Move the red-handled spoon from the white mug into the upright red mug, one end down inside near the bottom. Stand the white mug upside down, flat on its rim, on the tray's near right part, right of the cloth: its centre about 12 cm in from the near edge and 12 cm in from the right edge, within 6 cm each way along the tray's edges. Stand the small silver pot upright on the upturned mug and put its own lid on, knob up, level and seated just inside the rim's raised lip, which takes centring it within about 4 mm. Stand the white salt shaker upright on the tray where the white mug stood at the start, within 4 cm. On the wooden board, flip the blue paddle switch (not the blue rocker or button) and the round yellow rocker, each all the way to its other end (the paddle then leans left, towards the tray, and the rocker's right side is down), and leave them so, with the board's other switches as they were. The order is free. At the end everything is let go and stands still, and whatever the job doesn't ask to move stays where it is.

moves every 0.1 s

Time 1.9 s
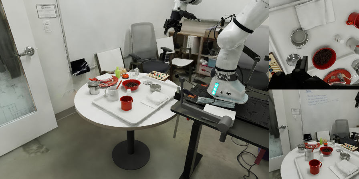C527 R558564562474596492420474446084e648470478

R486511498501497499465
R471522496502493498465
R454536494503489497469
R442545494503486497479
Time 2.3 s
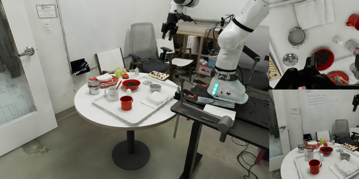C527 R553568561476597493422476442061e645469481

R436550494503484497489
R434551497503483496500
R432549499504483496500
R431549500504483496500
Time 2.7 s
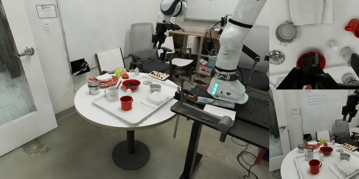C527 R534585557482598494433484428049e627467493

R430548500504482497500
R430549500503482497500
R431549500504481496500
R431549501504481496500
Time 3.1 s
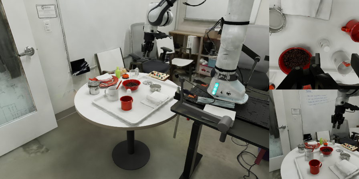C527 R516598554487599495446489416049e607471503

R431550501505481496500
R430550502505481496500
R430550502505482496500
R430550502505482496500
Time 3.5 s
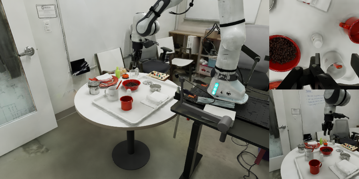C527 R498613551492600497462494408049e588480509

R430550502505483497500
R430550501505483497500
R438544502504487497500
R446538502503490498500
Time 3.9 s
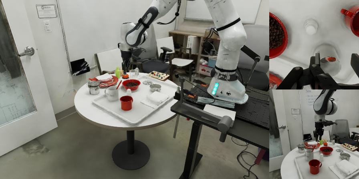C527 R480626549495600500475499403049e573493513

R464524504502494498500
R479512506501496498500
R490502506501498498500
R495497505
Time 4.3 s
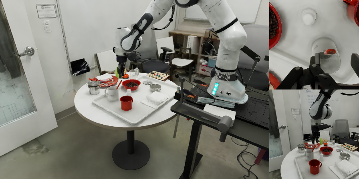C527 R473632550495600501478499403049e567500514

R498495504
R500496503
R501498503
R501499502
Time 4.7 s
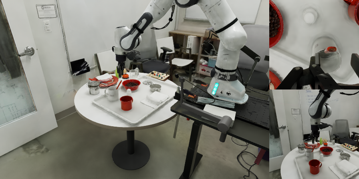C527 R473631550496600501479500402049e567500514

hold
hold
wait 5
R495513500500499500500
R492524500500498500500
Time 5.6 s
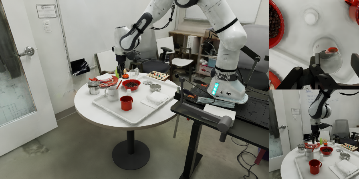C527 R473632551497600501479500402049e566501514

R489532500
R489527500
R490524500
R491520501
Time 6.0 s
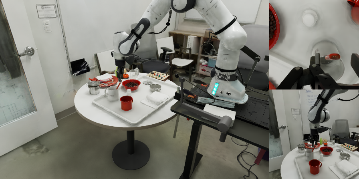C527 R472640550499600500480500402049e563507515

R492517501500498503500
R493515501501498503500
R493513501501499503500
R493512501501499503500
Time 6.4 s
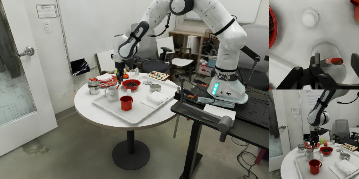C527 R472644550499600501481500402049e561510516

R493511501500499503500
R493511501500499503500
R494510501500500503500
R494507501500500503500
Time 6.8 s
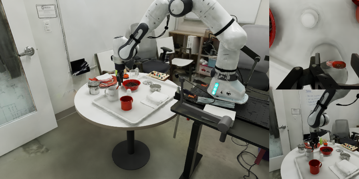C527 R472647550500600500481500402049e560512516

R494504500500500503500
R494502501501500504500
R494501500501500504500
R495501500500500503500
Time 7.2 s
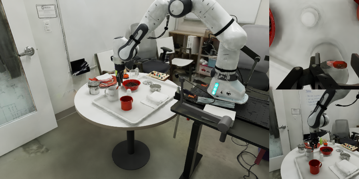C527 R471648551499600501481501402049e560513516

R496501500
R497501499
R498501499
hold
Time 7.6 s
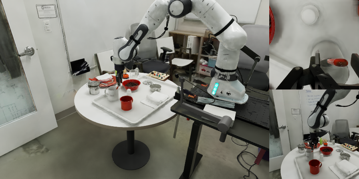C527 R470648551497600501481501402049e560513516

hold
hold
hold
hold
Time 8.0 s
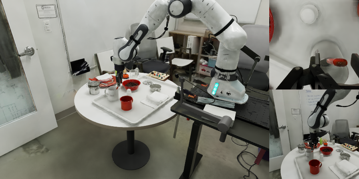C527 R470648551497600501482500402049e560513517

hold
hold
hold
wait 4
R500498499500500500460
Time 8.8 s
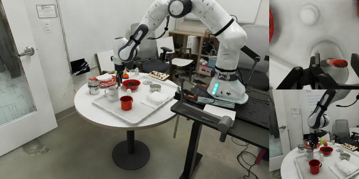C527 R470648551497600501482500402048e560513517

R500498499500500500460
R500498499500500500460
R500498500500500500464
R501498500500500500474
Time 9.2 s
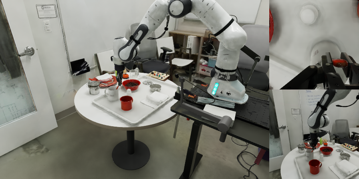C527 R470648551497600501482500402017e560513517

R501498500500500500483
R501499500500500500483
R501499500500500500483
R503480499
R504461499
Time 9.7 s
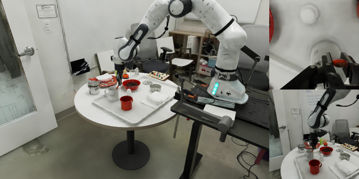C527 R470647551496600501482500402017e561511516

R507439498
R510423497
R519419490500501499490
R526420483499502498490
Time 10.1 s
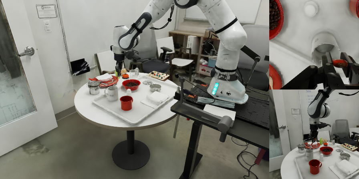C527 R470626551494600502482500402017e568500513

R540448465499504498490
R550473449499506498490
R557499438500507498490
R557512434501508500490
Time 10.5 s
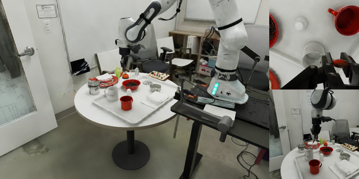C527 R482617537495600500479499402017e578487507

R556517435501508501490
R554516438501509501490
R546511448502508501490
R538506457502507502490
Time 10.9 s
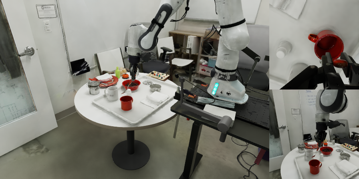C527 R497624518494600500473499404017e584481500

R523500475502505502490
R511497490502503501490
R502495500502503501490
R496494504502502501490
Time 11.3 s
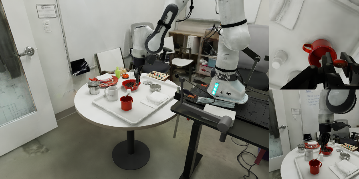C527 R503625513494600501471499404017e587478498

R495496504502502501490
R495496504
R496497504
R496498503
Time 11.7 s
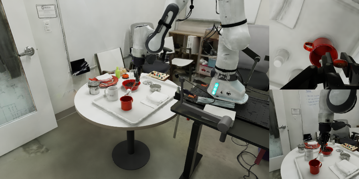C527 R502624513493600502470499405017e587478498

R497499502
R497500502
R497500501
R498501501
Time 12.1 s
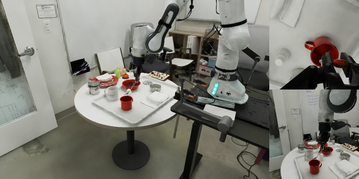C527 R502623514493600502470500405017e587478498

hold
hold
hold
hold
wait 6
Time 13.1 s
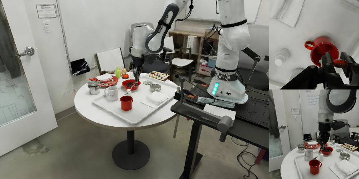C527 R501624514493600502470500405017e587478498

hold
hold
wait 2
R498514501
R496529502
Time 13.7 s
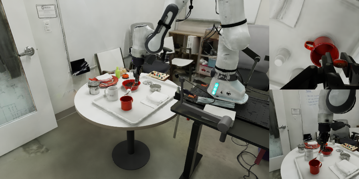C527 R501625514493600502470500405017e586479498

R495529502
R492537503501500502490
R491538503501500503490
R491537503501500504490
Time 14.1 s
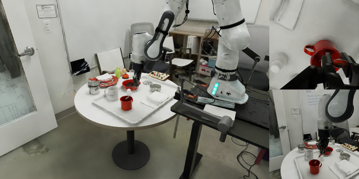C527 R501633514494600502470500405017e580483499

R492532502501500503490
R493527501
R493521501
R493517501
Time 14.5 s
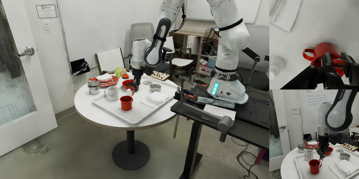C527 R500643515493600503470500405017e573489501

R493514501501500503490
R494512501501500503490
R495511500
R496511500
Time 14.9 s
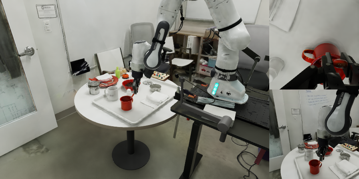C527 R499647515492600503470500405017e571492501

R496510500
R496508500
R496505500
R496502500
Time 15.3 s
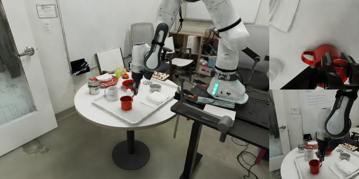C527 R499649515492600503470500405017e569493502

R497501500
R497500500
hold
hold
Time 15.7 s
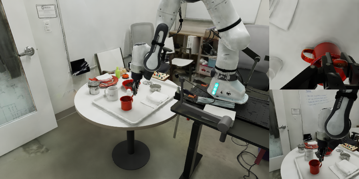C527 R498649515491599503470500405017e569494502

hold
hold
hold
hold
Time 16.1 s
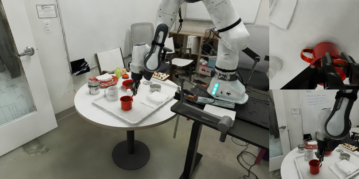C527 R498649515490599503470500405017e568494501

hold
hold
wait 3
R501499500500500500529
R500498500500500500529
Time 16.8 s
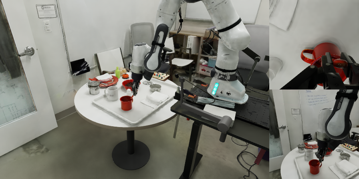C527 R498649515490599504470500405022e568494501

R500499500500500500529
R500499500500500500519
R497481502500500500510
R495464504
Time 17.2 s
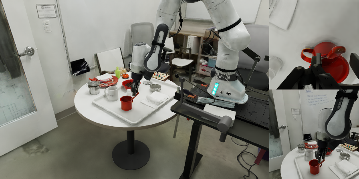C527 R497648515489599504470500405046e569494501

R477462516499498498500
R463466527499496496500
R449477537498494494500
R440488542498493494500
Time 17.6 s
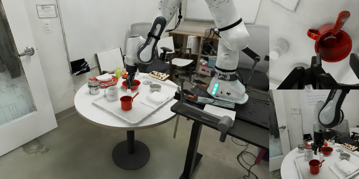C527 R487638523491599504471501404046e571492503

R435499542497492493500
R431507541497491493500
R429512539496491493500
R428513539496491494500
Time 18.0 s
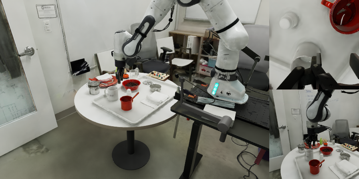C527 R470635536495600504477503403046e565501508

R435513534496492495500
R443512529496493496500
R461512518496494496500
R475511509496496497500
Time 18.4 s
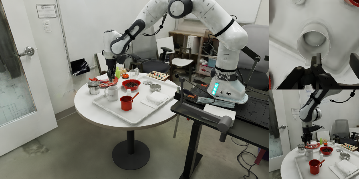C527 R456636544498600503480503402046e558514512

R486509502496496498500
R492506499496497498500
R496504497496497498500
R498503497496497498500
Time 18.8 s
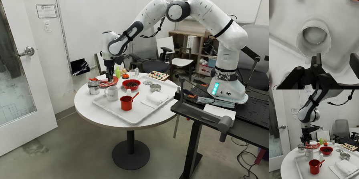C527 R454637545499600502481502402046e556518513

R498502498497497499500
R498502499
R499501499
hold
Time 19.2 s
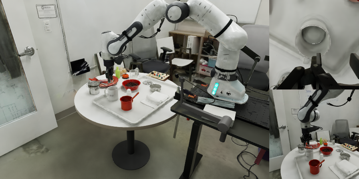C527 R453638545500600500484500401046e556520514

hold
hold
hold
hold
hold
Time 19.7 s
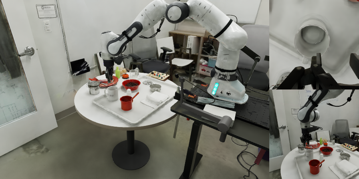C527 R453638544500600500484500401046e556520514

R501514499500501500486
R502529500500502500486
R501531500500502500489
R499539501
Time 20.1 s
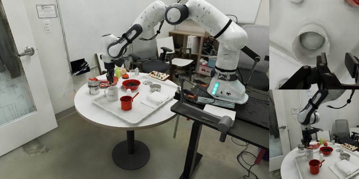C527 R455644544502600499484500401032e555523514

R494540503501502503500
R492539503501502503500
R492534504501503503500
R491529504501502503500
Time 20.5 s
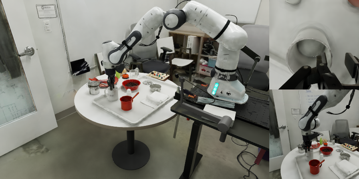C527 R456654543503600499484499401032e553529515

R491523505501502503500
R491519505502502504500
R491516505502502504500
R492514504502502503500
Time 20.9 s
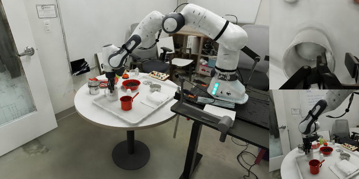C527 R456660543502600499484499401032e552534515

R493513504502502503500
R493513504502502503500
R493513504502502503500
R493511504502502503500
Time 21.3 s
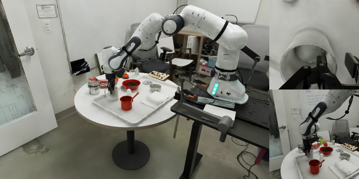C527 R456663543502600499483499401032e552536515

R493508504502502503500
R493506504502502503500
R494504504502502503500
R494503504502502503500
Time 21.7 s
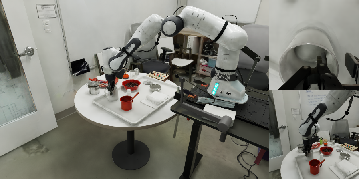C527 R455664544501600499483499401032e552537515

R495503503501502502500
R497502501
R498501500
hold
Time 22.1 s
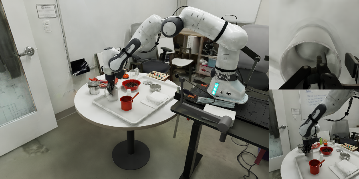C527 R454664544500600500482500402032e552538515

hold
hold
hold
hold
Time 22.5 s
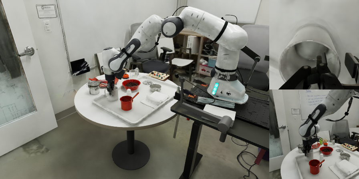C527 R454664544500600500482500402032e552538515

R501500500500500500468
R501500500500500500468
R501500500500500500472
R501500500500500500482
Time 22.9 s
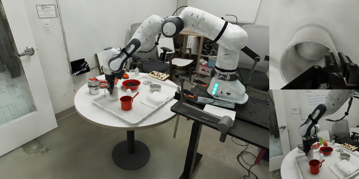C527 R454664544500600500482500402007e552538515

R501500500500500500491
R501500500500500500494
R501500500500500500494
R501500500500500500494
R501482500500502500494
R501463500500504500494
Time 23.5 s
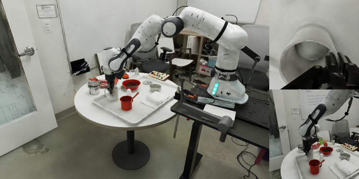C527 R453664545499600500481500402006e552537515

R506442501500510500494
R512423501500515499494
R533422507500519498494
R536439504499514497494
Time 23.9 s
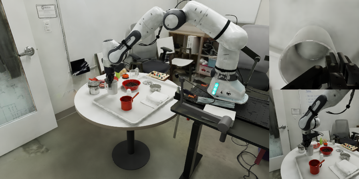C527 R453649547497600501467500406006e554527514

R553449507499516496494
R560465507498516496494
R563474508499516497494
R562479509499516499494
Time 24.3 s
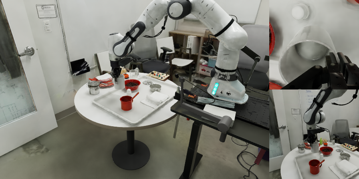C527 R466642552500600501452501412006e559513514

R548482504499511500494
R546481503499512500494
R546480504499513500494
R549480506499515500494
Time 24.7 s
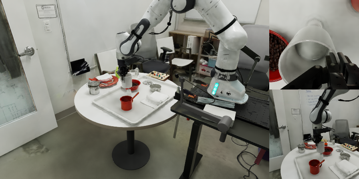C527 R478641556501600501440501420006e564506515

R540481504499511501494
R541480504499511501494
R543480505499512501494
R548480506499515501494
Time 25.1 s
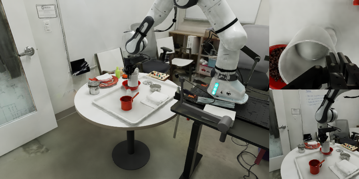C527 R489639560501600501430501429006e568500515

R538481503500511501494
R540481503500512501494
R541480503499513501494
R545480505499515501494
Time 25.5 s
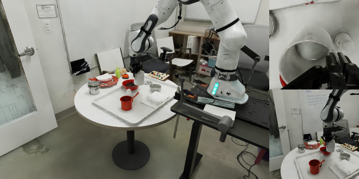C527 R501638564501600501421502439006e572495515

R536481503499511501494
R537481504499511501494
R539481504499513501494
R543482505499515502494
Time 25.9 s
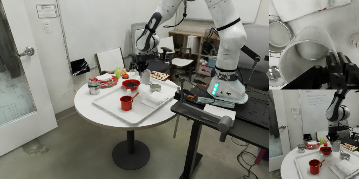C527 R512637568502600501413502451006e577491516

R534483502499511502494
R536482502500511502494
R537482503500512501494
R542481505499514501494
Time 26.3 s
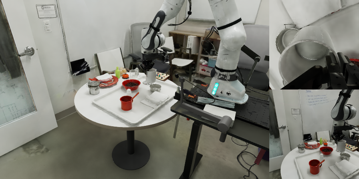C527 R521636572502600501408502461006e580488516

R532483502499511502494
R534482503499511502494
R536482504499513502494
R541482506499514502494
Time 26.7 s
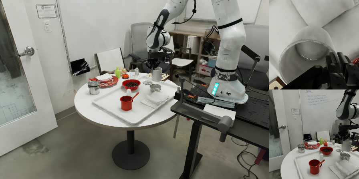C527 R534634576502600501403502476006e585485517

R531483503500511502494
R532484504500511502494
R534484504500512502494
R539485505499514502494
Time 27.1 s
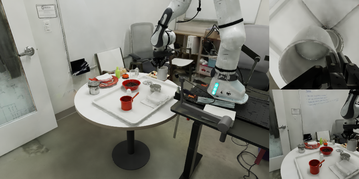C527 R545633580503600501401503490006e589482517

R530486503499510502494
R529494503499511503494
R528502503500512503494
R532509505500513502494
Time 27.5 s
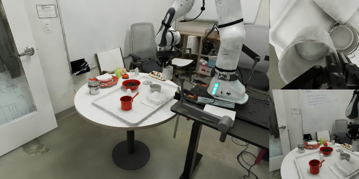C527 R556634583502600501400502503006e592482519

R526521503500514502494
R517533502500514501494
R508542501500513501494
R500534499500508501494
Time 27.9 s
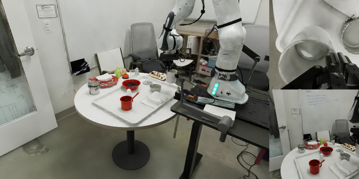C527 R564643584501600501402501519006e590485524

R495536500499508501494
R491534502499508501494
R489533503500508502494
R489531503500507502494
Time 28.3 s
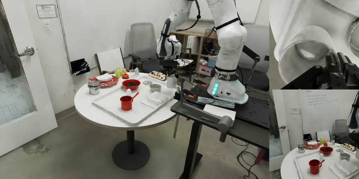C527 R565653584502600501404502528006e585492529

R489525502500506502494
R489520502499504502494
R489516502499503502494
R489512502
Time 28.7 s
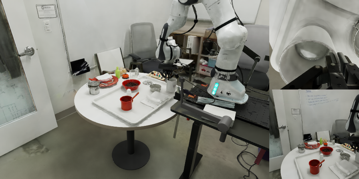C527 R565660584503600500406502533006e582497533

R489510501
R489509501500501502494
R489509500
R489509500
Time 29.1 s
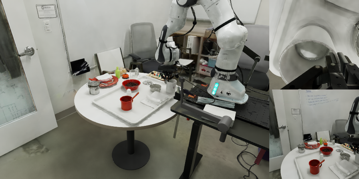C527 R565663585503600501406502534006e581500535

R490508499499501502494
R490505500
R490502500
R490500500
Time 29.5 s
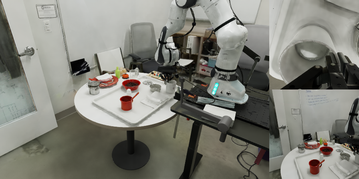C527 R564664585503600501406502535006e581501536

R491500499
R491500498
R492500498
R493500498
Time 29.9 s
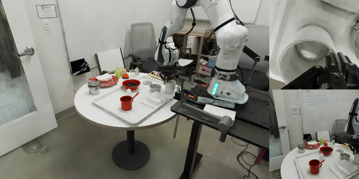C527 R563664585502600501407501536006e581502537

R495500498
R495500498
R496500497
R497500497
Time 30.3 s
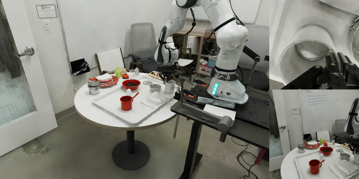C527 R562664585501600501407501536006e581502537

R499500497
R499500498
R500500498
R500500498
R501500498
R501500498
R501500498
R501500498
R501500498
R501500498
R501500498500499500540
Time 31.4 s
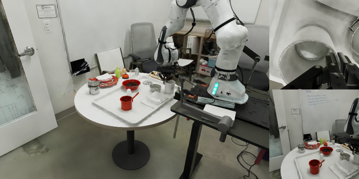C527 R562664585501600500406501535007e581502537

R501500498500500500540
R501500499500500500538
R504499502500500500528
R505482503500500500519
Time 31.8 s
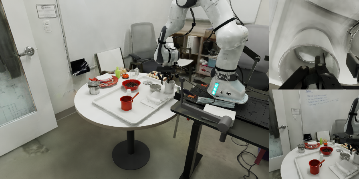C527 R561665584500600500406500535041e582501537

R505464503500500500510
R508456506495502503500
R512451507489504506500
R519463511484505509500
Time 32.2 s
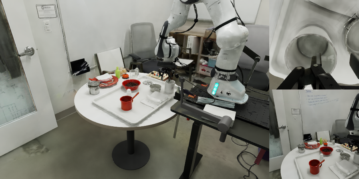C527 R563656585497600493407500537046e587496536

R526477517482506510500
R528490521481507511500
R524499522480508512500
R519504522480508512500
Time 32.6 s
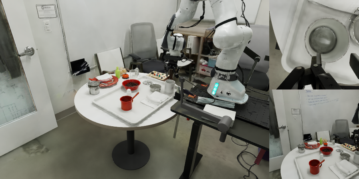C527 R572651590485595473410498544046e599494542

R516508523480508512500
R516512524480508511500
R517514525480508511500
R519517526480508511500
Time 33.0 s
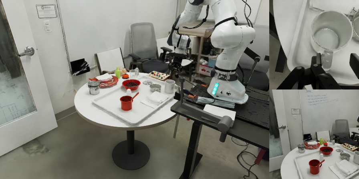C527 R579650594471585455414498552046e607500552

R520520527480507511500
R511531516483506508500
R502540507487504505500
R494543498491503503500
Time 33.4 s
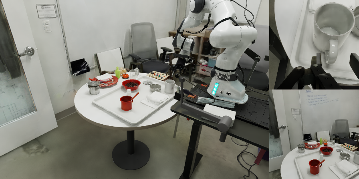C527 R584656598460573445418498557046e613512561

R489539493494501501500
R489531493497501499500
R492523495
R495518498
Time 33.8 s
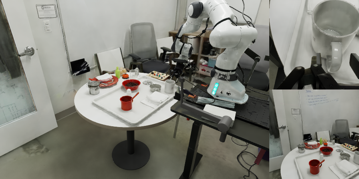C527 R580663594458569442418499558046e613519564

R497517500
R498517501501500497500
R499519501502500496500
R499520500502500496500
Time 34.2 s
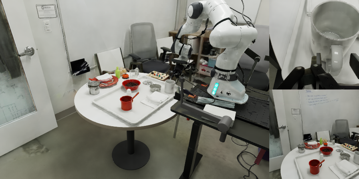C527 R579664592457568441418498557046e613520564

R500520500502501496500
R501518501502501496500
R502516503502501496500
R503514504502500496500
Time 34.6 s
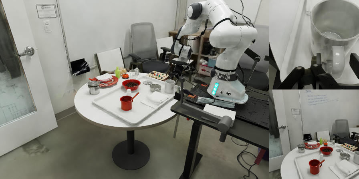C527 R578666591457568441418498558046e612521564

R503512504502500496500
R503512505502500496500
R503512505502501496500
R503511503501501496500
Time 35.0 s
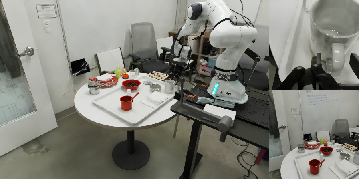C527 R578668592458570442418498557046e612522565

R502508502501501497500
R502504501
R501501502
R501499501
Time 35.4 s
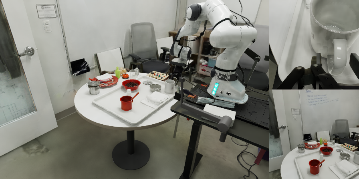C527 R578670592459571443418499558046e611523565

R501498501
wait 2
R500498499
R499498499
R499498499
R499498499
R500498499
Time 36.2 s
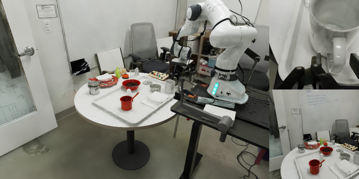C527 R579670593459571443419500558046e611523565

R500498499499499500460
R499498499499499500460
R500498499499499500460
R500498499499500500468
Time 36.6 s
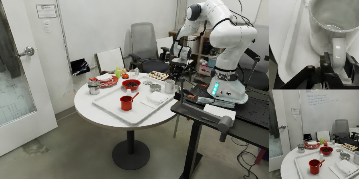C527 R578670593459571443419500558020e611523565

R500498499499500500478
R501498499499500500483
R501498499499500500483
R501498499499500500483
R501498499
R501498499
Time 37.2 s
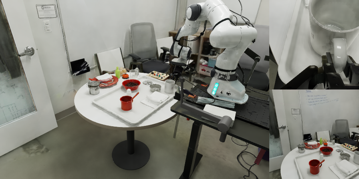C527 R578670593459571443419500558017e610522564

R502489500504499497490
R504480501509499494490
R503473500515499489490
R502468497520499485490
R500466493523499484490
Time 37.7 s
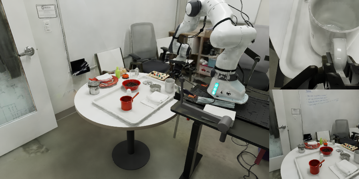C527 R579666595467581452418501558017e607514560

R500465488524500483490
R501468486524500483490
R503470485524501483490
R504473486524500484490
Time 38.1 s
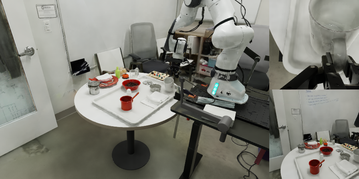C527 R577660594480593469418502558017e599502550

R504475487524500484490
R504477488524500484490
R503478490525500484490
R502480490525499484490
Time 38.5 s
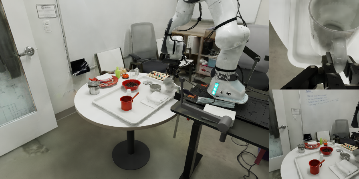C527 R576655591497600493419502559017e589495536

R501481491525498484490
R499484491525498484490
R498487492525497484490
R498492494526497484490
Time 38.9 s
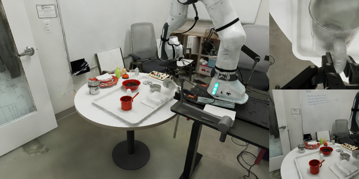C527 R575652586513598514420502560017e575495520

R498496497526496483490
R499500500527496482490
R499501504528496482490
R498502507529496483490
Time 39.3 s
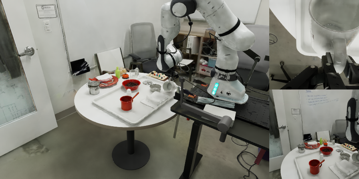C527 R573653581528590533420503560017e560506495

R498503510527496484490
R499503512523496486490
R498503516518496489490
R498503518514497492490
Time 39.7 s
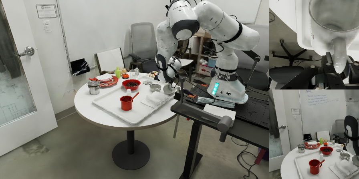C527 R572655578539578549420502560017e553524470

R498503517511497494490
R498503515509497495490
R498503512508498496490
R498502510506498497490
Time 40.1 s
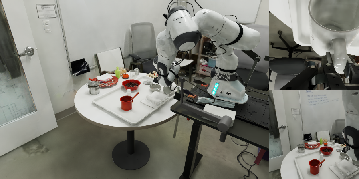C527 R572656580542573555420501560017e552533463

R499502509504497498490
R500501508502497498490
R500501508
R500501507
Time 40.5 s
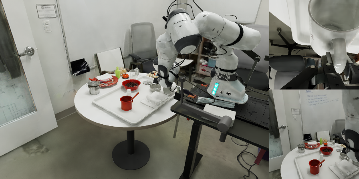C527 R572656581542571556420501559017e553536461

R500500506
R500500506
R499500505
R499500504
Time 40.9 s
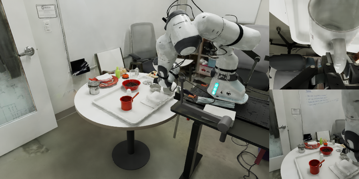C527 R572656582542571557419501559017e553537461

R499500502
hold
hold
hold
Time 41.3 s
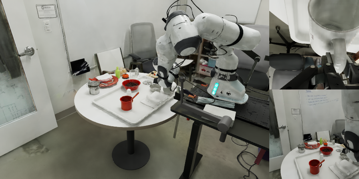C527 R572656582542570557419501558017e552538461

R500500500501500501514
R500500500501500501513
R500500500501500501513
R500501499500500501505
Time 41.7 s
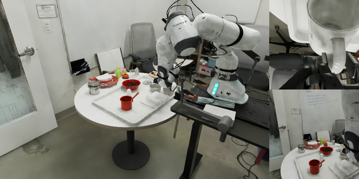C527 R572656583542570558418501558030e552538462

R500501498495500504500
R500501498489500508500
R501500497483501512500
R500497495478502516500
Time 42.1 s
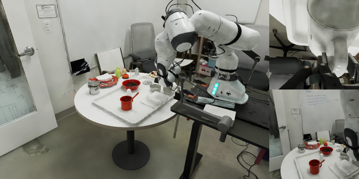C527 R573658585538575555417501556030e551533472

R497493492474503518500
R494490490473503520500
R490488489473501521500
R488487488474500521500
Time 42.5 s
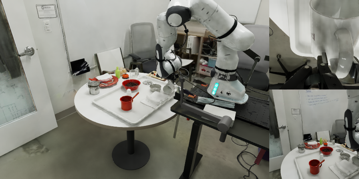C527 R575660586529588537419502559030e555515499

R489486488475499521500
R490485488476498520500
R491486488476498519500
R493488487476498518500
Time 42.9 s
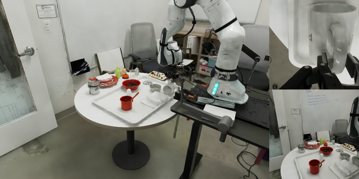C527 R574659586511598516420500560030e575499526

R493490487476498517500
R492491489476497517500
R492493490476497517500
R493495490476497517500
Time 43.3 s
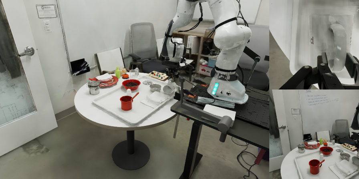C527 R574658585493599491419499559030e594494540

R493496490476498516500
R492496491476498516500
R491498491476498516500
R491502492476499517500
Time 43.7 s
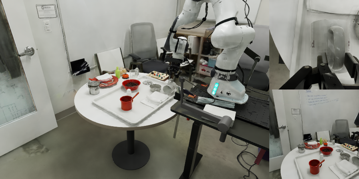C527 R574656584478593470419499558030e605495547

R492505492475499517500
R493507493475499516500
R494508494476499515500
R494507494477499514500
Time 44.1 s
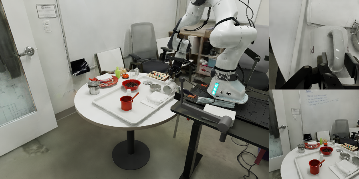C527 R574656584463580452419498559030e611502554

R494506493483499510500
R494505493489498506500
R494502491493498502500
R494499490494498500500
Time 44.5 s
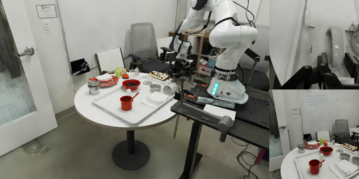C527 R573658585458573447420497559030e614508559

R495497489494498500500
R497497489494498500500
R499499491496498499500
R501501494497499498500
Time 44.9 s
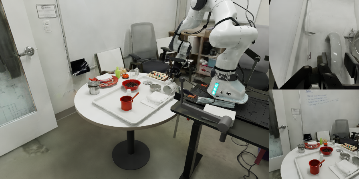C527 R571657583457571444419497558030e614508559

R502501496498499497500
R503501498
R503500500
R502500501
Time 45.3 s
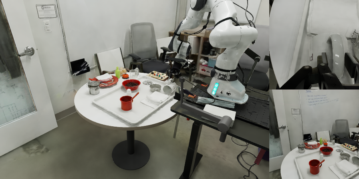C527 R572657582459571442418500558030e613509559

R502500501
hold
hold
hold
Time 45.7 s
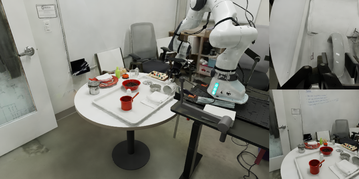C527 R572657582460571442418501558030e613509559

hold
hold
R500499500500500500470
R500499500500500500470
R500499500500500500474
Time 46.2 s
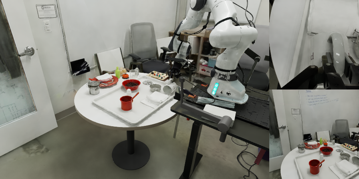C527 R572657582460571442418501558017e613508559

R500499500500500500484
R500499500500500500483
R500499500500500500483
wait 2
R499492500505500497490
R499484500509500494490
R497480496516500489490
R495477492521500486490
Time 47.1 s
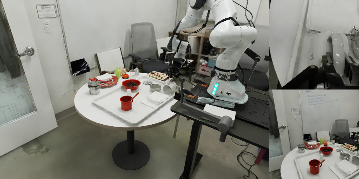C527 R571657583464577447418501557017e610505556

R495476487523500484490
R496476483524501483490
R498478481524501484490
R500481482525501484490
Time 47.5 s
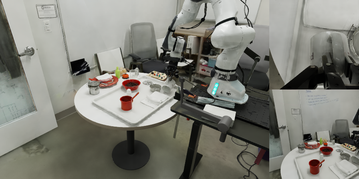C527 R567653581478591466418502557017e602495545

R502484483525501484490
R503486485525501484490
R503488486525501484490
R502490488525500485490
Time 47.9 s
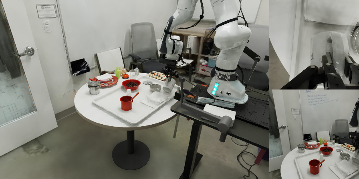C527 R566653577495599488418503558017e592490533

R501493490525500485490
R501495491524500485490
R500500493525500485490
R500506495525499485490
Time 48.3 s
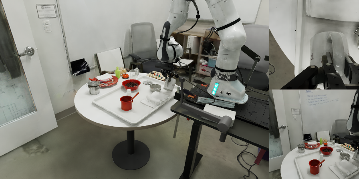C527 R564652572511599509419503559017e577492516

R501511499526498485490
R502515502527498485490
R503517507528498484490
R503518510528498484490
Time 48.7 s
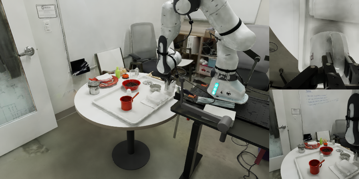C527 R563656568524593526419504559017e562501494

R501519514527498485490
R501519515524498486490
R502517516521499488490
R503513517516499491490
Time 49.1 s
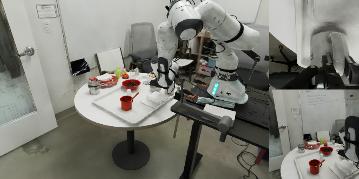C527 R563661566536581546419503558017e554523467

R504510517512499494490
R505508516509500496490
R505508513507501497490
R505507510506501497490
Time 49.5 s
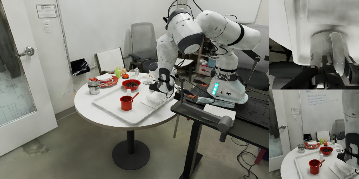C527 R562665569540573555418501558017e554536457

R505507507504500497490
R506505505503500498490
R506504505
R507503505
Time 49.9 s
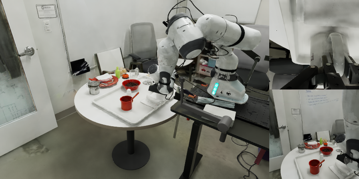C527 R562666570541571558418500558017e555540455

R507502504
R507502504
R507502504
R507502503
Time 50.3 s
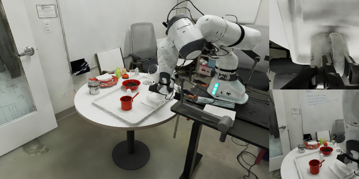C527 R562666570541570558419499559017e555541455

R505502502
R503502501
R501502499
R501502499
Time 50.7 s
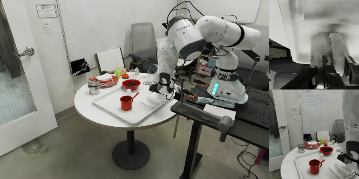C527 R563666571541570558419500558017e555542455

R501502499
R501502499
R501502499
R501502499
R501502499
R501502499
R500502499
R500502499
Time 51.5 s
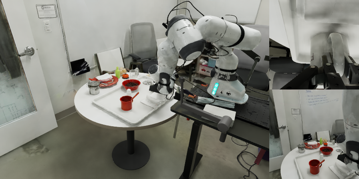C527 R563666571541570558419500558017e555542455

R500502499499500500540
R500501499499500500540
R500501499499500500540
R497499500500500501538
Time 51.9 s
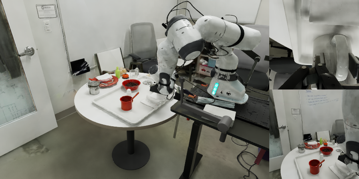C527 R565667571542570557419502558041e555541455

R485484490501500501529
R475472479501499501520
R463466475497494500510
R456465472493489500500
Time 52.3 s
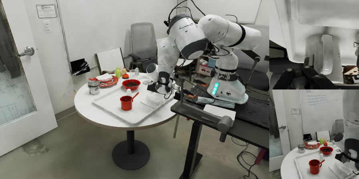C527 R558664569540571558417500556065e556540452

R457472477489484499500
R461478485486481498500
R463483492485479498500
R463487496484478499500
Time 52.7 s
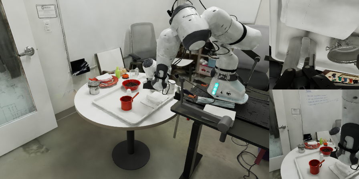C527 R544659563530577557408507539065e558530453

R462490496484478499500
R460493493483477500500
R458494491483477500500
R458494490483476500500
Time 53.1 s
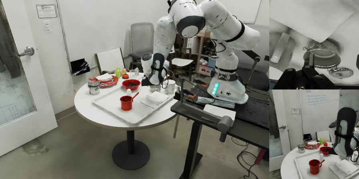C527 R531657564518585549402513513065e556518468

R458493490483476500500
R458493490483476500500
R459493489483476500500
R459494490484475500500
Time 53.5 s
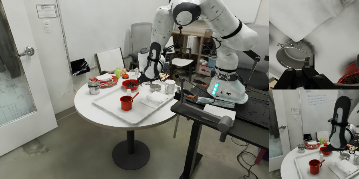C527 R519656563508592538402513487065e557510484

R459494490484475500500
R460495489484475500500
R460496489484476499500
R461497488484476497500
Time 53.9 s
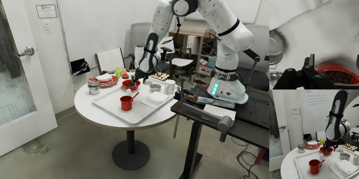C527 R506654563497597525408507462065e560505500

R460498487485476496500
R459499486485475496500
R464502486487478496500
R470504486488481496500
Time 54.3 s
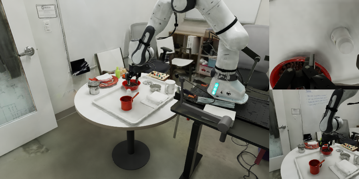C527 R492651562493599510419500442065e563504512

R483508487492487495500
R493513488495492495500
R501516487498496495500
R504518486499497495500
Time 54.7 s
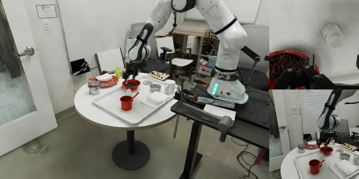C527 R488649562492600505423497436065e564505516

R506518486499498495500
R506516488499498495500
R505513490499499496500
R502508494500500497500
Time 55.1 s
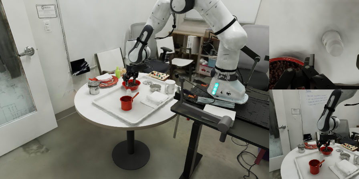C527 R490653559495600504425499434065e563507516

R500503497
hold
R500498501
R502498502
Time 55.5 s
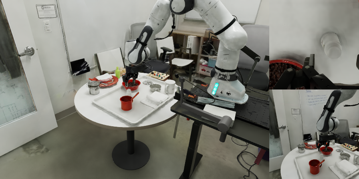C527 R489654559496600504425500434065e563508516

R502498502
R502499501
R502499500
R501499499
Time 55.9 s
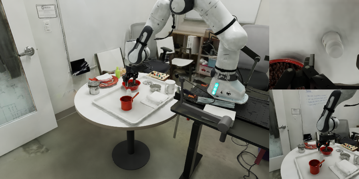C527 R489654559497600504424500435065e562508515

R501499499
R501499499
R502499499
R502499499
R497513499
R494526499
R490535500
R488532501
R487532502
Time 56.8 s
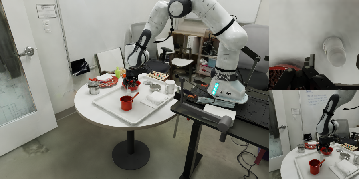C527 R490660558499600504424502435065e560512516

R487528503
R488526503
R488523502500500503500
R488521502500500504500
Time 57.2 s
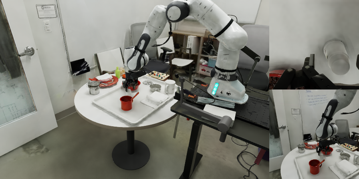C527 R489666558500600504425503434065e558517516

R488518502500501504500
R489517502500501504500
R489516502500501504500
R489516502500501504500
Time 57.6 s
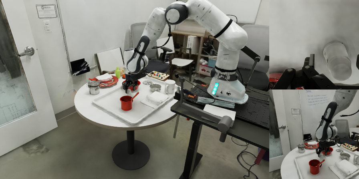C527 R489670558500600504425503434065e557520517

R490514502500501504500
R490512502500501504500
R490509502500501504500
R490507502500501504500
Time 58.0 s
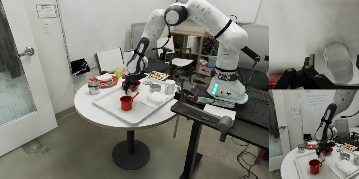C527 R489671559500600504425503434065e556522517

R490506502500501504500
R491506502500501504500
R493506501500501504500
R496505501
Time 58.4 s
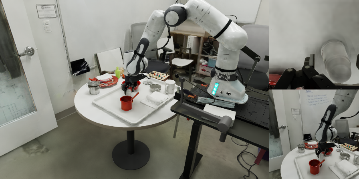C527 R487672559498600505424501435065e556523518

R498503500
hold
hold
R499498499
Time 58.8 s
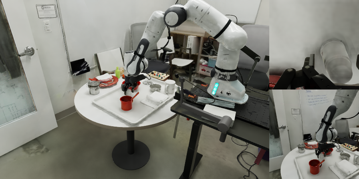C527 R486673559496600505424500435065e556524518

hold
hold
hold
hold
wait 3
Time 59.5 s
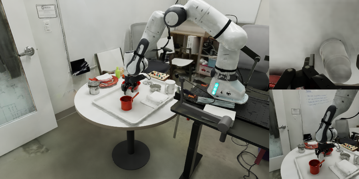C527 R486673559496600504423500436065e556524518

R501499499500499499460
R501499499500499499460
R501499499500499499460
R502499500500499499460
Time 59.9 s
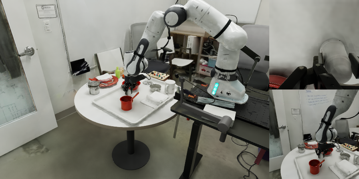C527 R486673559496600504424500435040e556524518

R502499500500500499460
R502499501500500499461
R502499501500500499461
R502499501500500499461
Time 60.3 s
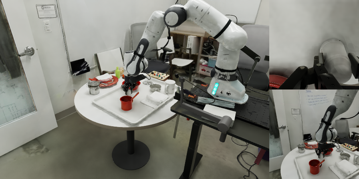C527 R486673559496600504424500435039e556523518

R493485498
R483471496
R468472493
R458479491
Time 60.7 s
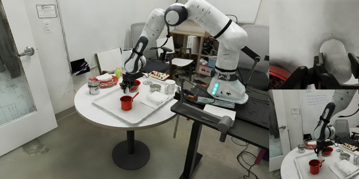C527 R481667558497600504425500433039e556522516

R453489491
R462499494
R461508496
R461514499501503500490
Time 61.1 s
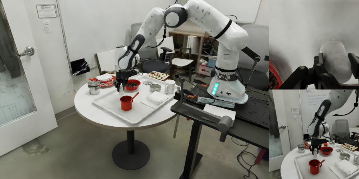C527 R470663554497600503426500433039e554524513

R461515500501503500490
R463515501501503500490
R469513503502503500490
R477516504502503500490
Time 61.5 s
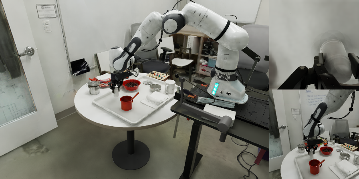C527 R461665552497600503426499433039e552532512

R484519506502503500490
R489521506502503500490
R492520507502503500490
R493519506501503500490
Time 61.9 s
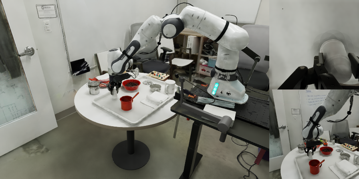C527 R458669551496600503426499432039e551537512

R493517506501504500490
R493516506501504500490
R494514506501504500490
R495512506501503500490
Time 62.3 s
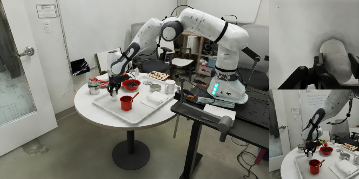C527 R457671551496600503426499433039e550540512

R496509506501503500490
R497507506501503500490
R498506506501503500490
R498506506501504500490
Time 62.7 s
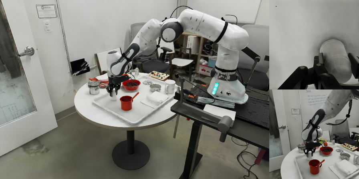C527 R457672552496600503426499433039e550542512

R499506506501503500490
R499505505
R500503503
R500501502
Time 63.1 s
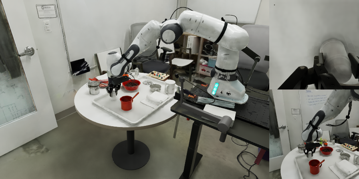C527 R456673553496600504424499435039e550544513

hold
hold
hold
hold
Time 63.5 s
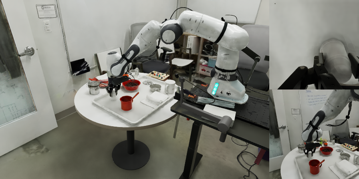C527 R456673553496600504424500435039e550544513

R501500499500500500527
R501500499500500500527
R501500499500500500527
R501500499500500500519
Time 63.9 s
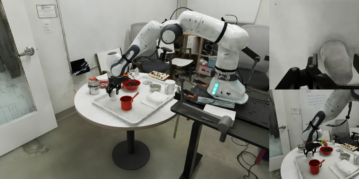C527 R457674553497600504424500435061e550544513

R500481499500500500510
R499463499
R512450503
R528442506
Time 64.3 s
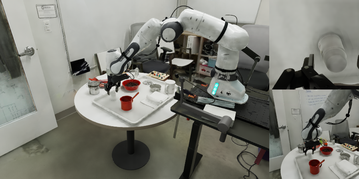C527 R455668554495600505424500435066e551539513

R553455512498500498500
R571469516498499497500
R582483519498498498500
R585491518
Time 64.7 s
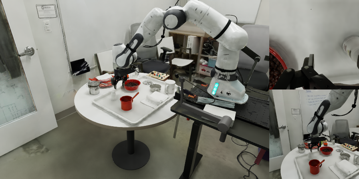C527 R471661561499600504423502436066e555525516

R584492516
R582491513498498501500
R579488512498498501500
R578487512498498501500
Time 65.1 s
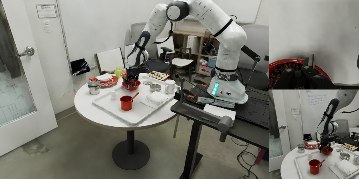C527 R494663569501600503423503436066e561516522

R576486513498498502500
R575487514498498502500
R574487515498498503500
R573487515499498503500
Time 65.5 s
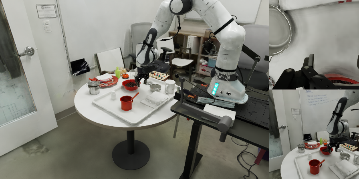C527 R513663575502600501423502436066e568509527

R563487512499498503500
R553487509500498503500
R532487503500499503500
R516487498501499503500
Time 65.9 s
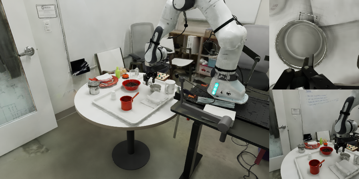C527 R530663580503600499423502436066e575505533

R505488496501499503500
R501489495501498503500
R501489497501498503500
R503490499501499503500
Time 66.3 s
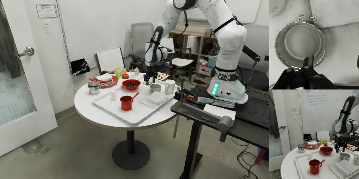C527 R530662579502600499424501435066e575504533

R503491499
R503493499
R502496499
hold
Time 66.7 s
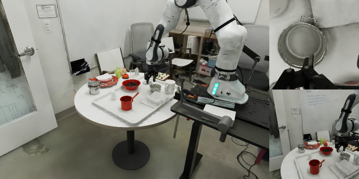C527 R531659579500600500424500435066e577502532

hold
R499502501
R499502501
R499502501
R499502501
R499502501
R499502501
R498502501
R498502501
R503516503500496500470
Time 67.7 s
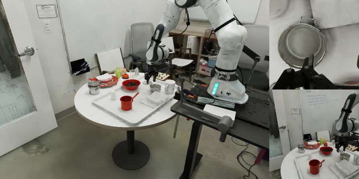C527 R531659579499600500424499435064e577502532

R506527504501494500470
R508535506501492499474
R506530505501494499484
R502528505500495499493
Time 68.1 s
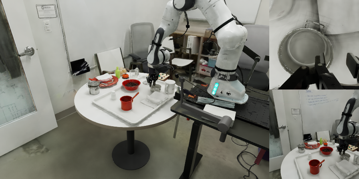C527 R534666579500600500428500431036e576506535

R499524505500497500500
R497522505
R498520505
R498518504
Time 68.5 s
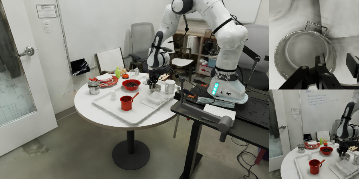C527 R535672579500600499429499430036e574511538

R498516504
R498515504501498500500
R498515504
R499515503
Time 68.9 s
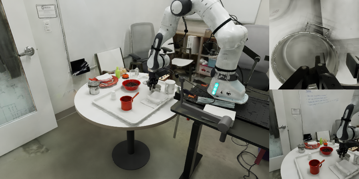C527 R535675579499600500429499430036e574513539

R499512503
R498509503
R498506503
R498504503
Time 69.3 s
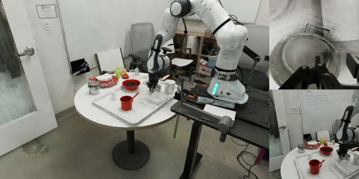C527 R535676579499600500429499430036e573515539

R499504503
R499504503
R499504503
R500503502
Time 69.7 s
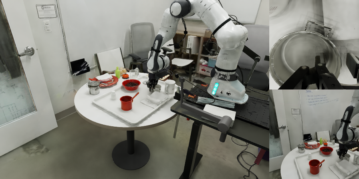C527 R534677580499600500430500429036e573515540

R500502501
hold
hold
hold
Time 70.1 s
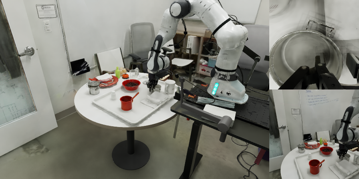C527 R534678580499600500430500428036e573516540

hold
R500499499500500499464
R500499499500500499464
R500499499500500499468
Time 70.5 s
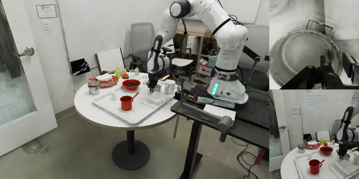C527 R534678580499600500430500428017e573516540

R500499499500500500478
R500499499500500500488
R501499499500500499491
R501500499500500499491
R501500499500500499491
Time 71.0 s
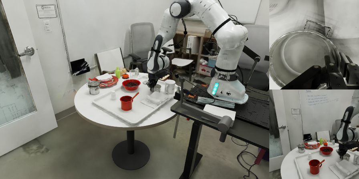C527 R534677580499600501430500429009e573516540

R501483499
R501465499
R502444498
R505427496
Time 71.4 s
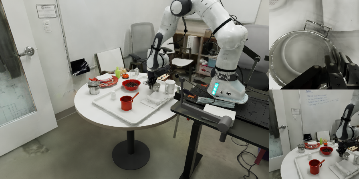C527 R532671582499600502430500428008e574511537

R513416494
R520412492
R539422488
R556434484
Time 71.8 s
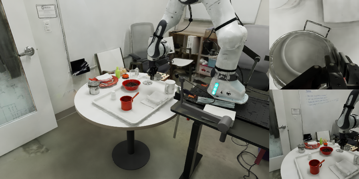C527 R535650582499600502430501429008e582495531

R571454481
R579470480
R565491483
R547505488
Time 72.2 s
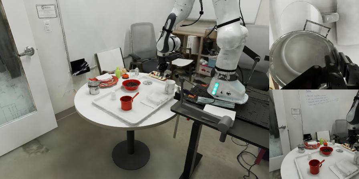C527 R552643579501600500428501430008e592486527

R526507493500497502491
R510504495501497502491
R502500498501497502491
R499499500501498502491
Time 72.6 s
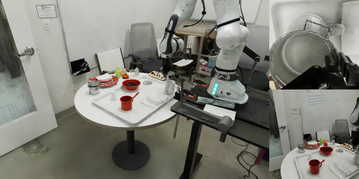C527 R559645577502600500429501430008e593485528

R499498501501498502491
R500498502501498502491
R501499501
R502499501
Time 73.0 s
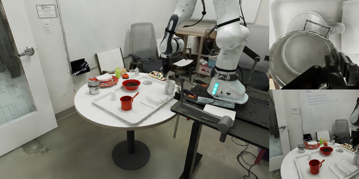C527 R559645577501600501430501428008e593485528

hold
hold
R499498499
R499498499
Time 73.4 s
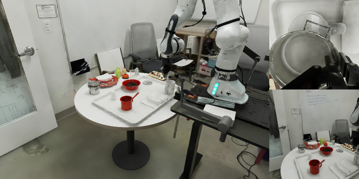C527 R559645577500600500430500428008e594485528

R499498499
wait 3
R505503495
R509508490
R511511488
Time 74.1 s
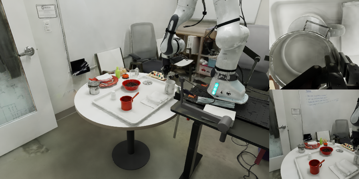C527 R560646576500600501430500429008e594485528

R511512488
R508509493
R505511496
R502512499
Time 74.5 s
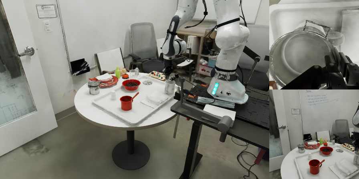C527 R563648573500600501430500429008e594486529

R501514499
R501516500
R502518500
R502518500
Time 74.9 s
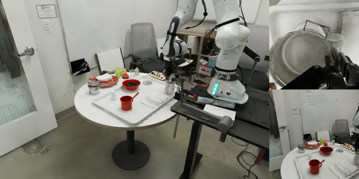C527 R563650572500600501430500429008e594487530

R501515501
R500512501
R499510502
R498508503
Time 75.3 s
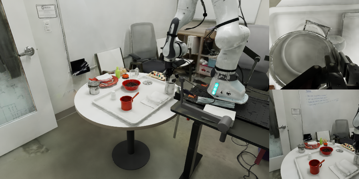C527 R564651572500600501430500429008e593488531

R498508503
R498508503
R498508503
R498506503
R498504503
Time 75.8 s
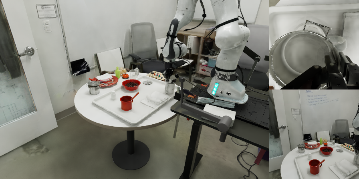C527 R563653572500600500430500429008e592489532

R499502502
hold
hold
hold
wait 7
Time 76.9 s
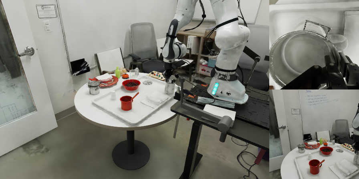C527 R563653573500600501430500429008e592489532

R501500499500500500529
R501499499500500500529
R501499499500500500528
R500499499500500500519
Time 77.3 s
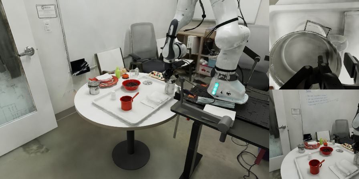C527 R563653573500600501430500429033e592489533

R500499499500500500509
hold
R500481499
R500463499
R495449508
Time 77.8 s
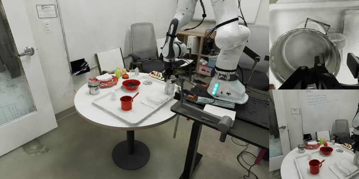C527 R562651574499600501430500429038e593488531

R491440515499501500500
R481458530499502499500
R473482542
R467505553499503498500
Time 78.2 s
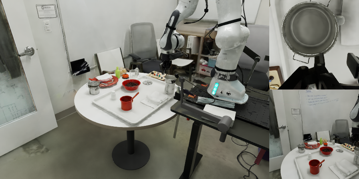C527 R557639582497600501429499429038e597483527

R464522559499503497500
R462532563499504497500
R461537566499505497500
R461538567499505497500
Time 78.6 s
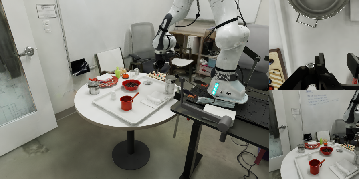C527 R546644598497600501428499430038e590493535

R460536568499505497500
R460535568499505497500
R459533568499505497500
R467534558499505497500
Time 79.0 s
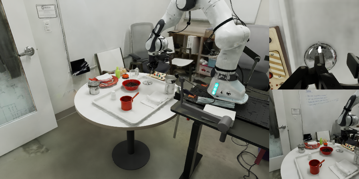C527 R535652615498600500427499432038e583507544

R474534547500504497500
R484527531500504497500
R491518519500503497500
R496509511500503497500
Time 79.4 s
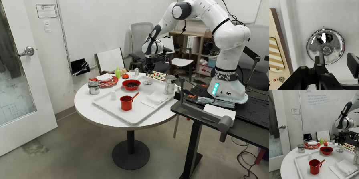C527 R530660623498600501426499433038e580519548

R498502507500503497500
R500499505499503497500
R501499504499502497500
R501500503
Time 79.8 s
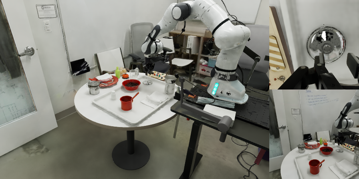C527 R529659624498600500425498434038e580520549

R501502502
R501503501
R501502500
hold
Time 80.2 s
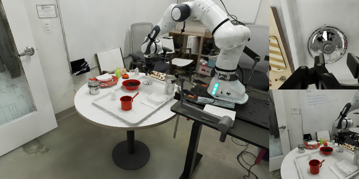C527 R529660625500600500424500435038e580521549

hold
hold
hold
hold
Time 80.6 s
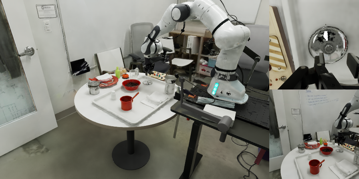C527 R529660625500600500424500435038e579522549

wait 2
R499513501
R498524503
R497532505
R497529506
R496527506
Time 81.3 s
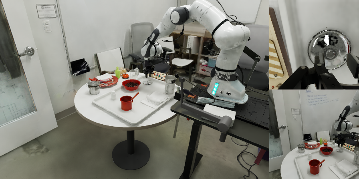C527 R530667624502600499425501434038e578526550

R496523507
R496521507
R496519507
R496517507
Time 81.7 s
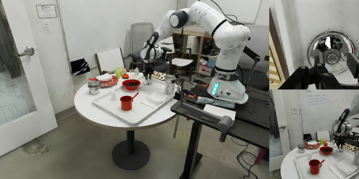C527 R530672625502600499425501434038e578531551

R496515506502501502500
R496514506502501503500
R496514506502501503500
R495513506502501503500
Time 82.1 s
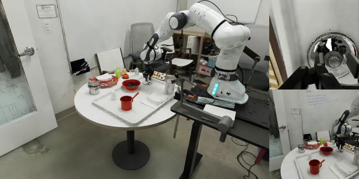C527 R530675625502600499425501434038e577534551

R495511506502501503500
R495508506502501503500
R495506506502501503500
R496505505502501503500
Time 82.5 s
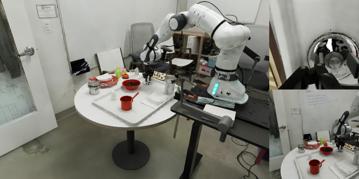C527 R529676625502600499425501434038e577535551

R496504505502501503500
R496504504501501503500
R497504503
R497503502
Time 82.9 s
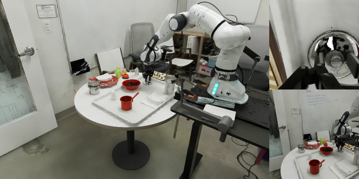C527 R529677626501600500424501435038e578536552

R498502501
R498501500
R498500499
hold
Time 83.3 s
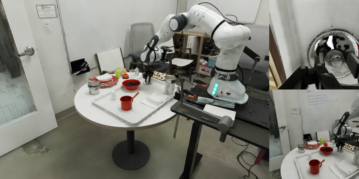C527 R528677627500600500424500435038e578536552

hold
hold
hold
hold
R501499499500500500462
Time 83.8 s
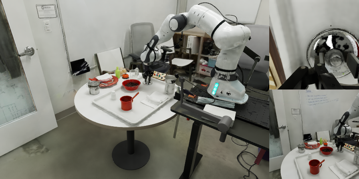C527 R528677627500600500424500435038e578536552

R501499499500500500462
R501499499500500500466
R502501498500500500476
R502501498500499499483
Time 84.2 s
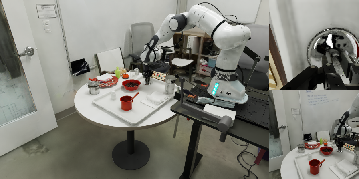C527 R528677627499600500424500435017e578536552

R502501498500499499483
R502501498500499499483
R502501498
R502483498
R502466498
R502443498
R502424498
R507412492
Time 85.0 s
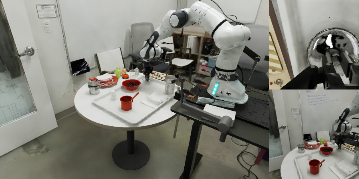C527 R527666629499600502424501435017e579528550

R513409484
R527418469497500499490
R538429456497500498490
R549447444497500498490
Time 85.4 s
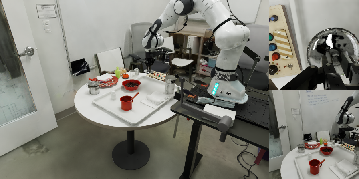C527 R531646624499600501424500435017e583510545

R555460437
R557469434
R557473434
R556473435
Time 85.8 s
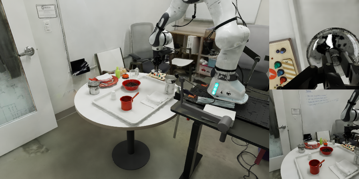C527 R547640607501600499424500435017e590494537

R554472436
R553471438
R551471440
R539483453
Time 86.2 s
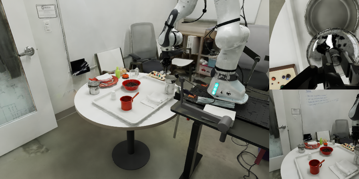C527 R563637590501600498423500436017e597484529

R527496466502499502490
R514499481502499502490
R505498493
R498494500
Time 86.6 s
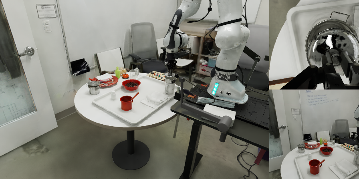C527 R570638583502600499424500435017e600481526

R495491504
R494491505
R494491505
R495492504
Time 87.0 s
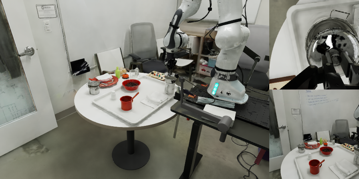C527 R569638583501600500424500435017e601480525

R496493503
R498496502
hold
hold
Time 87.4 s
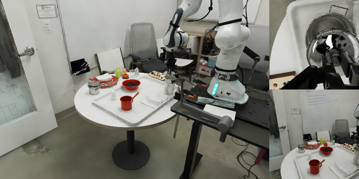C527 R568636584499600501424500435017e602480525

R501501498
R501501498
R501501498
R501501498
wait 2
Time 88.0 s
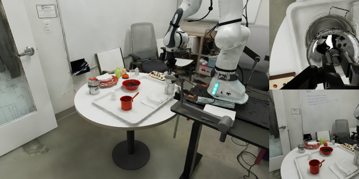C527 R568636584499600500424500435017e602480525

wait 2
R503506497
R506511495
R508514493
R508515495
R505516499
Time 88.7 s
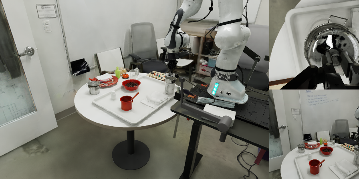C527 R571638581500600499424499435017e602480525

R503516502
R501516503
R500517504
R500517504
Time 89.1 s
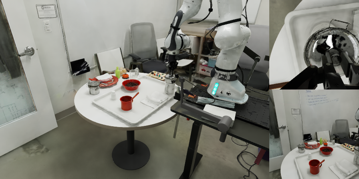C527 R571641580500600498424499435017e601481527

R500514505
R499511506
R499508506
R498506507
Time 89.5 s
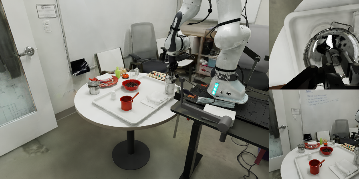C527 R572643579500600498424499435017e600482528

R498506507
R498506507
R498506506
R498505504
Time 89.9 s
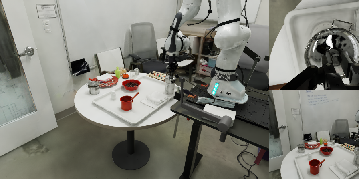C527 R572644581500600500424500435017e600483529

R498503503
R499501502
hold
hold
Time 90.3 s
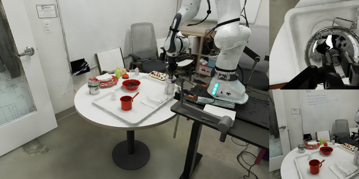C527 R571644581500600500424500435017e599484530

hold
hold
R500499499500500500517
R500499499500500500517
R500499499500500500517
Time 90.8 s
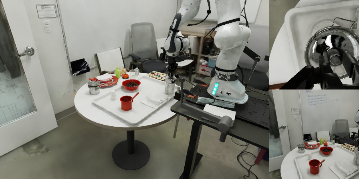C527 R571644581500600500424500435029e599484530

R500499499500500500509
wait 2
R500482500
R500464500
R497465520502500501500
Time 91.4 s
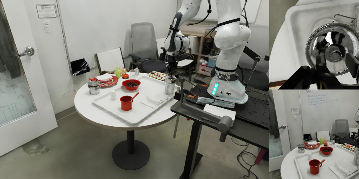C527 R570641583499600501424500435034e600483529

R495470537503500502500
R494486553504500503500
R494503563504500503500
R494516568504500503500
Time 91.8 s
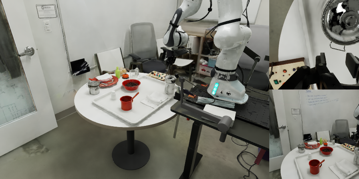C527 R568635598494599508424501436034e602482530

R490525571504500504500
R486530573504500504500
R484531575505500505500
R483531577506501506500
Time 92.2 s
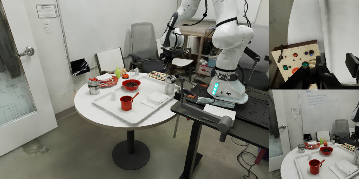C527 R566640618490599513423500436034e601492541

R483530578507501506500
R483530578507501506500
R483529578507500506500
R482529578507500506500
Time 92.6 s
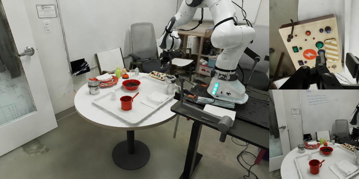C527 R562646639484597520423500437034e602504553

R482529579507500506500
R483529579507500506500
R483530578506500506500
R485532564505500505500
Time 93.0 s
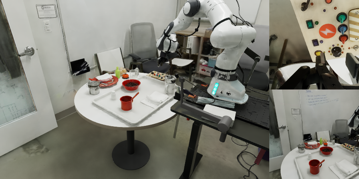C527 R559651661479594528422501438034e603519561

R487533551503500504500
R489527531
R491519518
R493512509
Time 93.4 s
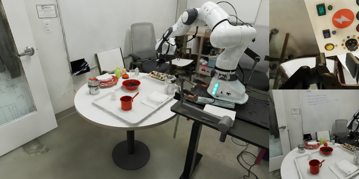C527 R557658671477592531421501439034e603531565

R494506504
R496504501
R497504499
R498505499
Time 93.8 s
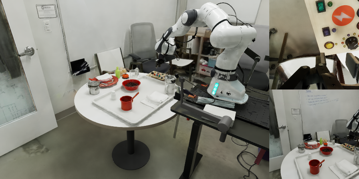C527 R556658671476592530421500438034e603533565

R499504499
R500503499
R500502499
hold
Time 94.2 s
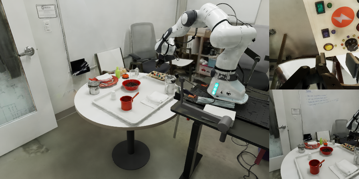C527 R555659671476593529422499438034e603534565

hold
hold
hold
R496508509500500499466
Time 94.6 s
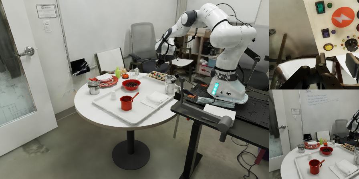C527 R555659671476593529422500437032e603535565

R493515517500500500466
R493515517500501500469
R493520520501501500480
R493522520501502499490
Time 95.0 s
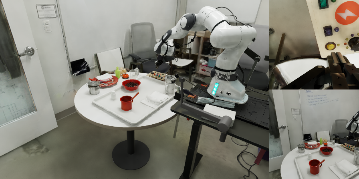C527 R554663675475593528423499436000e602541566

R492521520
R492519519
R493515516
R496513512
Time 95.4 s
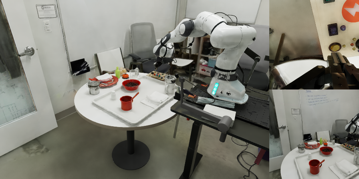C527 R552668678475593528423499436000e601550566

R498512509
R499511507
R500511505
R500511504
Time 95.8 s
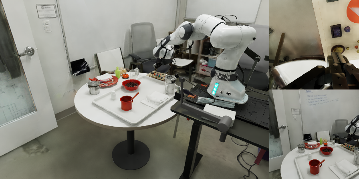C527 R551671679475593528423499436000e601556566

R499510504
R499507503
R499504503
R500504502
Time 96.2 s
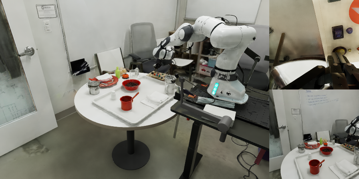C527 R551672680475592529423499436000e601558565

R501503501
R501503501
R501503500
R500503500
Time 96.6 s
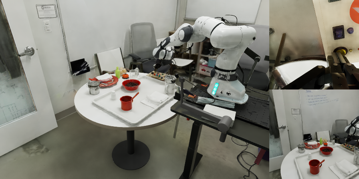C527 R551673680476593529422500437000e601559565

R500502500
R500502499
R500502499
R500502499
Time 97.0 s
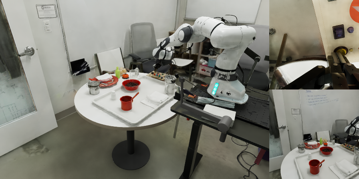C527 R551673681477593530422500438000e600558565

R500502498
R500502498
R500502498
R500491498
R500480498
R503471487499498499500
R507462476497496498500
R511465462496493497500
R513471455496492496500
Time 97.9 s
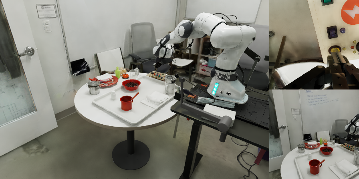C527 R552669676478594526423500436000e600551566

R514479451496491496500
R513484454497492497500
R510490462498493498500
R506493471500494499500
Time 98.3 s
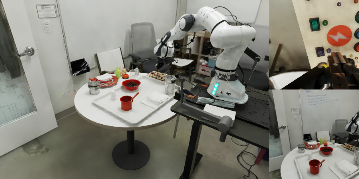C527 R555669666481596520426500433000e600540565

R504494479501495500500
R502494484502495501500
R501493488502495501500
R500492490502496501500
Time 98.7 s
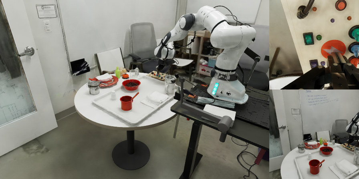C527 R556672662482597519428500431000e600539565

R500492492502496501500
R500492493502496502500
R499491494503496502500
R499490496503497502500
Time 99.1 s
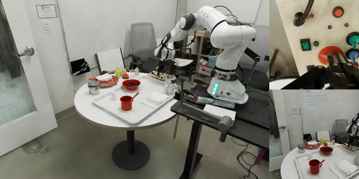C527 R557674660482597518428500430000e600539565

R499488498503497502500
R498488498503497502500
R499488498503497502500
R499488498503497502500
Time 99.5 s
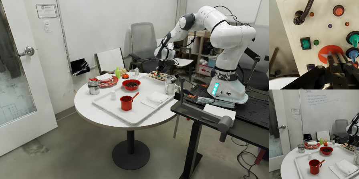C527 R556673660481596519429500430000e600539565

R500489496501498501500
R501491495
R501494495
R501498496
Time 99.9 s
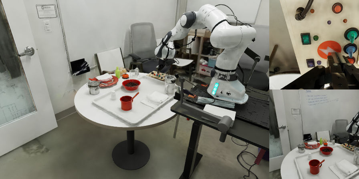C527 R556670660480596520430500429000e601536565

R501501497
R500503499
R500503501
R499502502
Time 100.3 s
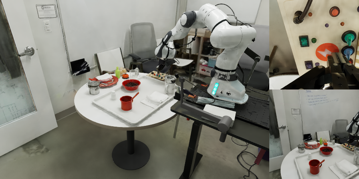C527 R557670659481596519430500428000e601535565

R499501503
R499501503
R499501503
R499501503
R499501503
R499501503
R497502500
R495502498
R494502495
R492503493
R493503493
R493503492
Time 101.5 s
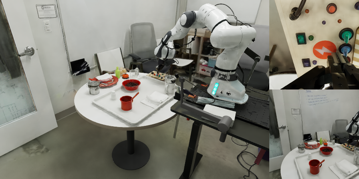C527 R555670658480596519431500428000e601535565

R493503490
R495503491
R497502492
R498502493
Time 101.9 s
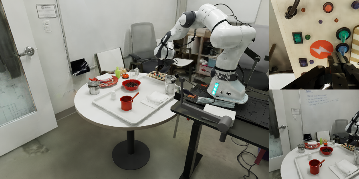C527 R554670658480596520431501427000e600535565

R498502493
R498502493
R498502493
R498502493
R499501494
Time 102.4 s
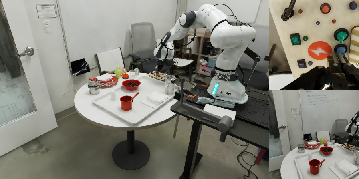C527 R553671656480596519430500428000e600535564

R500500496
R502498500
R503498500
R502498500
R502498500
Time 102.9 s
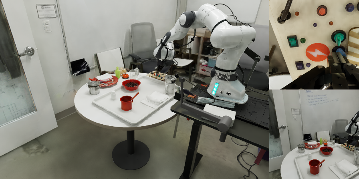C527 R553671656480596519430500429000e599535564

R502498500
R501498501
R501498501
R500498501
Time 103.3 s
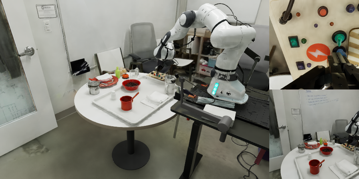C527 R553671656480596519430500429000e599534564

hold
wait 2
R502490504500500501500
R505479509501501501500
R506472522503504503500
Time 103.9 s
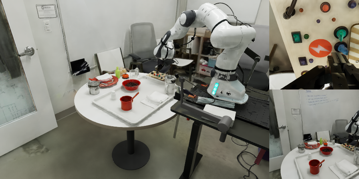C527 R554668658480596521429501429000e600533564

R507468534505508505500
R507472538505509506500
R505477540506510507500
R502487530504507505500
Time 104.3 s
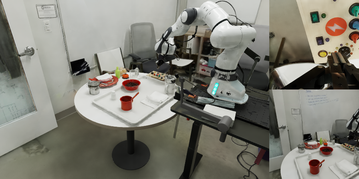C527 R556659667478594527424501435000e601530564

R499496520503504504500
R497502512502502503500
R497504509
R497505508
R497505508
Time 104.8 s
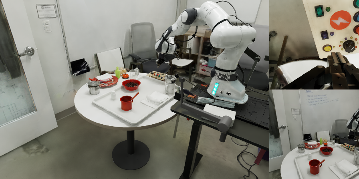C527 R556657669478593528422500437000e602531564

R497505508
R498505507
R499504505
R499502503
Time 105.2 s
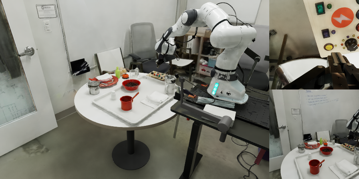C527 R556658671476593529421499438000e603533565

hold
hold
hold
hold
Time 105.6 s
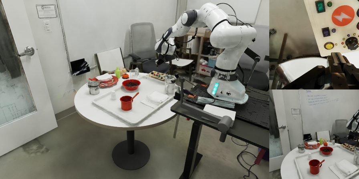C527 R555658671476592530421499438000e603533565

hold
hold
hold
hold
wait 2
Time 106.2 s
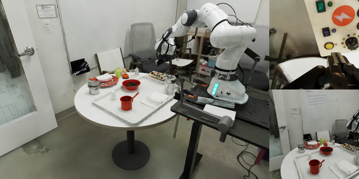C527 R555658671476592530422500438000e603533565

R504488492500500499540
R508477485500500499540
R512463476500500499540
R515451468499500499540
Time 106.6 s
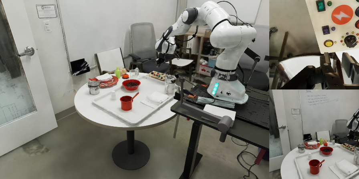C527 R556655671476592531422501438022e603530565

R517448464498500499540
R518448462498500500540
R514463468498500500540
R511478475498500500534
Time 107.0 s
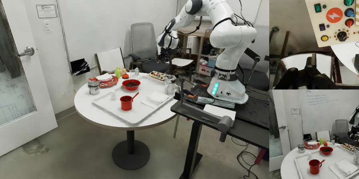C527 R559641664477592531422501437064e606515560

R507490482498500500525
R504496487499500500516
R503498491499501501506
R502497494
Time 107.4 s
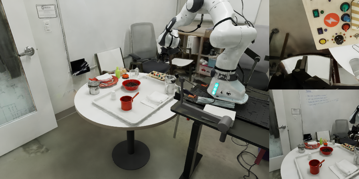C527 R561640661477593530422501437084e606511559

R502496496
R501495498
R500496499
hold
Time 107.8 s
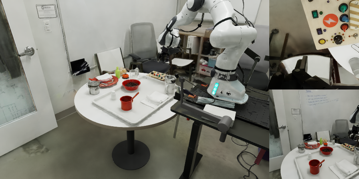C527 R561639660476593530422500438084e607510558

hold
hold
R500502501
hold
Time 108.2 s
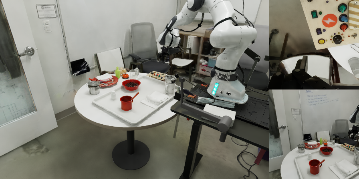C527 R561639660476593529422500438084e607510558

hold
hold
hold
hold
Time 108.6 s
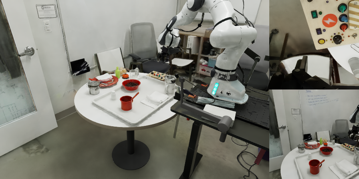C527 R561639660476593529422500438084e607510558

hold
hold
hold
hold
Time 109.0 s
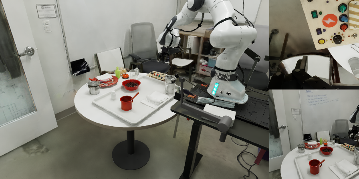C527 R561639660476593529422500438084e607510558

done
